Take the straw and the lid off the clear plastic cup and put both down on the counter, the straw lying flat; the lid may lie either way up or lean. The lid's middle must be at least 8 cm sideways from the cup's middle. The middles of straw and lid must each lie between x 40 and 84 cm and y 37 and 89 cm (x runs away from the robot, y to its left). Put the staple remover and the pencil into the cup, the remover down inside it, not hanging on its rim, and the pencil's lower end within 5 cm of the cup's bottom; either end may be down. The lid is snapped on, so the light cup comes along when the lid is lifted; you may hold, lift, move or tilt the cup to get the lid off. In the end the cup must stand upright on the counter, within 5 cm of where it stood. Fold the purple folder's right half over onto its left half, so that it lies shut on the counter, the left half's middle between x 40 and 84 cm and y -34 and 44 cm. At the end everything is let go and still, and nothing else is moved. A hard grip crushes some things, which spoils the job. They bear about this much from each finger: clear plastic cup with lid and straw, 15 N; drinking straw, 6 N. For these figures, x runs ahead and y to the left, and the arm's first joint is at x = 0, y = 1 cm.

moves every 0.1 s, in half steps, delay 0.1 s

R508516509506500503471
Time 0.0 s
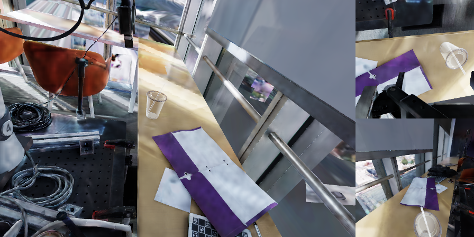C532 R478537393516596522484481597085e366465315

R517530520513498505471
R536564543527496511474
R551594562539492515484
R565622579549490520494
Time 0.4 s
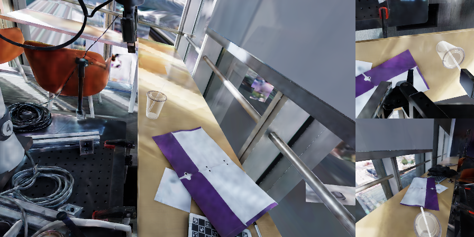C532 R480542396514595528484474595059e371462316

R574642587553488524500
R583652592553488524500
R591658593552490522500
R601658594550490521500
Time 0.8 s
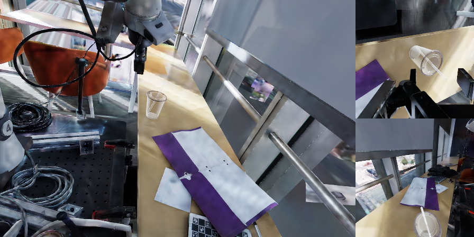C532 R487559408501583556484445582056e397451320

R614656596551492518500
R617650596549490514500
R618646595546492511500
R600624579538492508500
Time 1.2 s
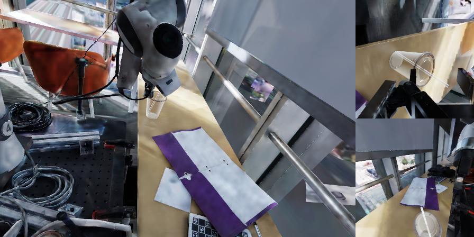C532 R496579420489564576490423563056e430451339

R583600564530494505500
R560560542520496500500
R545526526513498499500
R531498518509500497500
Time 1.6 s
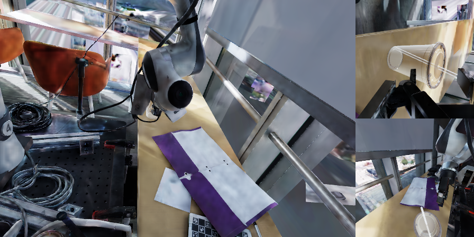C532 R505595428483553583493415552056e451461357

R522484512507500496500
R517482509507502496500
R514484506507502496500
R511488503506502497500
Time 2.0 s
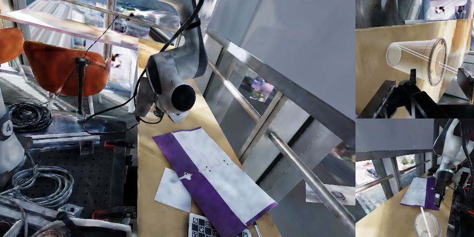C532 R507595430484551584492414551056e453463358

R506492500
R503496500
hold
hold
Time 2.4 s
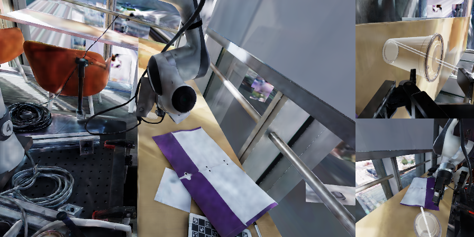C532 R509594430485550585492413549056e453463358

hold
R498506504507498502469
R497512508516498502469
R498522510527500505472
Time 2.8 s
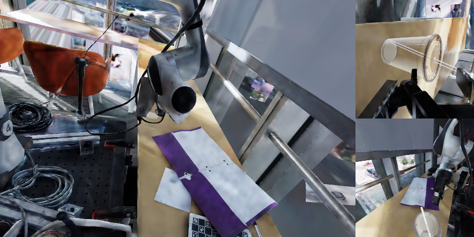C532 R508593431484547587491412546043e455465358

R501536510534500506482
R505546511537500509491
R508552514538500508500
R508550520531498506500
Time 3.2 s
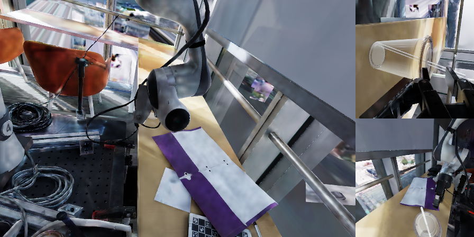C532 R507595432484532593494405531025e461469359

R505544526524498505500
R502534528515498505500
R499524531508498503500
R498516524
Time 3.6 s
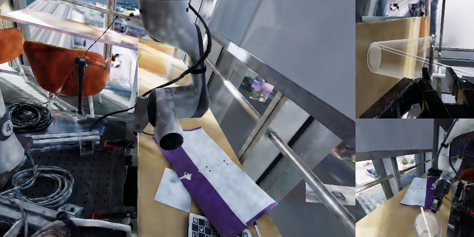C532 R508600434484519597496402518025e469478361

R498512516
R498510507
R500510503
R499512501
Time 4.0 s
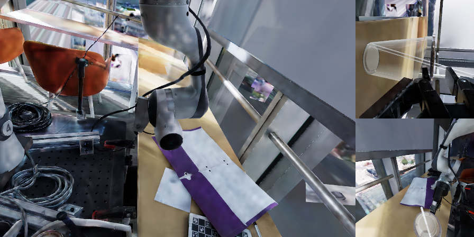C532 R508600437483517597496402517025e470479362

R499512501
R499512501
R499510501
R499506501
hold
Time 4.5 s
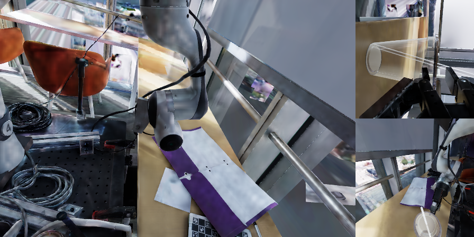C532 R508601437483518597496402517025e471480362

hold
hold
hold
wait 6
R499498499500500503475
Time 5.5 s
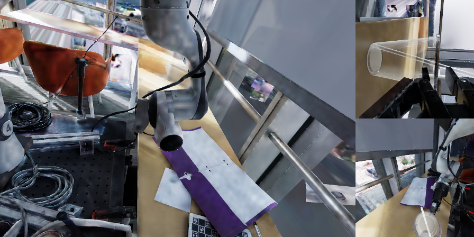C532 R508602437483518597496402517025e471481362

R499498499500500503475
R499498499500500500478
R499498499500500500488
R499498499500500500494
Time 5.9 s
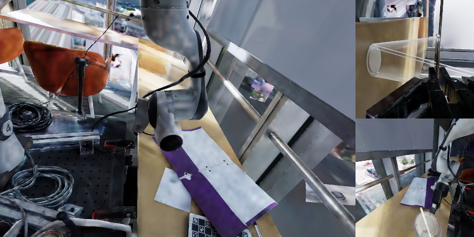C532 R508601437483517597497402517007e471481362

R499498499500500500494
R499498499500500500494
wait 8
R497518503
R497538506
R496552507
R497568508
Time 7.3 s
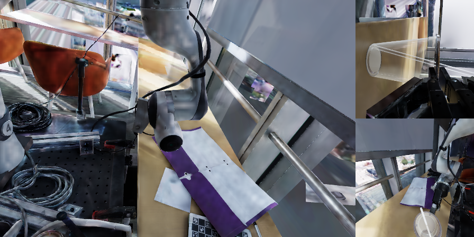C532 R508602437483517597497401517007e471481362

R500568508
R498568510
R500566511500498497494
R498566513500498497494
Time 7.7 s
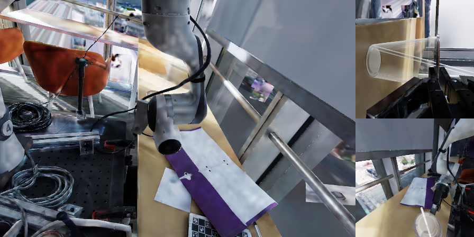C532 R507602437482514598499401514007e473483362

R498566513504498496494
R500566511506500497494
R500566511509500497494
R500564508511500497494
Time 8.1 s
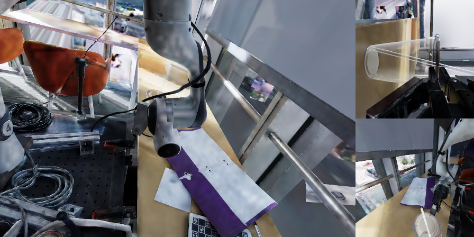C532 R507602437482509598500400509007e475485362

R500558508513500499494
R500550508513500499494
R500536506511500497494
R501520504510500496494
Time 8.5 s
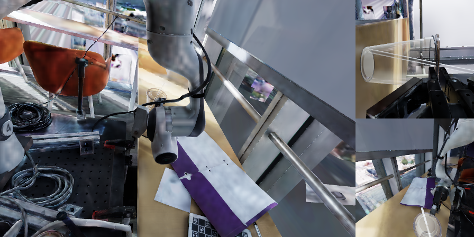C532 R507602437482500598503400500007e478490361

R501506501506500494494
R501492501503500494494
R503478500503498494494
R503468497503498494494
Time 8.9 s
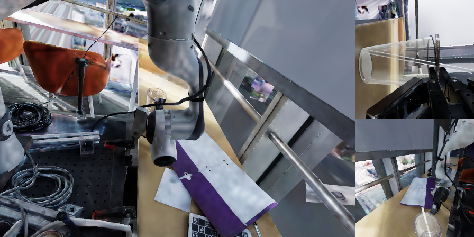C532 R507602437482497598503400498007e479491360

R503458497
R500452497
R497464497
R496476498
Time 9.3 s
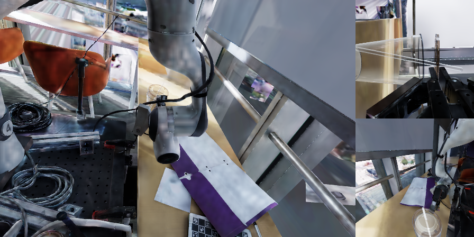C532 R508596437481496598501400496007e478488359

R496490498
R496498498
R496502498
hold
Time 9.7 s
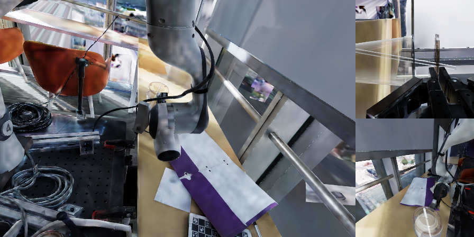C532 R508594437481495598501400496007e477486358

hold
hold
hold
hold
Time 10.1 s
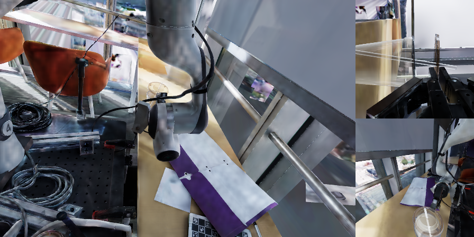C532 R507594437482496598501400496007e477486358

hold
hold
hold
hold
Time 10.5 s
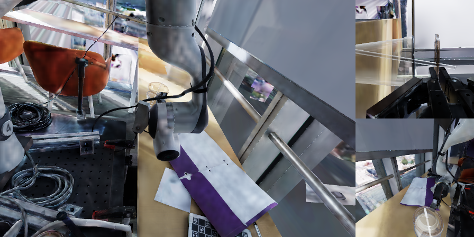C532 R508594437482496598501400496007e477486358

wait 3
R509500483
R518502466
R533502436
R547500411
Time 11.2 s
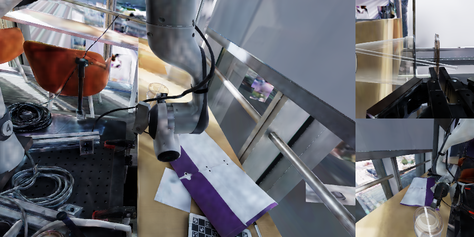C532 R508595435482497598501400497006e477486357

R550470408
R547438416
R548424452500496500494
R549422481494494497494
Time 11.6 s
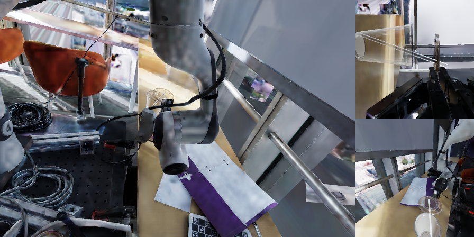C532 R515592422483498599501400498006e478484352

R571446537479486492494
R594478581463478491494
R612510611452474488494
R619530630448472486494
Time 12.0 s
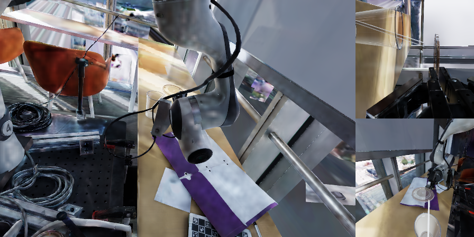C532 R526584425479510597498400509006e474479351

R609568620449474485494
R601604606451478486494
R583654578455484488494
R569690558456488489494
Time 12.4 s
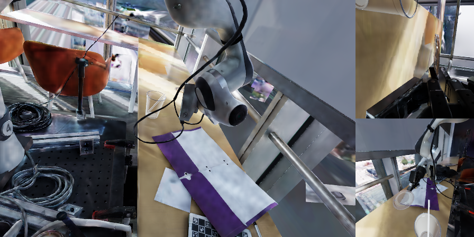C532 R541587442472536589488407534006e473483360

R551690542463492491494
R540674533469492494494
R526640525480492497494
R518610516487492498494
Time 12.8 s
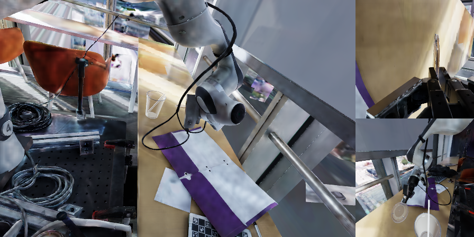C532 R548609447473553581483415550006e478496368

R514576509494494500520
R508552503497494500520
R506536503497494500519
R503528503497494500509
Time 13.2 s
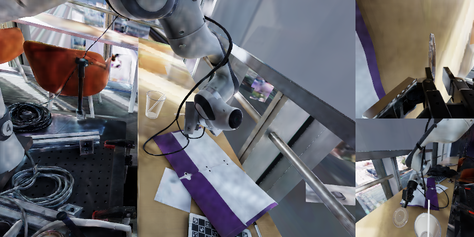C532 R550617448473555579482417552021e480503370

R500526503
R497528503
R497528503
R496522504
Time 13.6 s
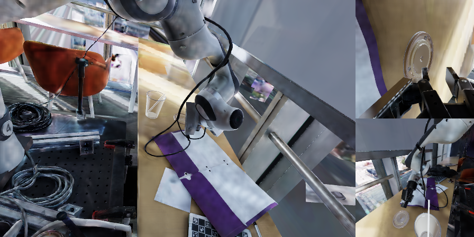C532 R551618448473556578481417553026e481504371

R496512504
R497502503
R499494501
R499490499
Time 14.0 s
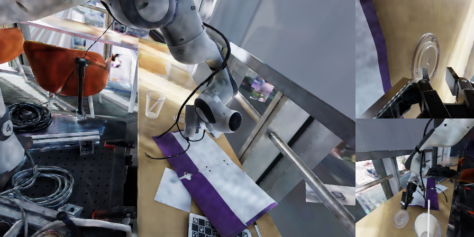C532 R550622449471557577480418553026e481508372

R499492499
R497496497
R496496498
R496496498
R496496498
R496496498
R496496498
R499480490
R502462484
R511430456
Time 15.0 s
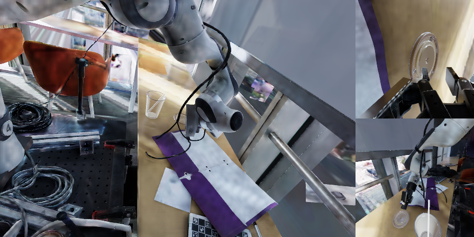C532 R551621449471556577480417553026e481507371

R519404433
R528384402
R531374382
R507382388497502500506
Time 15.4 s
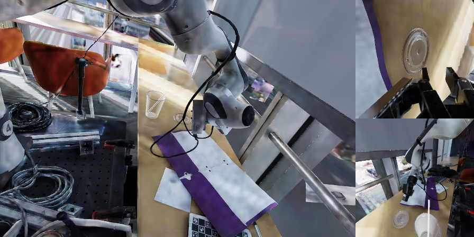C532 R555609440470557576479418554026e480500368

R481392405494500497506
R429412446485496493500
R386424479476492490500
R346438506468490487500
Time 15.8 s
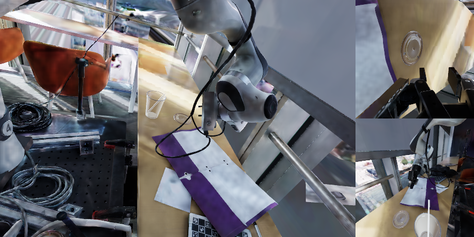C532 R554594426470561574477421557032e475486361

R324446521462490481500
R321450524462490481500
R327452516464492479500
R364458503472494482500
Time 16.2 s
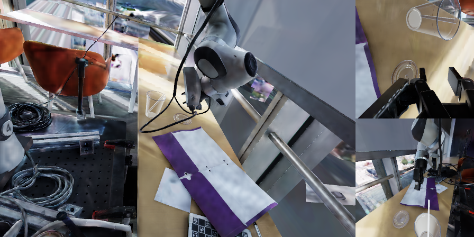C532 R532587430469575558468434568032e459469362

R397466493481498485500
R442478486489500488500
R475490482495502491500
R496496484499502493500
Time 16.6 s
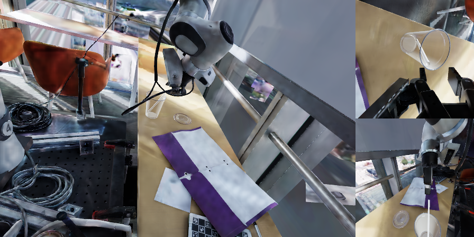C532 R515582432472582549462443573032e446460358

R506500489500504494500
R509500495500502494500
R509498497500502494500
R506496500
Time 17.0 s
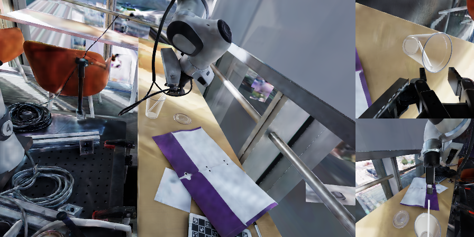C532 R515582430473583549463444574032e445459357

R503494500
R500496503
hold
hold
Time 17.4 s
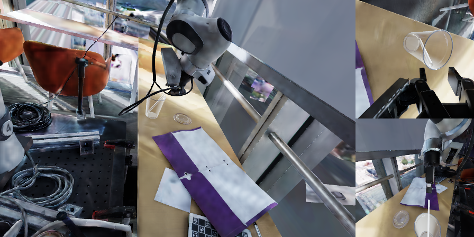C532 R516581430474583549463444574032e444458357

hold
hold
hold
hold
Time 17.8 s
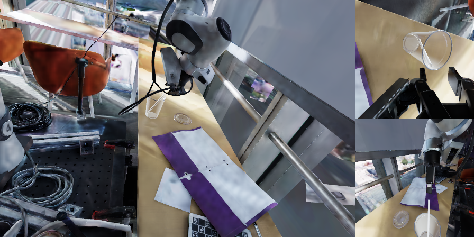C532 R515581430474583549462445574032e444458357

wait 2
R496518507500490500500
R491534514501482499500
R485552522500480500500
R487566527500482503500
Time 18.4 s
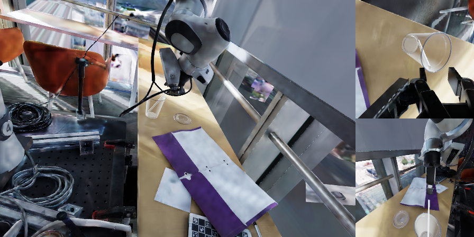C532 R513583432473583548458445572032e445459358

R492568530500488503500
R499564534501492501500
R509546530
R515528524
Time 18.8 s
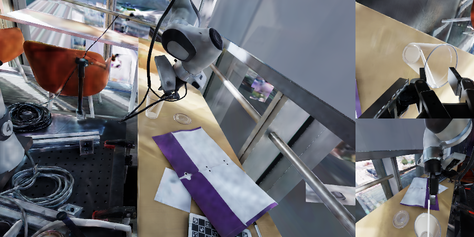C532 R510591434469584545454445570032e447461362

R518514519
R519506515
R519504515
R515506510
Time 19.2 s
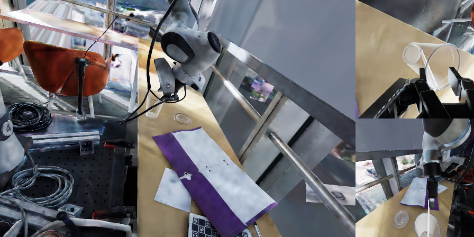C532 R510593435469584546453445569032e448463363

R510508507
R503506503
hold
R496498501
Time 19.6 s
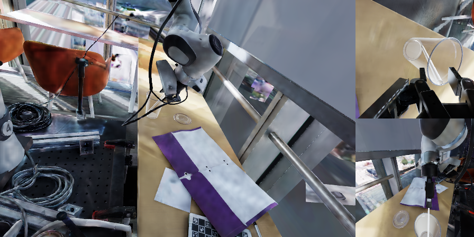C532 R512594436470583546454445569032e449464364

R494494500
R494494500
R496494498
R496496498
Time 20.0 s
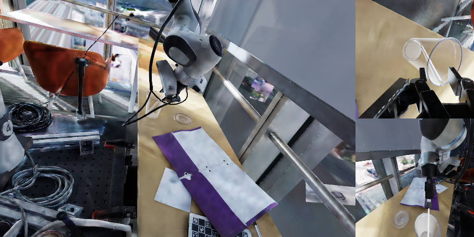C532 R512594436469583546454444569032e450464365

R497496497
R499496499
R499496499
R499496499
R499496499500502500475
R499496499500502500475
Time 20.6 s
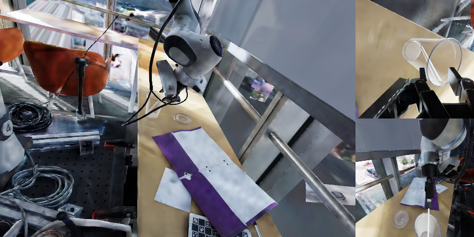C532 R512594436469583546454444569031e450464365

R499496499500500500478
R497496500500500500488
R496498498
hold
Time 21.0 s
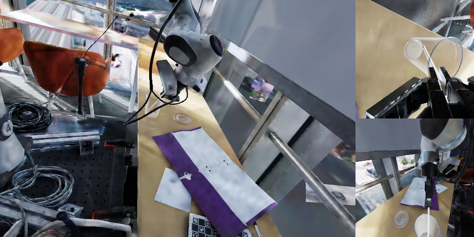C532 R512594436469583547454444569007e450464364

R497500497
R497500497
R497502497
R497502497
R497502497
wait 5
R501490499503502503500
R503482497507502504500
R504474493514502509500
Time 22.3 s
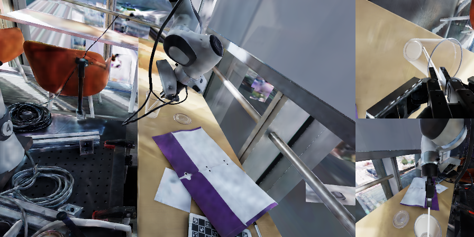C532 R512593436468583547454444569007e450464364

R507468490520500512500
R513466482527500516500
R520466475532500519500
R533464463542502524500
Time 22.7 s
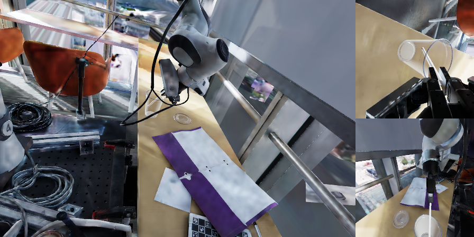C532 R512589433463576554460435564007e451463361

R544462453552504528500
R546444453552512525500
R549432459548518524500
R569472511535522516500
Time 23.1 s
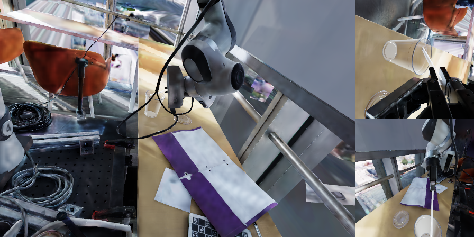C532 R515579425456554572473416547007e457464354

R589512561525520509500
R580568601515514505500
R564612619510508504500
R536650618506504503500
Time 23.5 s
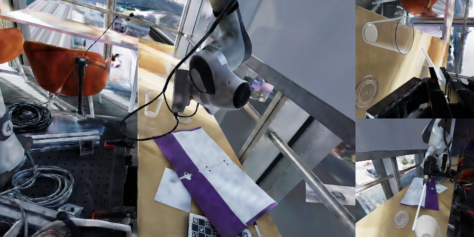C532 R524576430463541583483409537007e462468353

R514670611
R505662592
R505644578
R513616554
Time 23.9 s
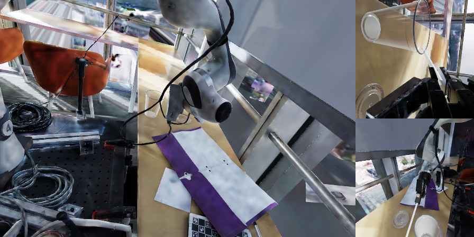C532 R523595444462537585487407535007e471480361

R519596534
R522568520
R524550513
R521538510
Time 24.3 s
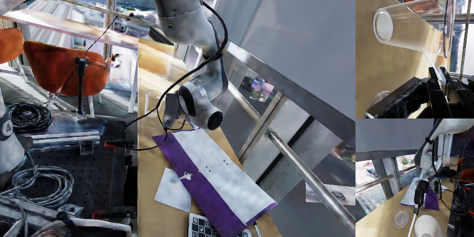C532 R522605448462537585487407535007e475488365

R518532510
R517532509
R515532507
R511530509
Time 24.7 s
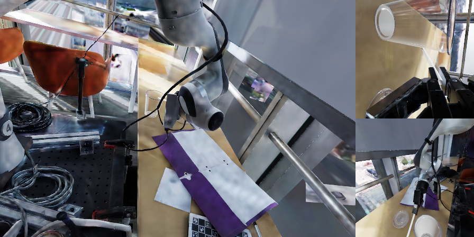C532 R523605448463538585486407535007e476489365

R507524507
R503516506
R503506503
hold
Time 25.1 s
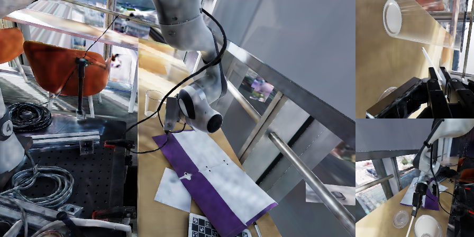C532 R524609450463539585485408536007e477492366

R502494496
R500494494
R497496497
R496494498
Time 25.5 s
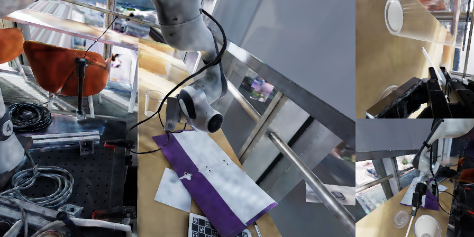C532 R525610450464539584484408536007e477492367

R496494498
R496494498
R496494498
R496494498
R496496498501500501533
R496496498501500501533
R497514491493500498530
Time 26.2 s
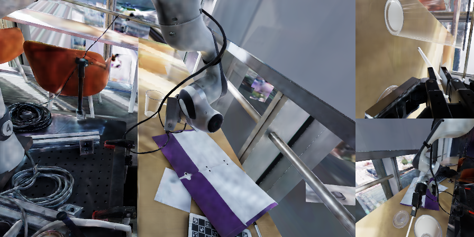C532 R525610450464539584484408536015e477492367

R500532486485500495521
R505560476471500489512
R508580470461500485500
R512566452466498488500
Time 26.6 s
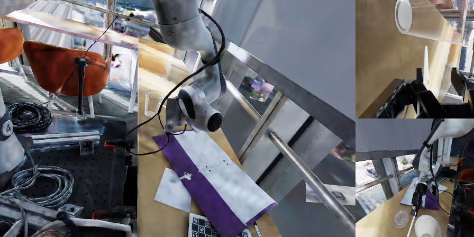C532 R526614448466546582482411542040e476492368

R518544438476498492500
R530506416484498498500
R541476395490500501500
R549444378
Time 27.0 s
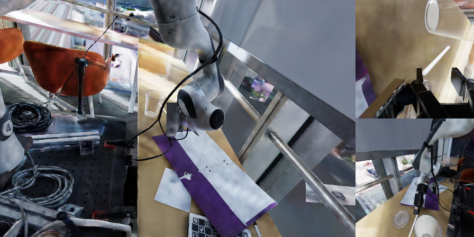C532 R530619440468557576477418552040e475491369

R553420364499500501500
R564422359497502497517
R571434357497504494517
R584460362495506489514
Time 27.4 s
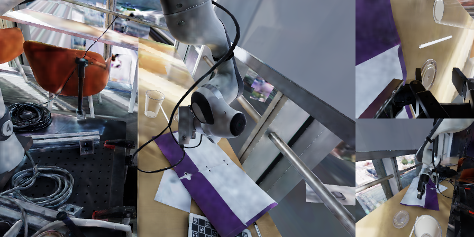C532 R541610421472559576475419554048e476487361

R594482366493506484505
R603500371492506480500
R613508372492504477500
R623516371492504474500
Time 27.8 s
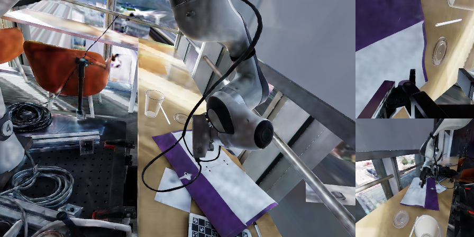C532 R556605400482563576473423558057e478484352

R630524370491504473500
R635532369489504471500
R637538369488504473500
R639538367488506473500
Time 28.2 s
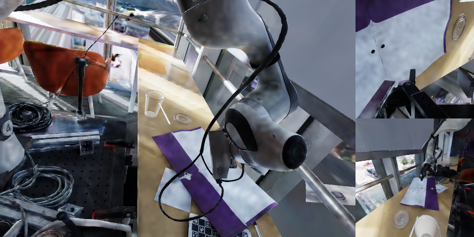C532 R573603380496567575467429562057e482487345

R640538369488506473500
R642538367488506473500
R644538367489506471500
R639538373489506471500
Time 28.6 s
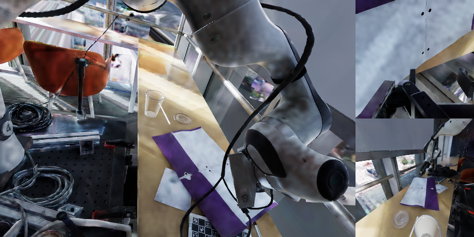C532 R592604361509570571462436567057e487495338

R634538380491506473500
R612536406492504477500
R594534430495502483500
R565532460496500487500
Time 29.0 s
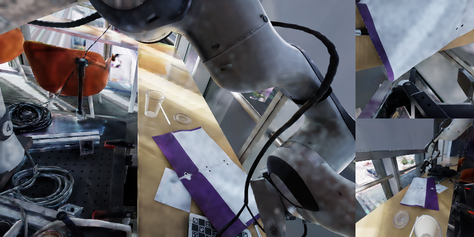C532 R608605343520571567459444572057e491505330

R543530481497498491500
R527528494
R521524496
R517522495
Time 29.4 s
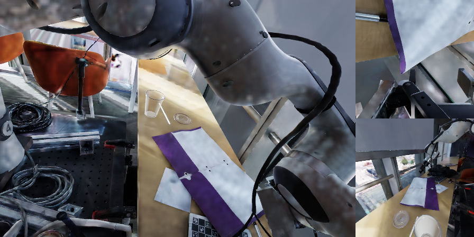C532 R612606340522572566456447573057e493510328

R514520492
R513518493
R510512493
R507504496
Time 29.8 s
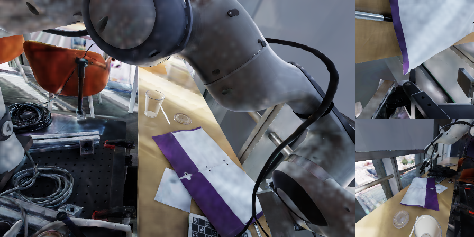C532 R614608340523571566456447572057e493513327

R503500497
hold
R499496501
R496498501
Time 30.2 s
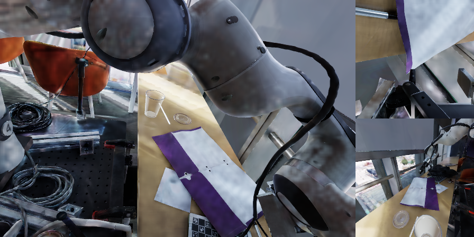C532 R615609339523571566455447572057e494515326

R496500501
R496500501
R496500501
R496500501
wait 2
R499518496503502500494
R500536492503504500494
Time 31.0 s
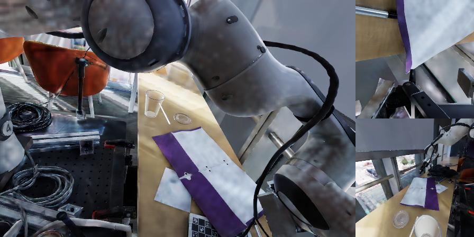C532 R615609339523571566455447572057e494515326

R505562487503504497494
R509582483504504496500
R510580488504502493500
R514570492504500493500
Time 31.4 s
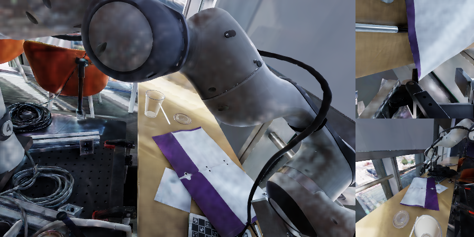C532 R614617338524572566458447573051e494518325

R518546496504500490500
R521526499504498490500
R521510502504498490500
R521504502504498490500
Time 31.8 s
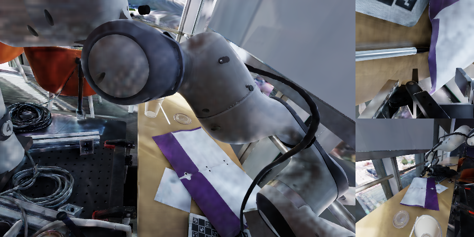C532 R613625337524572565458447574051e495525324

R518502502503498492500
R516504502504498493500
R514506500504498493500
R511508500504498493500
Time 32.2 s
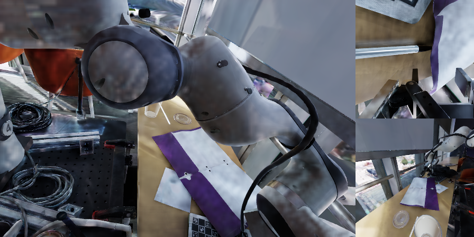C532 R614626337524571566458447574051e495526324

R511506500504500493500
R511504500504500493500
R513502502504498493500
R513502502504498493500
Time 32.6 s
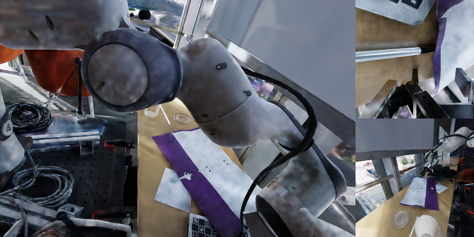C532 R614626337525571566458447574051e495527324

R513502502504498493500
R508502500503498494500
R506502500
hold
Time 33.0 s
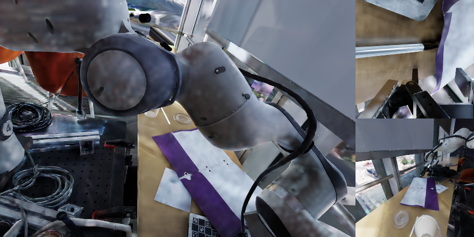C532 R616626337526570566457447573051e495528323

hold
hold
R497502503
R496502501
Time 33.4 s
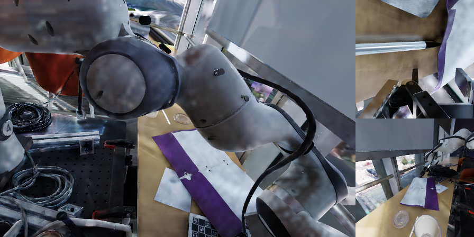C532 R616626337527570566456448573051e495529323

R494502503
R496502501
R496502501
R496502501
R496502501
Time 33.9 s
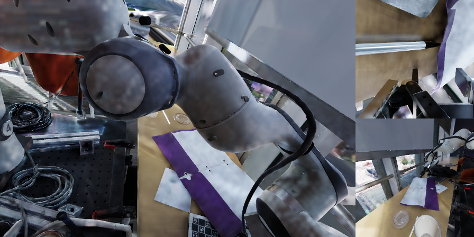C532 R616626337526570567456447572051e495529323

R497502500
hold
R494500503
R493496504
R488496511
R485496519
R480498528
R474498533
R472498535
R474500531
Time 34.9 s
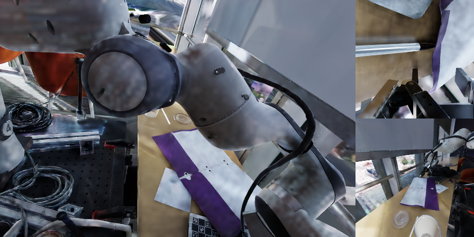C532 R615626340526569568455447571051e495528324

R477500522499504501460
R481500515497504500460
R484500510497504500460
R489498505497504500462
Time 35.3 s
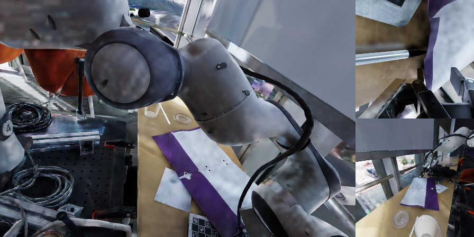C532 R613627342525568569455445571038e495526325

R490498504494502500463
R491498503494502500463
R490500501494502500464
R489506500496504501490
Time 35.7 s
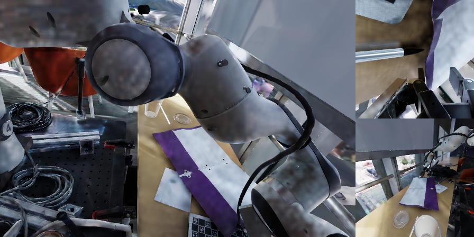C532 R614625343526568569454446571036e495525326

R486512494
R486516494
R489516494
R492514494
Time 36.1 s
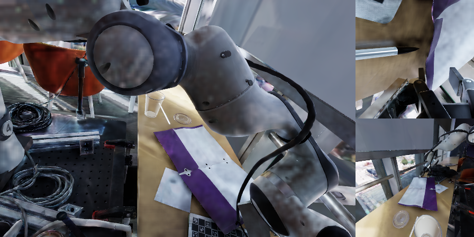C532 R613625344527569567456446572035e495521327

R494514494
R496512496
R497512494
R497510494
R499510496
R505500485
R511492473
R509468475
R509446478
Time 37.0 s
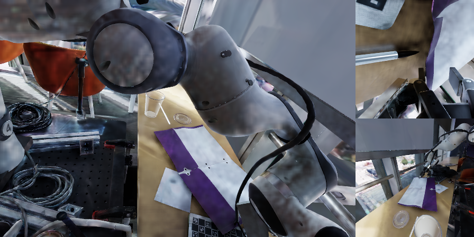C532 R612625343527569567457446572035e494520327

R503414486489498494490
R494390497480498491490
R483368517472500485467
R471356533466500482469
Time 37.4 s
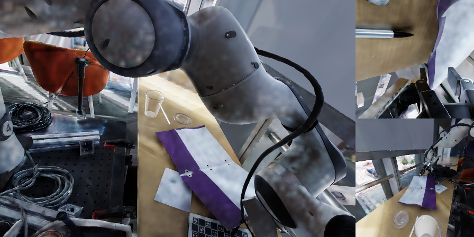C532 R614617342529571564454452575030e493513329

R453352556462500481471
R439352567462500481473
R426362579462500481475
R417372587464502479476
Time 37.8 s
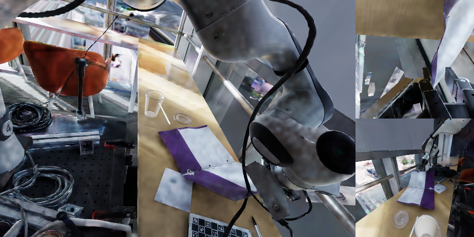C532 R611597351538579549449474582023e484491340

R414390593465502481478
R414406596467500479480
R407426603479500490526
R397444607490502498528
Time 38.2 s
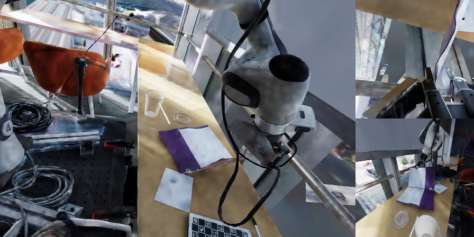C532 R600582366548581532446498584016e470474351

R381464586496504510529
R373466566497508514519
R390464547501508513510
R407464536505510511500
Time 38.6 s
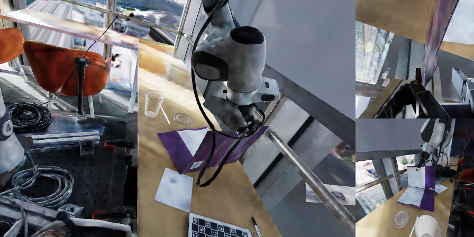C532 R581580380546585526444505583044e458465355

R447464520508510509500
R480466508508510506500
R507468502508510503500
R520470500508510503500
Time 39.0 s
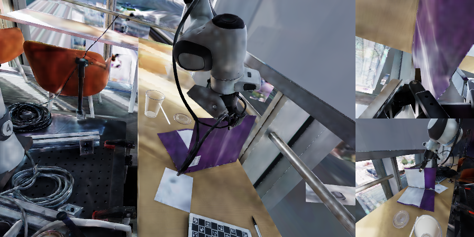C532 R570579384543587525444504583044e450460354

R524472505510510502500
R524472508510510502500
R524474510508508500500
R520478512507504502500
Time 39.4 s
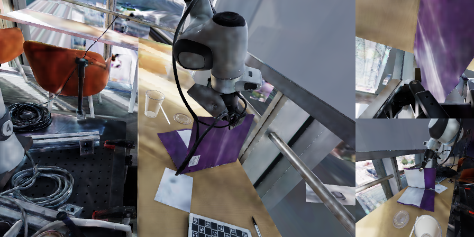C532 R570577383544586525447503584044e450460353

R512488510
R507498507
R503504503
R500506500
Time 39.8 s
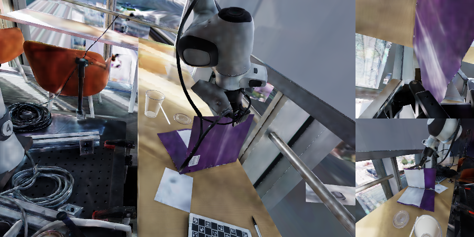C532 R572574384543586527448500585044e450459353

R501506499
R501506499
R503506497
R503506497
R503506497
R503504497
R503504497
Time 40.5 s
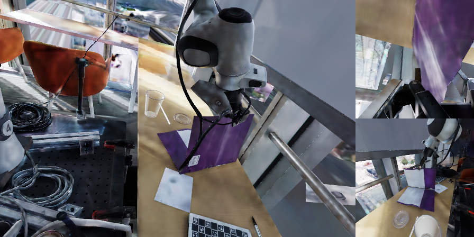C532 R572575384543586527448500585044e450460353

hold
hold
R504498499
R504498499
hold
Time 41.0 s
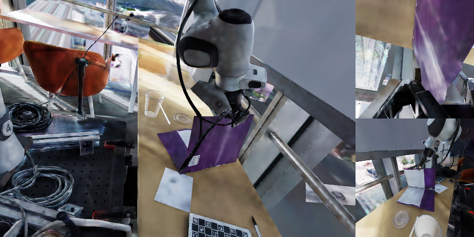C532 R572575384543586527448500585044e450460353

hold
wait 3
R491502505491502503500
R487504510483506505500
R471510519469514511500
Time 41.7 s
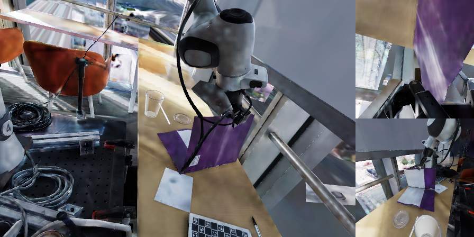C532 R573575384543587525447502585044e450460354

R455516532459520517500
R435524540447524520500
R428528541440524521500
R421534536437524524522
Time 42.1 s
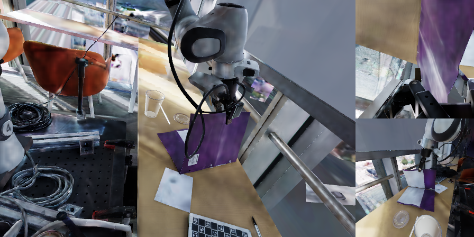C532 R566578388535594503451515586044e445461363

R417538529436526525522
R412546526437528527519
R406552526438528531510
R418564539441530528500
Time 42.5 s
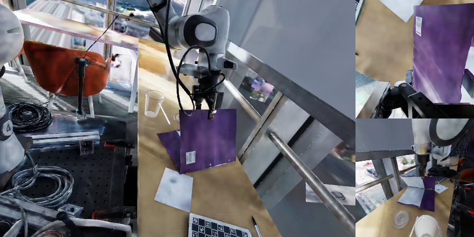C532 R548585395514594468456535583066e440470379

R432574554443530527500
R453592564456522517500
R469610569469516508500
R482616559483512502500
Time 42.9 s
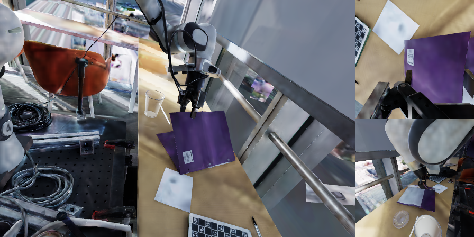C532 R538595402501585448458548577066e441482391

R485610548492510500500
R491594537497510500500
R492580532500508500500
R494564531503508500500
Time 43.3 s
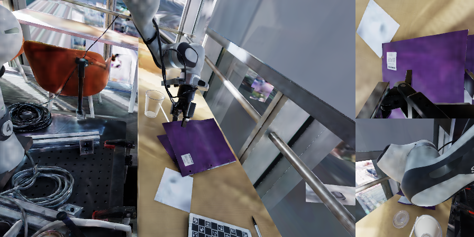C532 R535612408499581442459553574066e444496399

R492554532504508499500
R489536541506508497500
R485522548506508497500
R482510553506506497500
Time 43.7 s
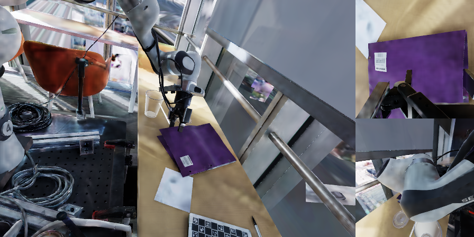C532 R534620411499581441459553574066e446501401

R478504555504506499500
R479500539503508500500
R482498525503508500500
R488498514503508500500
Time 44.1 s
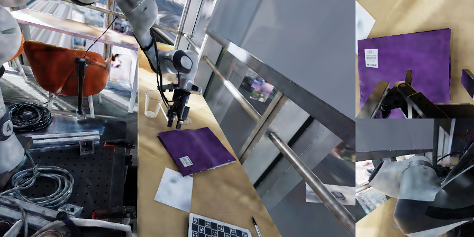C532 R532621417500582443459552575066e445503402

R488498508501508501500
R488498508501508501500
R488498508501508501500
R491500508501506499500
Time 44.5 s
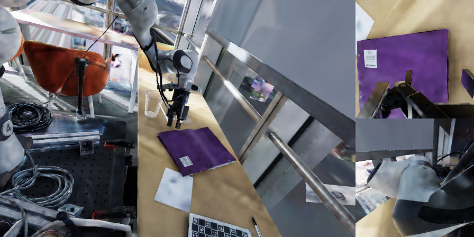C532 R532621417499582443459552575066e445503402

R494500506
R497500503
hold
hold
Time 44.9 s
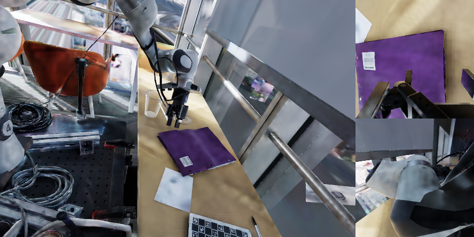C532 R531621418498582443461552576066e445503402

hold
R500480494
R500462489
R501440455503500506478
R505422421503498511478
R506422370505494520481
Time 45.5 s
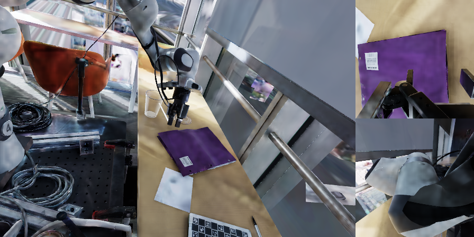C532 R532618417497582443462552577058e446501400

R502430332509490527491
R497440309511488531500
R493450305515486533500
R490458307516484531500
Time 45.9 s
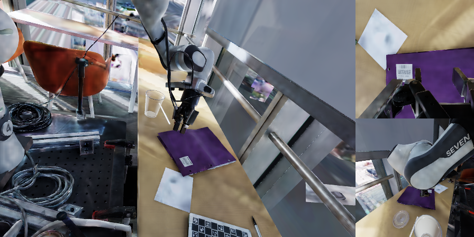C532 R535610395488582444457546578044e450491393

R489464314516484531500
R489478317516482531500
R490492322518482530500
R493510322518482530500
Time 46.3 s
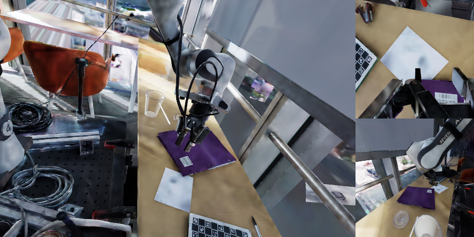C532 R537605363474582449447531579044e458482380

R496524322516482531500
R498532325518480533500
R501538327518480533500
R505540335515480530500
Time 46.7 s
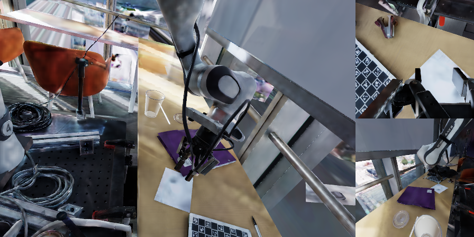C532 R537608339463581454441517579044e466481371

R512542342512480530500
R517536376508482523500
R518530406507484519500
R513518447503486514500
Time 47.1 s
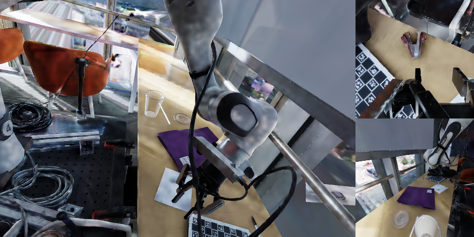C532 R537613316454579459437504577044e475485362

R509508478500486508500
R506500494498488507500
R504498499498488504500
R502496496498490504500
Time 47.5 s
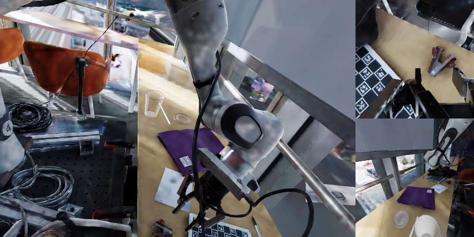C532 R538615312452578459435501576044e478488360

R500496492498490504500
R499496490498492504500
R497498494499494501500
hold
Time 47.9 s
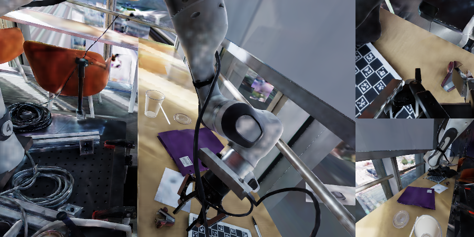C532 R538615311453577457433500574044e478489360

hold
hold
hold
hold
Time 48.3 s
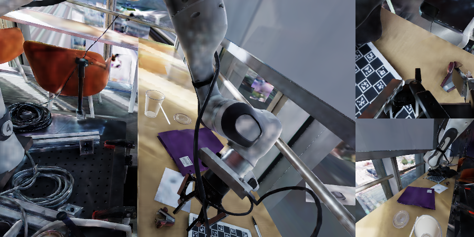C532 R538615312453577456432500573044e478489360

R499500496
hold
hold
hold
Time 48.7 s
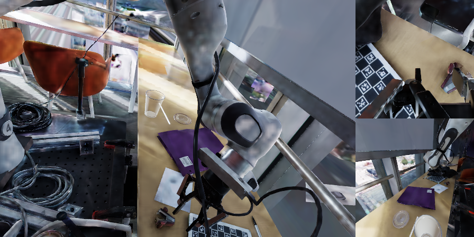C532 R538614311453576456432500573044e478489360

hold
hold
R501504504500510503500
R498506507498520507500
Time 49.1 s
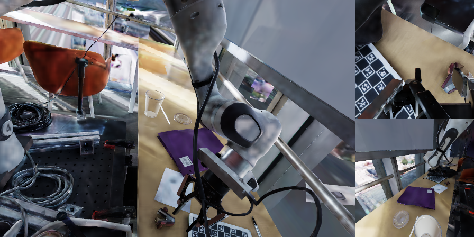C532 R538615311453576456432500573044e478489360

R498514513497538511500
R501520518495554515500
R508528520493564518500
R511534523492568521500
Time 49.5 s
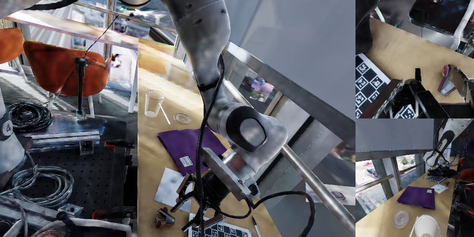C532 R535615312441572464447498585044e482495358

R514538526492570521500
R515540530494570522500
R516538531494570522500
R516536534494568522500
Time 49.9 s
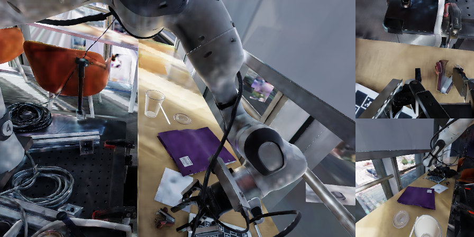C532 R535618314427566481473498596044e489506352

R513534529495556518500
R511534526497544514500
R505536523498528510500
R499536525498518507500
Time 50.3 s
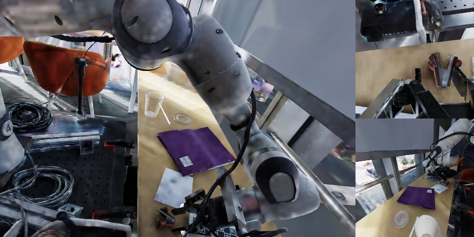C532 R535623315420560498498500600044e494519342

R499524525500512506460
R502518526501510504460
R502518523500510503460
R503520514500510503469
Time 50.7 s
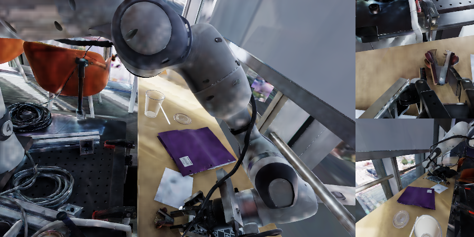C532 R534625316419558500500500600027e494522341

R503520511500510503478
R503520509501508501488
R504520507501508501500
R504520504
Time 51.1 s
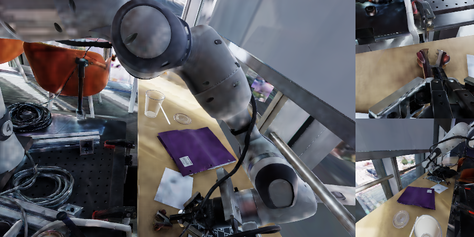C532 R534625318418557502502501600000e494523340

R504520504
R504520504
R504520504
R504520504
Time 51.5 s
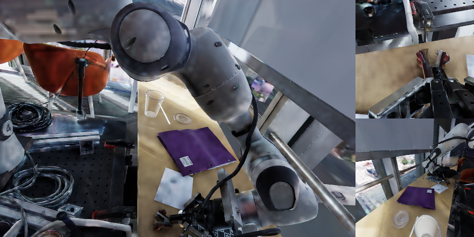C532 R534625318417556503504500600000e495523339

R504520504
R504520504
R504520504
R504520504
R504520504
R504520504
R504520504
R504520504
R504520504
R504520504
R504520504
R504520504
R504520504
R504520504
R504520504
R504506504
R504494504
R504486504
R504480504
R504480504500502497540
R504480504500502497540
R504480504500502497540
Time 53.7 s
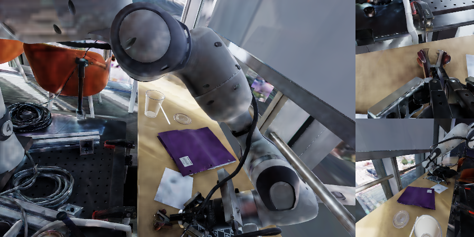C532 R534625318417556503504500600007e495524339

R503480506500502497532
R501480504500502497523
R501480504501502499514
R498482504501502499505
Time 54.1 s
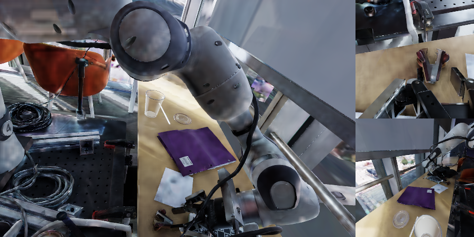C532 R535624318418557503504500600042e494523339

R496488504
R494494503
R494500503
R497504503
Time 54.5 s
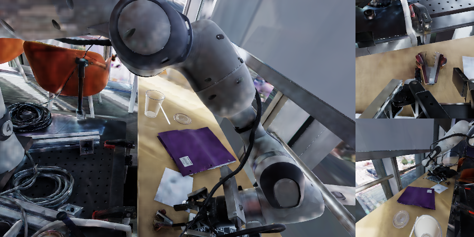C532 R535622318418558504505500600045e494521339

R499504501
hold
hold
R502500496
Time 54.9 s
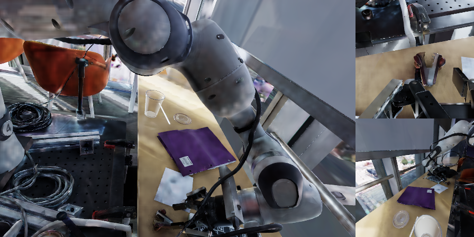C532 R534622319418557505505499600045e494520339

R502500496
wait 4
R500510497500502500500
R497520494500506500500
R493532493500508500500
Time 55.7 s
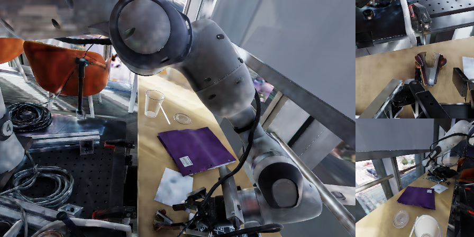C532 R534622318418557504505500600045e494521339

R490540490500512500500
R490538493501510501500
R494530497503508500500
R500522503503508500500
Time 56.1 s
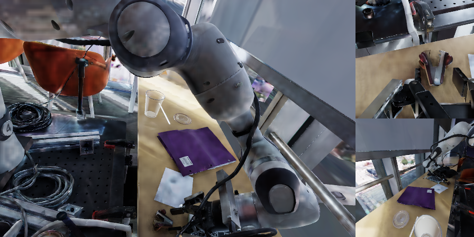C532 R533625316418557505507502600045e494521338

R503516506503506500500
R504514507504506499500
R504514507504506499500
R504512504503506500500
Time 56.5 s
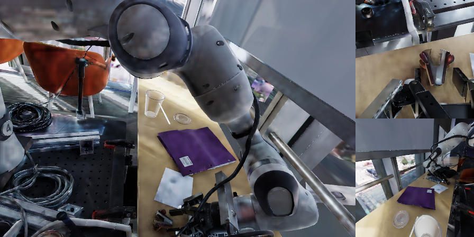C532 R533626317418557506508501600045e494522338

R503510500
R504508499
R503504500
R504500502
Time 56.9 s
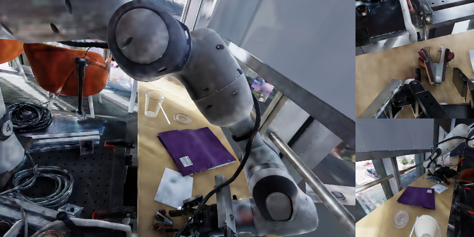C532 R533628317419557509511500599045e495523337

R503496503
R500494503
R496494501
R494494500
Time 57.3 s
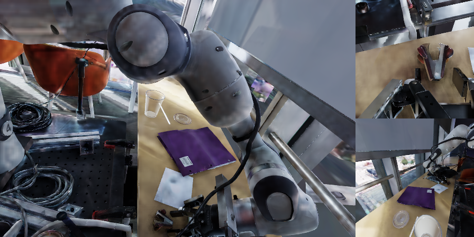C532 R534628317419558508510500599045e495524337

R494496500
R496496498
hold
hold
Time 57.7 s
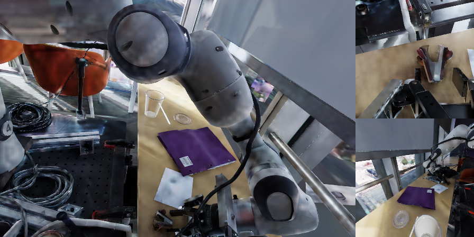C532 R533628317418557509511500599045e495524337

hold
R499498499500498500460
R499498499500498500460
R499498499500498500460
R499498499500498500469
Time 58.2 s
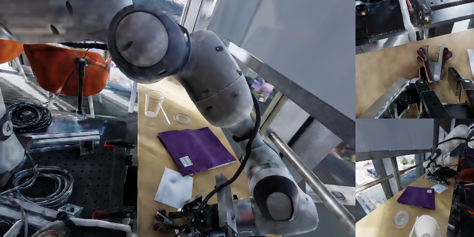C532 R533628317418557509511500599028e495524337

R499498499500498500476
R500500497500498500480
R500500497500498500480
R500500497500498500480
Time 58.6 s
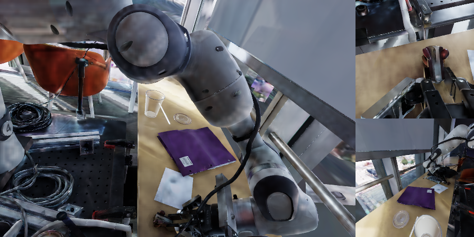C532 R533627317418557508511500599020e495524337

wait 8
R500482506
R500464511
R495424527500500497490
R489388541
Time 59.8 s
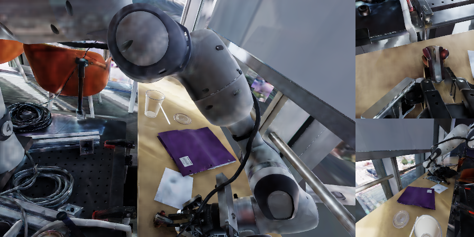C532 R534626317418557507509500600020e494520338

R477376577505496487490
R465378611505492479490
R451400643508486468490
R437420663509480461490
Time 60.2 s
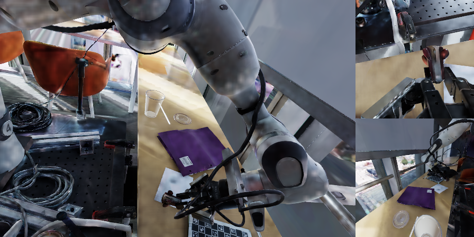C532 R536610330423564504504498600020e488504346

R427434669509480458490
R420440668511480456490
R420442665511482454490
R423442662512484452490
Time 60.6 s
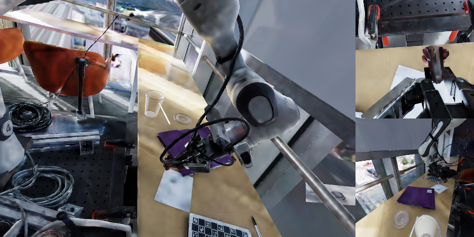C532 R532603354437577498489494599020e476484357

R426440660512484452490
R430440658512484452490
R433440655512484452490
R437442654514484454490
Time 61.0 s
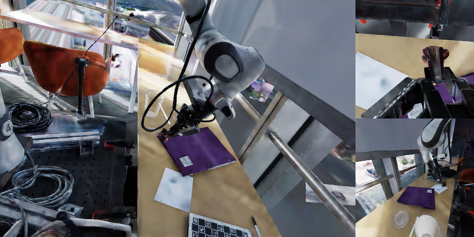C532 R525596380457590496474492596020e458467360

R440446654512486455490
R444450653511486456490
R447460653511488459490
R451470654511490462490
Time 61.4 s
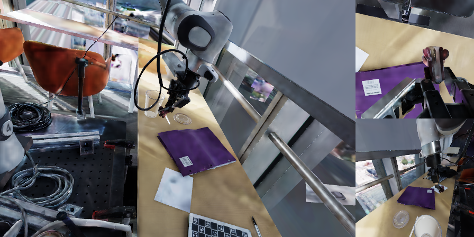C532 R518587409482598498459495591020e444459359

R454482655511492468490
R458492656508494470490
R464498648508496473490
R473502645508496476490
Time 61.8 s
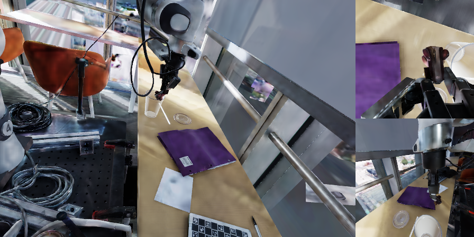C532 R511584431497600501451497587020e439458361

R486508619505498482490
R498510593503502486490
R510512557502504490490
R515510530502506493490
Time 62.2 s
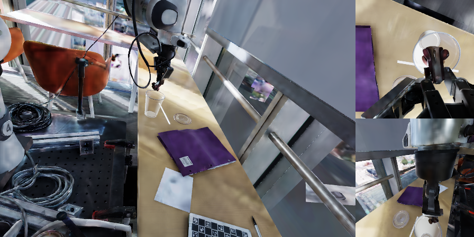C532 R506584449506600504446500584020e437459366

R514508514502508496490
R513506507501508499490
R510504507501508499490
R510504507501508499490
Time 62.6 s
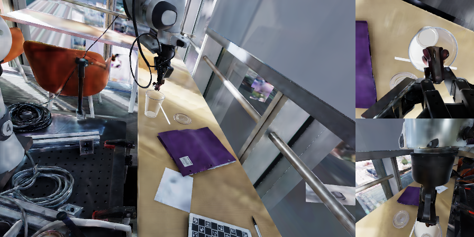C532 R506584450507600504446501584020e437460368

R508506506501508499490
R508506503
R506504500
R504502499
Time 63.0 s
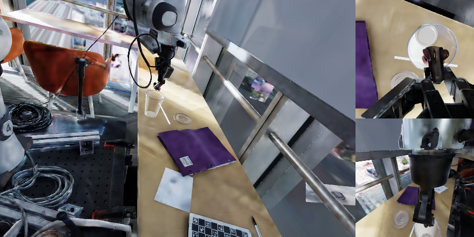C532 R507585451508600504449500586020e437461368

hold
hold
hold
hold
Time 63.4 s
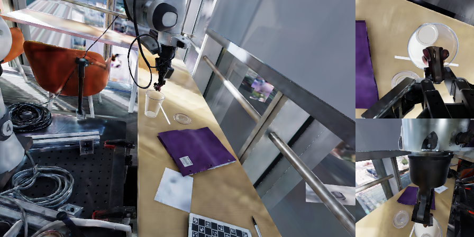C532 R508585451508600504450500587020e438462370

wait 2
R494520500
R490542501
R487580501
R484614501
R483616502
R484608501
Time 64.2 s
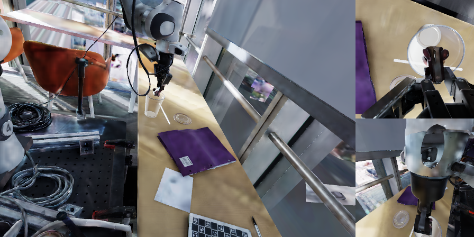C532 R508595451509600504449502586020e440464373

R487582504
R490562504
R491534505504502504514
R491516508504502504509
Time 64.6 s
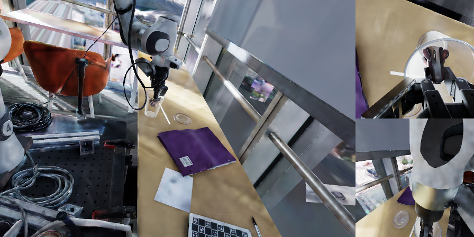C532 R507609450509600503449503586020e443470379

R491504508504502504509
R491498508504502504500
R491500508
R490500507
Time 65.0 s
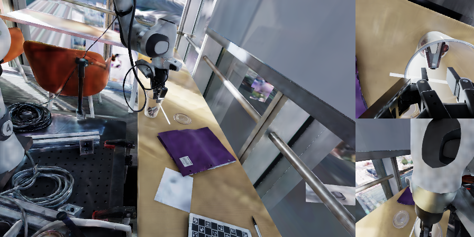C532 R507609451509600503449502586029e443470379

R491500505
R494500503
hold
hold
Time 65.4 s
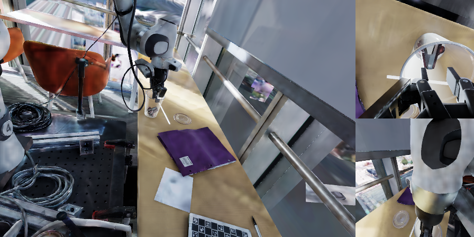C532 R506610451508600504451500587029e443470379

hold
hold
hold
hold
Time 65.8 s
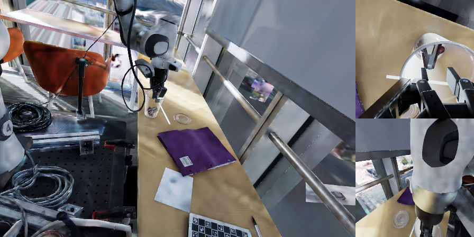C532 R506610451508600504450500587029e444470379

hold
R499478499
R499458499
R500414497
R499374493
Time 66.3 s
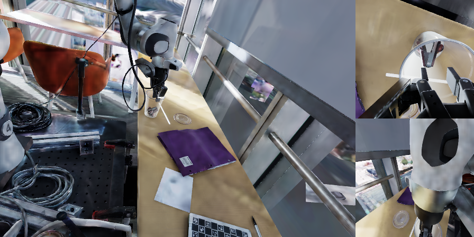C532 R506607453508599506450499586029e443469377

R516370462496512501511
R535382433494526500511
R566430387492546497509
R588476355490562496500
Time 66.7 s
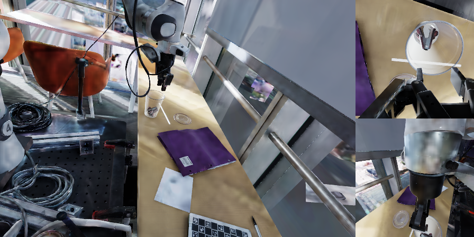C532 R510591451508599507455498589040e440463371

R597510335490570496500
R599524331490574496500
R600522338493576493500
R603520347493578490500
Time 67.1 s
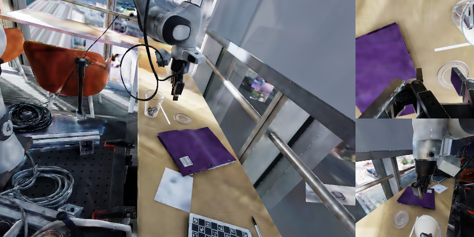C532 R526590428510599501486501599040e443461366

R604522351493578490500
R607524354493578490500
R611528355492576491500
R616528358492578491500
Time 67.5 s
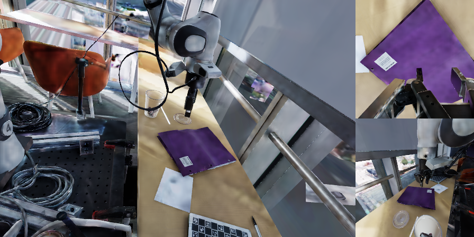C532 R542592405512599495524502597040e447462363

R621528363492578491500
R623528366493578493500
R622528364493578493500
R622528364493578496500
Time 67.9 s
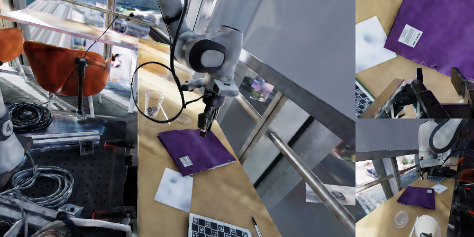C532 R561596380513598488562501579040e456468363

R622530364493578496500
R623534366492576497500
R622542367492570497500
R623550368490564498500
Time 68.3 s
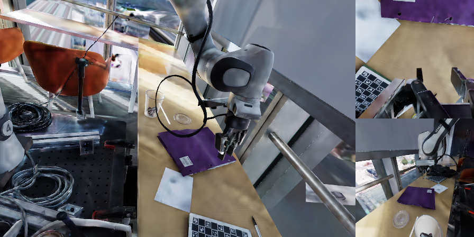C532 R577600358510598484586500552040e468478362

R622560370490558498500
R623568371492554500500
R619570378492550500500
R614568388492546500500
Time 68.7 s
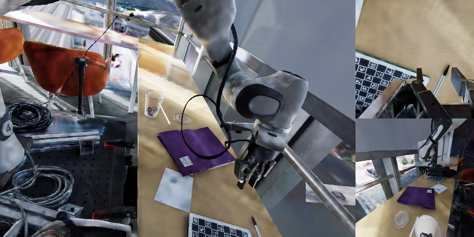C532 R591606340507598480595499530040e479490359

R597558416493538501500
R579546441493530501500
R554530476494520500500
R534516501496512501500
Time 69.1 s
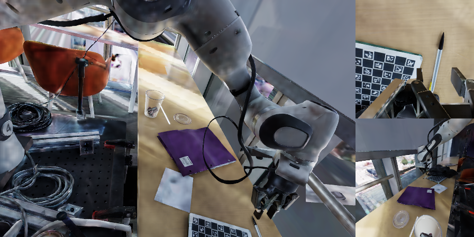C532 R603614324503597478599500513040e489507351

R518506513496508501500
R510500516496508501500
R505498511497508503500
R501498507497508503500
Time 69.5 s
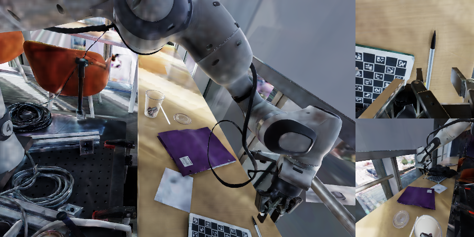C532 R606616324503597477599500512040e491512349

hold
hold
R500502494
R500500492
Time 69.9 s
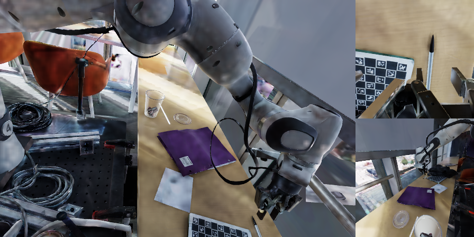C532 R607616325501597477600500508040e492514349

R499498493
R499496496
R499496499
hold
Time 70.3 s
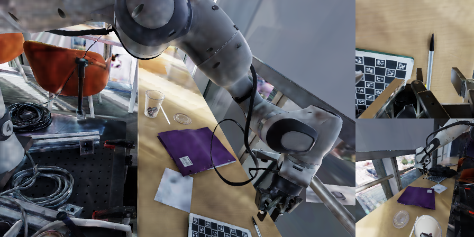C532 R607616325501597476600501508040e492515349

hold
hold
hold
R499516499500500500484
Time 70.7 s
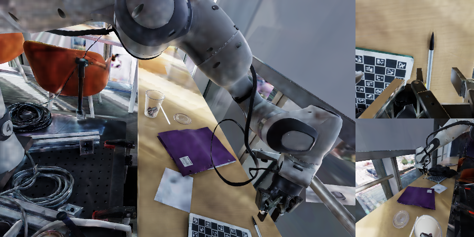C532 R607616324501597476600501508040e492515349

R499532496500500500484
R500556492500500500487
R505576487
R510574490
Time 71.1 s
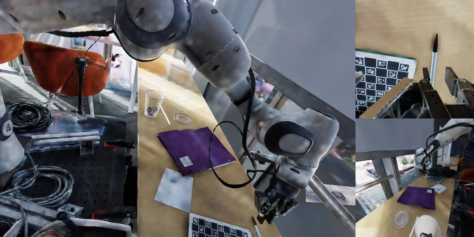C532 R605620324500597475600502508024e492516349

R517568495
R520548500504500493500
R521532505504500493500
R520520506506500492500
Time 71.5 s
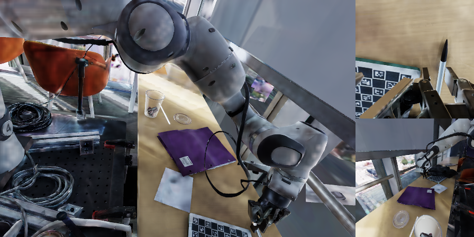C532 R605628322499596473600504508024e493523348

R518514507507500493500
R517512506507500493490
R515512507506500494490
R515512507506500494492
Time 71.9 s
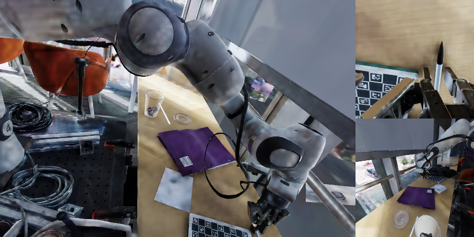C532 R605629322499596473600503508018e493524348

R514512506506500494500
R514510506506500494486
R513510505506500494486
R511508503506500494489
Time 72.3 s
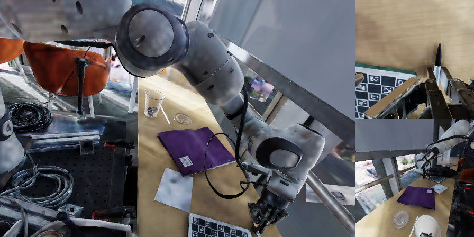C532 R606630322500596473600502508009e493525347

R508508503506500497493
R503508503504500499493
R501508504503498500493
R498506504
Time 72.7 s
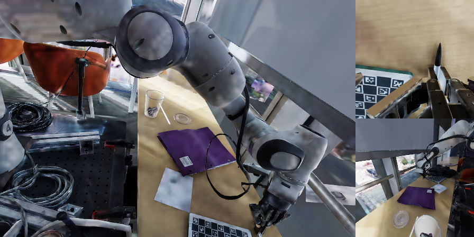C532 R607630322501597475600500507008e494525346

R498506504
R498506504
R498506504
R498506504
R498506504
R498506504
R497506503
R497506503
R497506503
R497506503
R497506503
R497506503
R497506503
R497506503
R497506503
R497506503
R497492520
R496480534
R483438552
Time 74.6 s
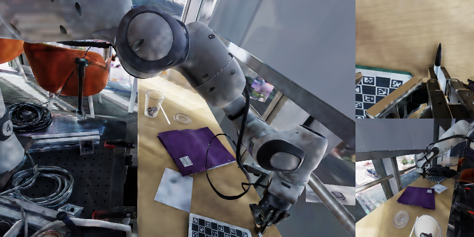C532 R608630323502597476600500508007e493524347

R469398563
R445360575503500503493
R420332576507500507493
R385342588515494516493
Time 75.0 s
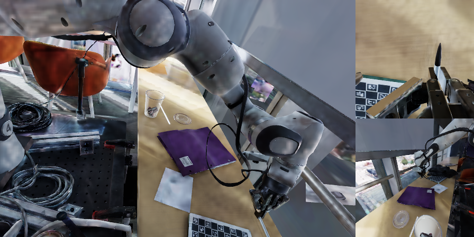C532 R608619336505597478599498512007e491515352

R355364597524488522493
R332390608530480529493
R320406619537476533493
R316414623540474533493
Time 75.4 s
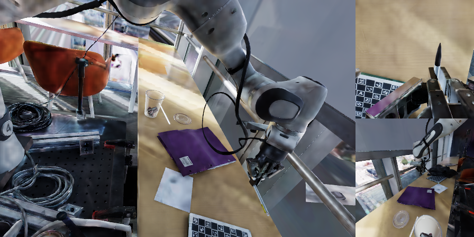C532 R595604353498599490598504520007e483496357

R318412625542472532493
R319412623542472532493
R322410623543470531493
R325410620542470529493
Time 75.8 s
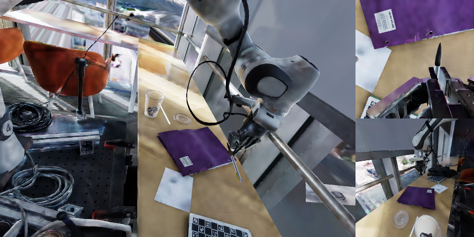C532 R575595374485598510593511536007e476483356

R328412618542470529493
R329412616539470529493
R332414614539472529493
R336414612539472529493
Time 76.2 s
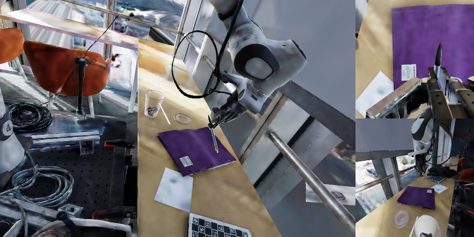C532 R558587393472593525586512550007e470475355

R339416610540472528493
R341424608538472528493
R342432607536472526493
R343448608533474523493
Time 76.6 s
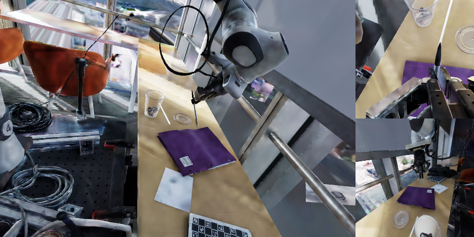C532 R540578414457582538576510564007e465471355

R343458608531476523493
R343470611529476522493
R343474611526476522493
R352478606525476520493
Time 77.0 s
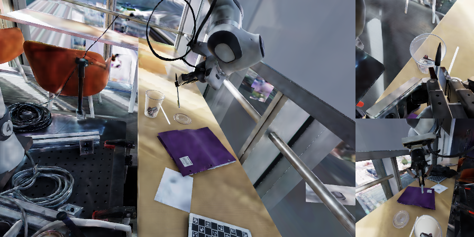C532 R518574438443568546566504575007e463470358

R361482600522478520493
R388488574517482517493
R411492549512486513493
R442494517507490510493
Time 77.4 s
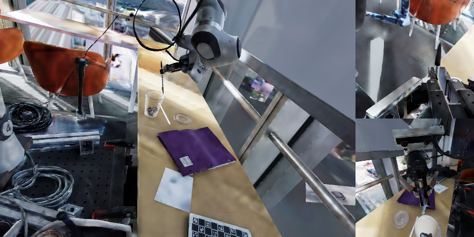C532 R503572454436559548560500580007e462471361

R465492498501494507493
R476492487498496504493
R479490484498496504493
R481490483498496504493
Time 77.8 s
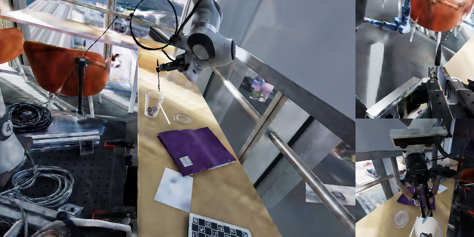C532 R500573457434557549558498581007e463472362

R479490481497496506493
R481490483496496504493
R485492484
R490494487
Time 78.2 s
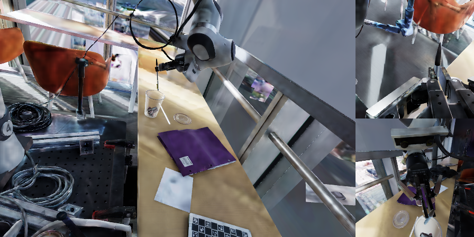C532 R499572456432555548557499582007e463472362

R493496490
R493496493
R494496494
R497498497
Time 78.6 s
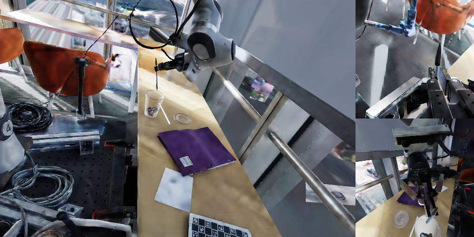C532 R498572455431555547557500582007e462471362

hold
R501504499
R501506499
R503504500
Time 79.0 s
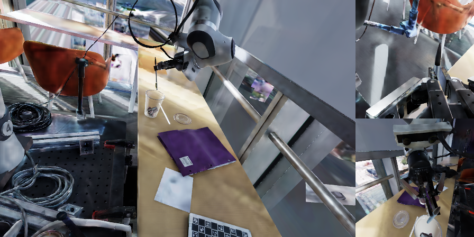C532 R497571454431556547556500583007e461471362

R504504502
R503502503
R503502503
R503502503
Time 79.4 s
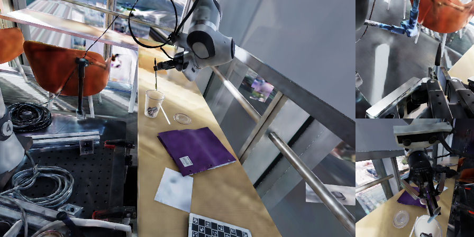C532 R497571454431556546556501583007e461471362

R503502503
R507520502
R510536499
R516572493
R520606489
R520618489
R520618489506498500493
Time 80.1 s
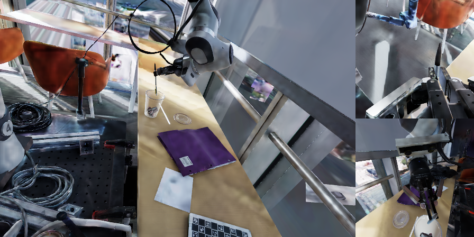C532 R498579453432557546558503582007e464473363

R518596496508498500493
R521574502508498500493
R521556508510498499493
R521548510510498499493
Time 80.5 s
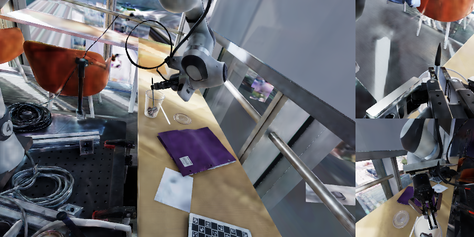C532 R499594450432557545557504582007e468480366

R517534512510498499517
R514524512510498499517
R514516512508498500516
R514510512508498500507
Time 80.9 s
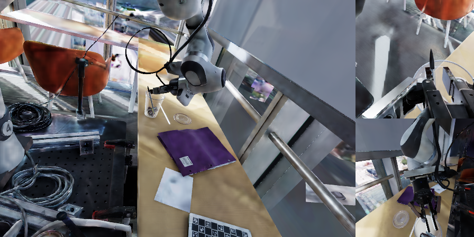C532 R499598450432557545557504582021e470482367

R512508510508498500500
R511508509508498500500
R511508509508498500500
R508506509508500500500
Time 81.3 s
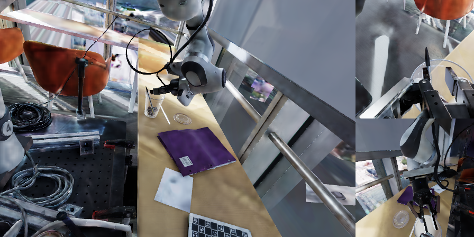C532 R500598451432557545557503582024e471483367

R504504507
R501498507
R500496506
R498494504
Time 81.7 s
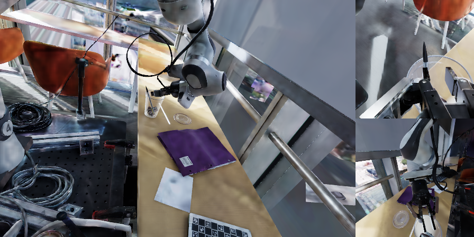C532 R502600451432556547557500582024e472485367

R497494503
R496494501
R497496500
R497496497
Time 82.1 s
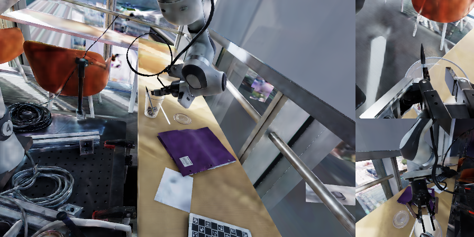C532 R501599452432556548557500582024e472485367

R499498496
R499498496
R497498497
R497498497
R497498497
R497498497
R497498497
R497498497
R509490489
R520480483
R537466470497500500540
R552456462497500500540
R568446452496498498540
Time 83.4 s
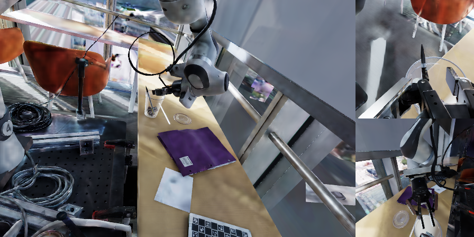C532 R504597450432554549558499582032e472484365

R573442447494498497540
R566452453493498498540
R555462462493498498531
R533480477492498500521
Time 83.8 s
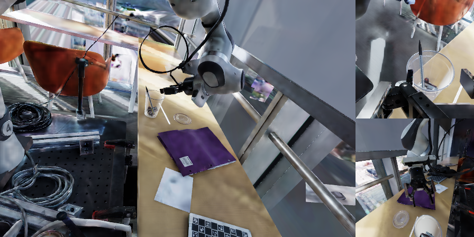C532 R514588443432554550558497582068e474483361

R516496488492498500512
R506504494492498500500
R503508497490496498500
R503508497490496498500
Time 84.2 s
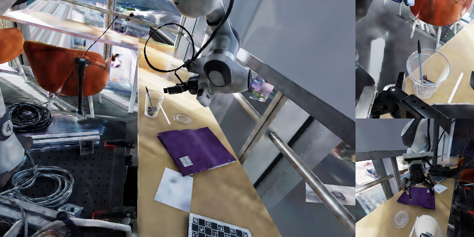C532 R516585441432554550558497582085e474483360

R503508497490498498500
R503508500492498500500
R503506500
R504506502
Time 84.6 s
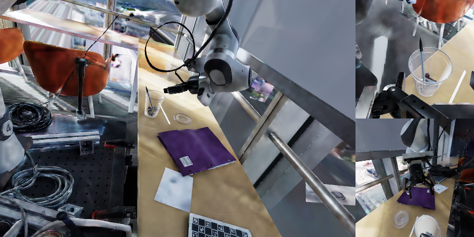C532 R516586441432556548557500582085e474483360

R504506502
R503506500
R501506499
R501504499
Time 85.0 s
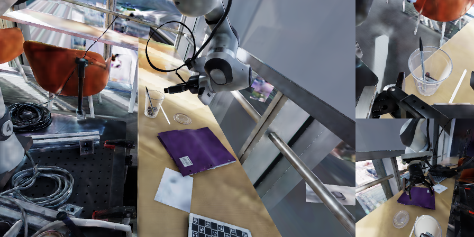C532 R516586441432556546557501582085e474483361

hold
hold
hold
hold
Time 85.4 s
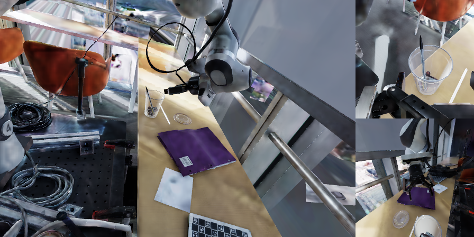C532 R517586441432556546557501582085e474484361

hold
hold
hold
hold
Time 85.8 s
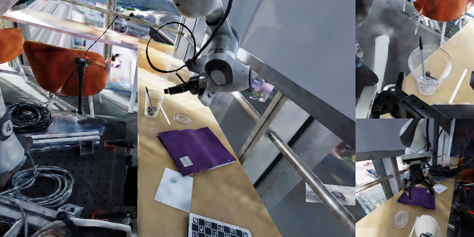C532 R517586441432556546557501582085e474484361

hold
hold
hold
hold
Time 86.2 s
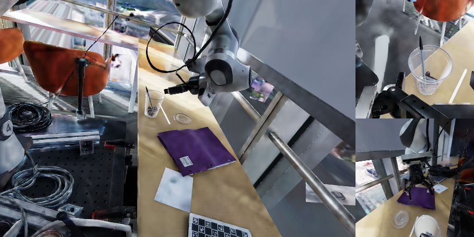C532 R517586441432556546557501582085e474484361

hold
hold
hold
hold
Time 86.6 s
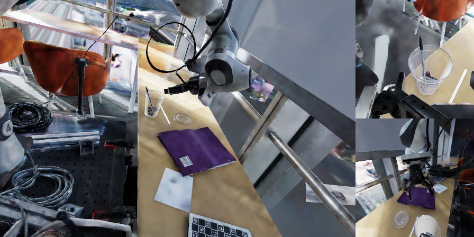C532 R517586441432556546557501582085e474484361

done
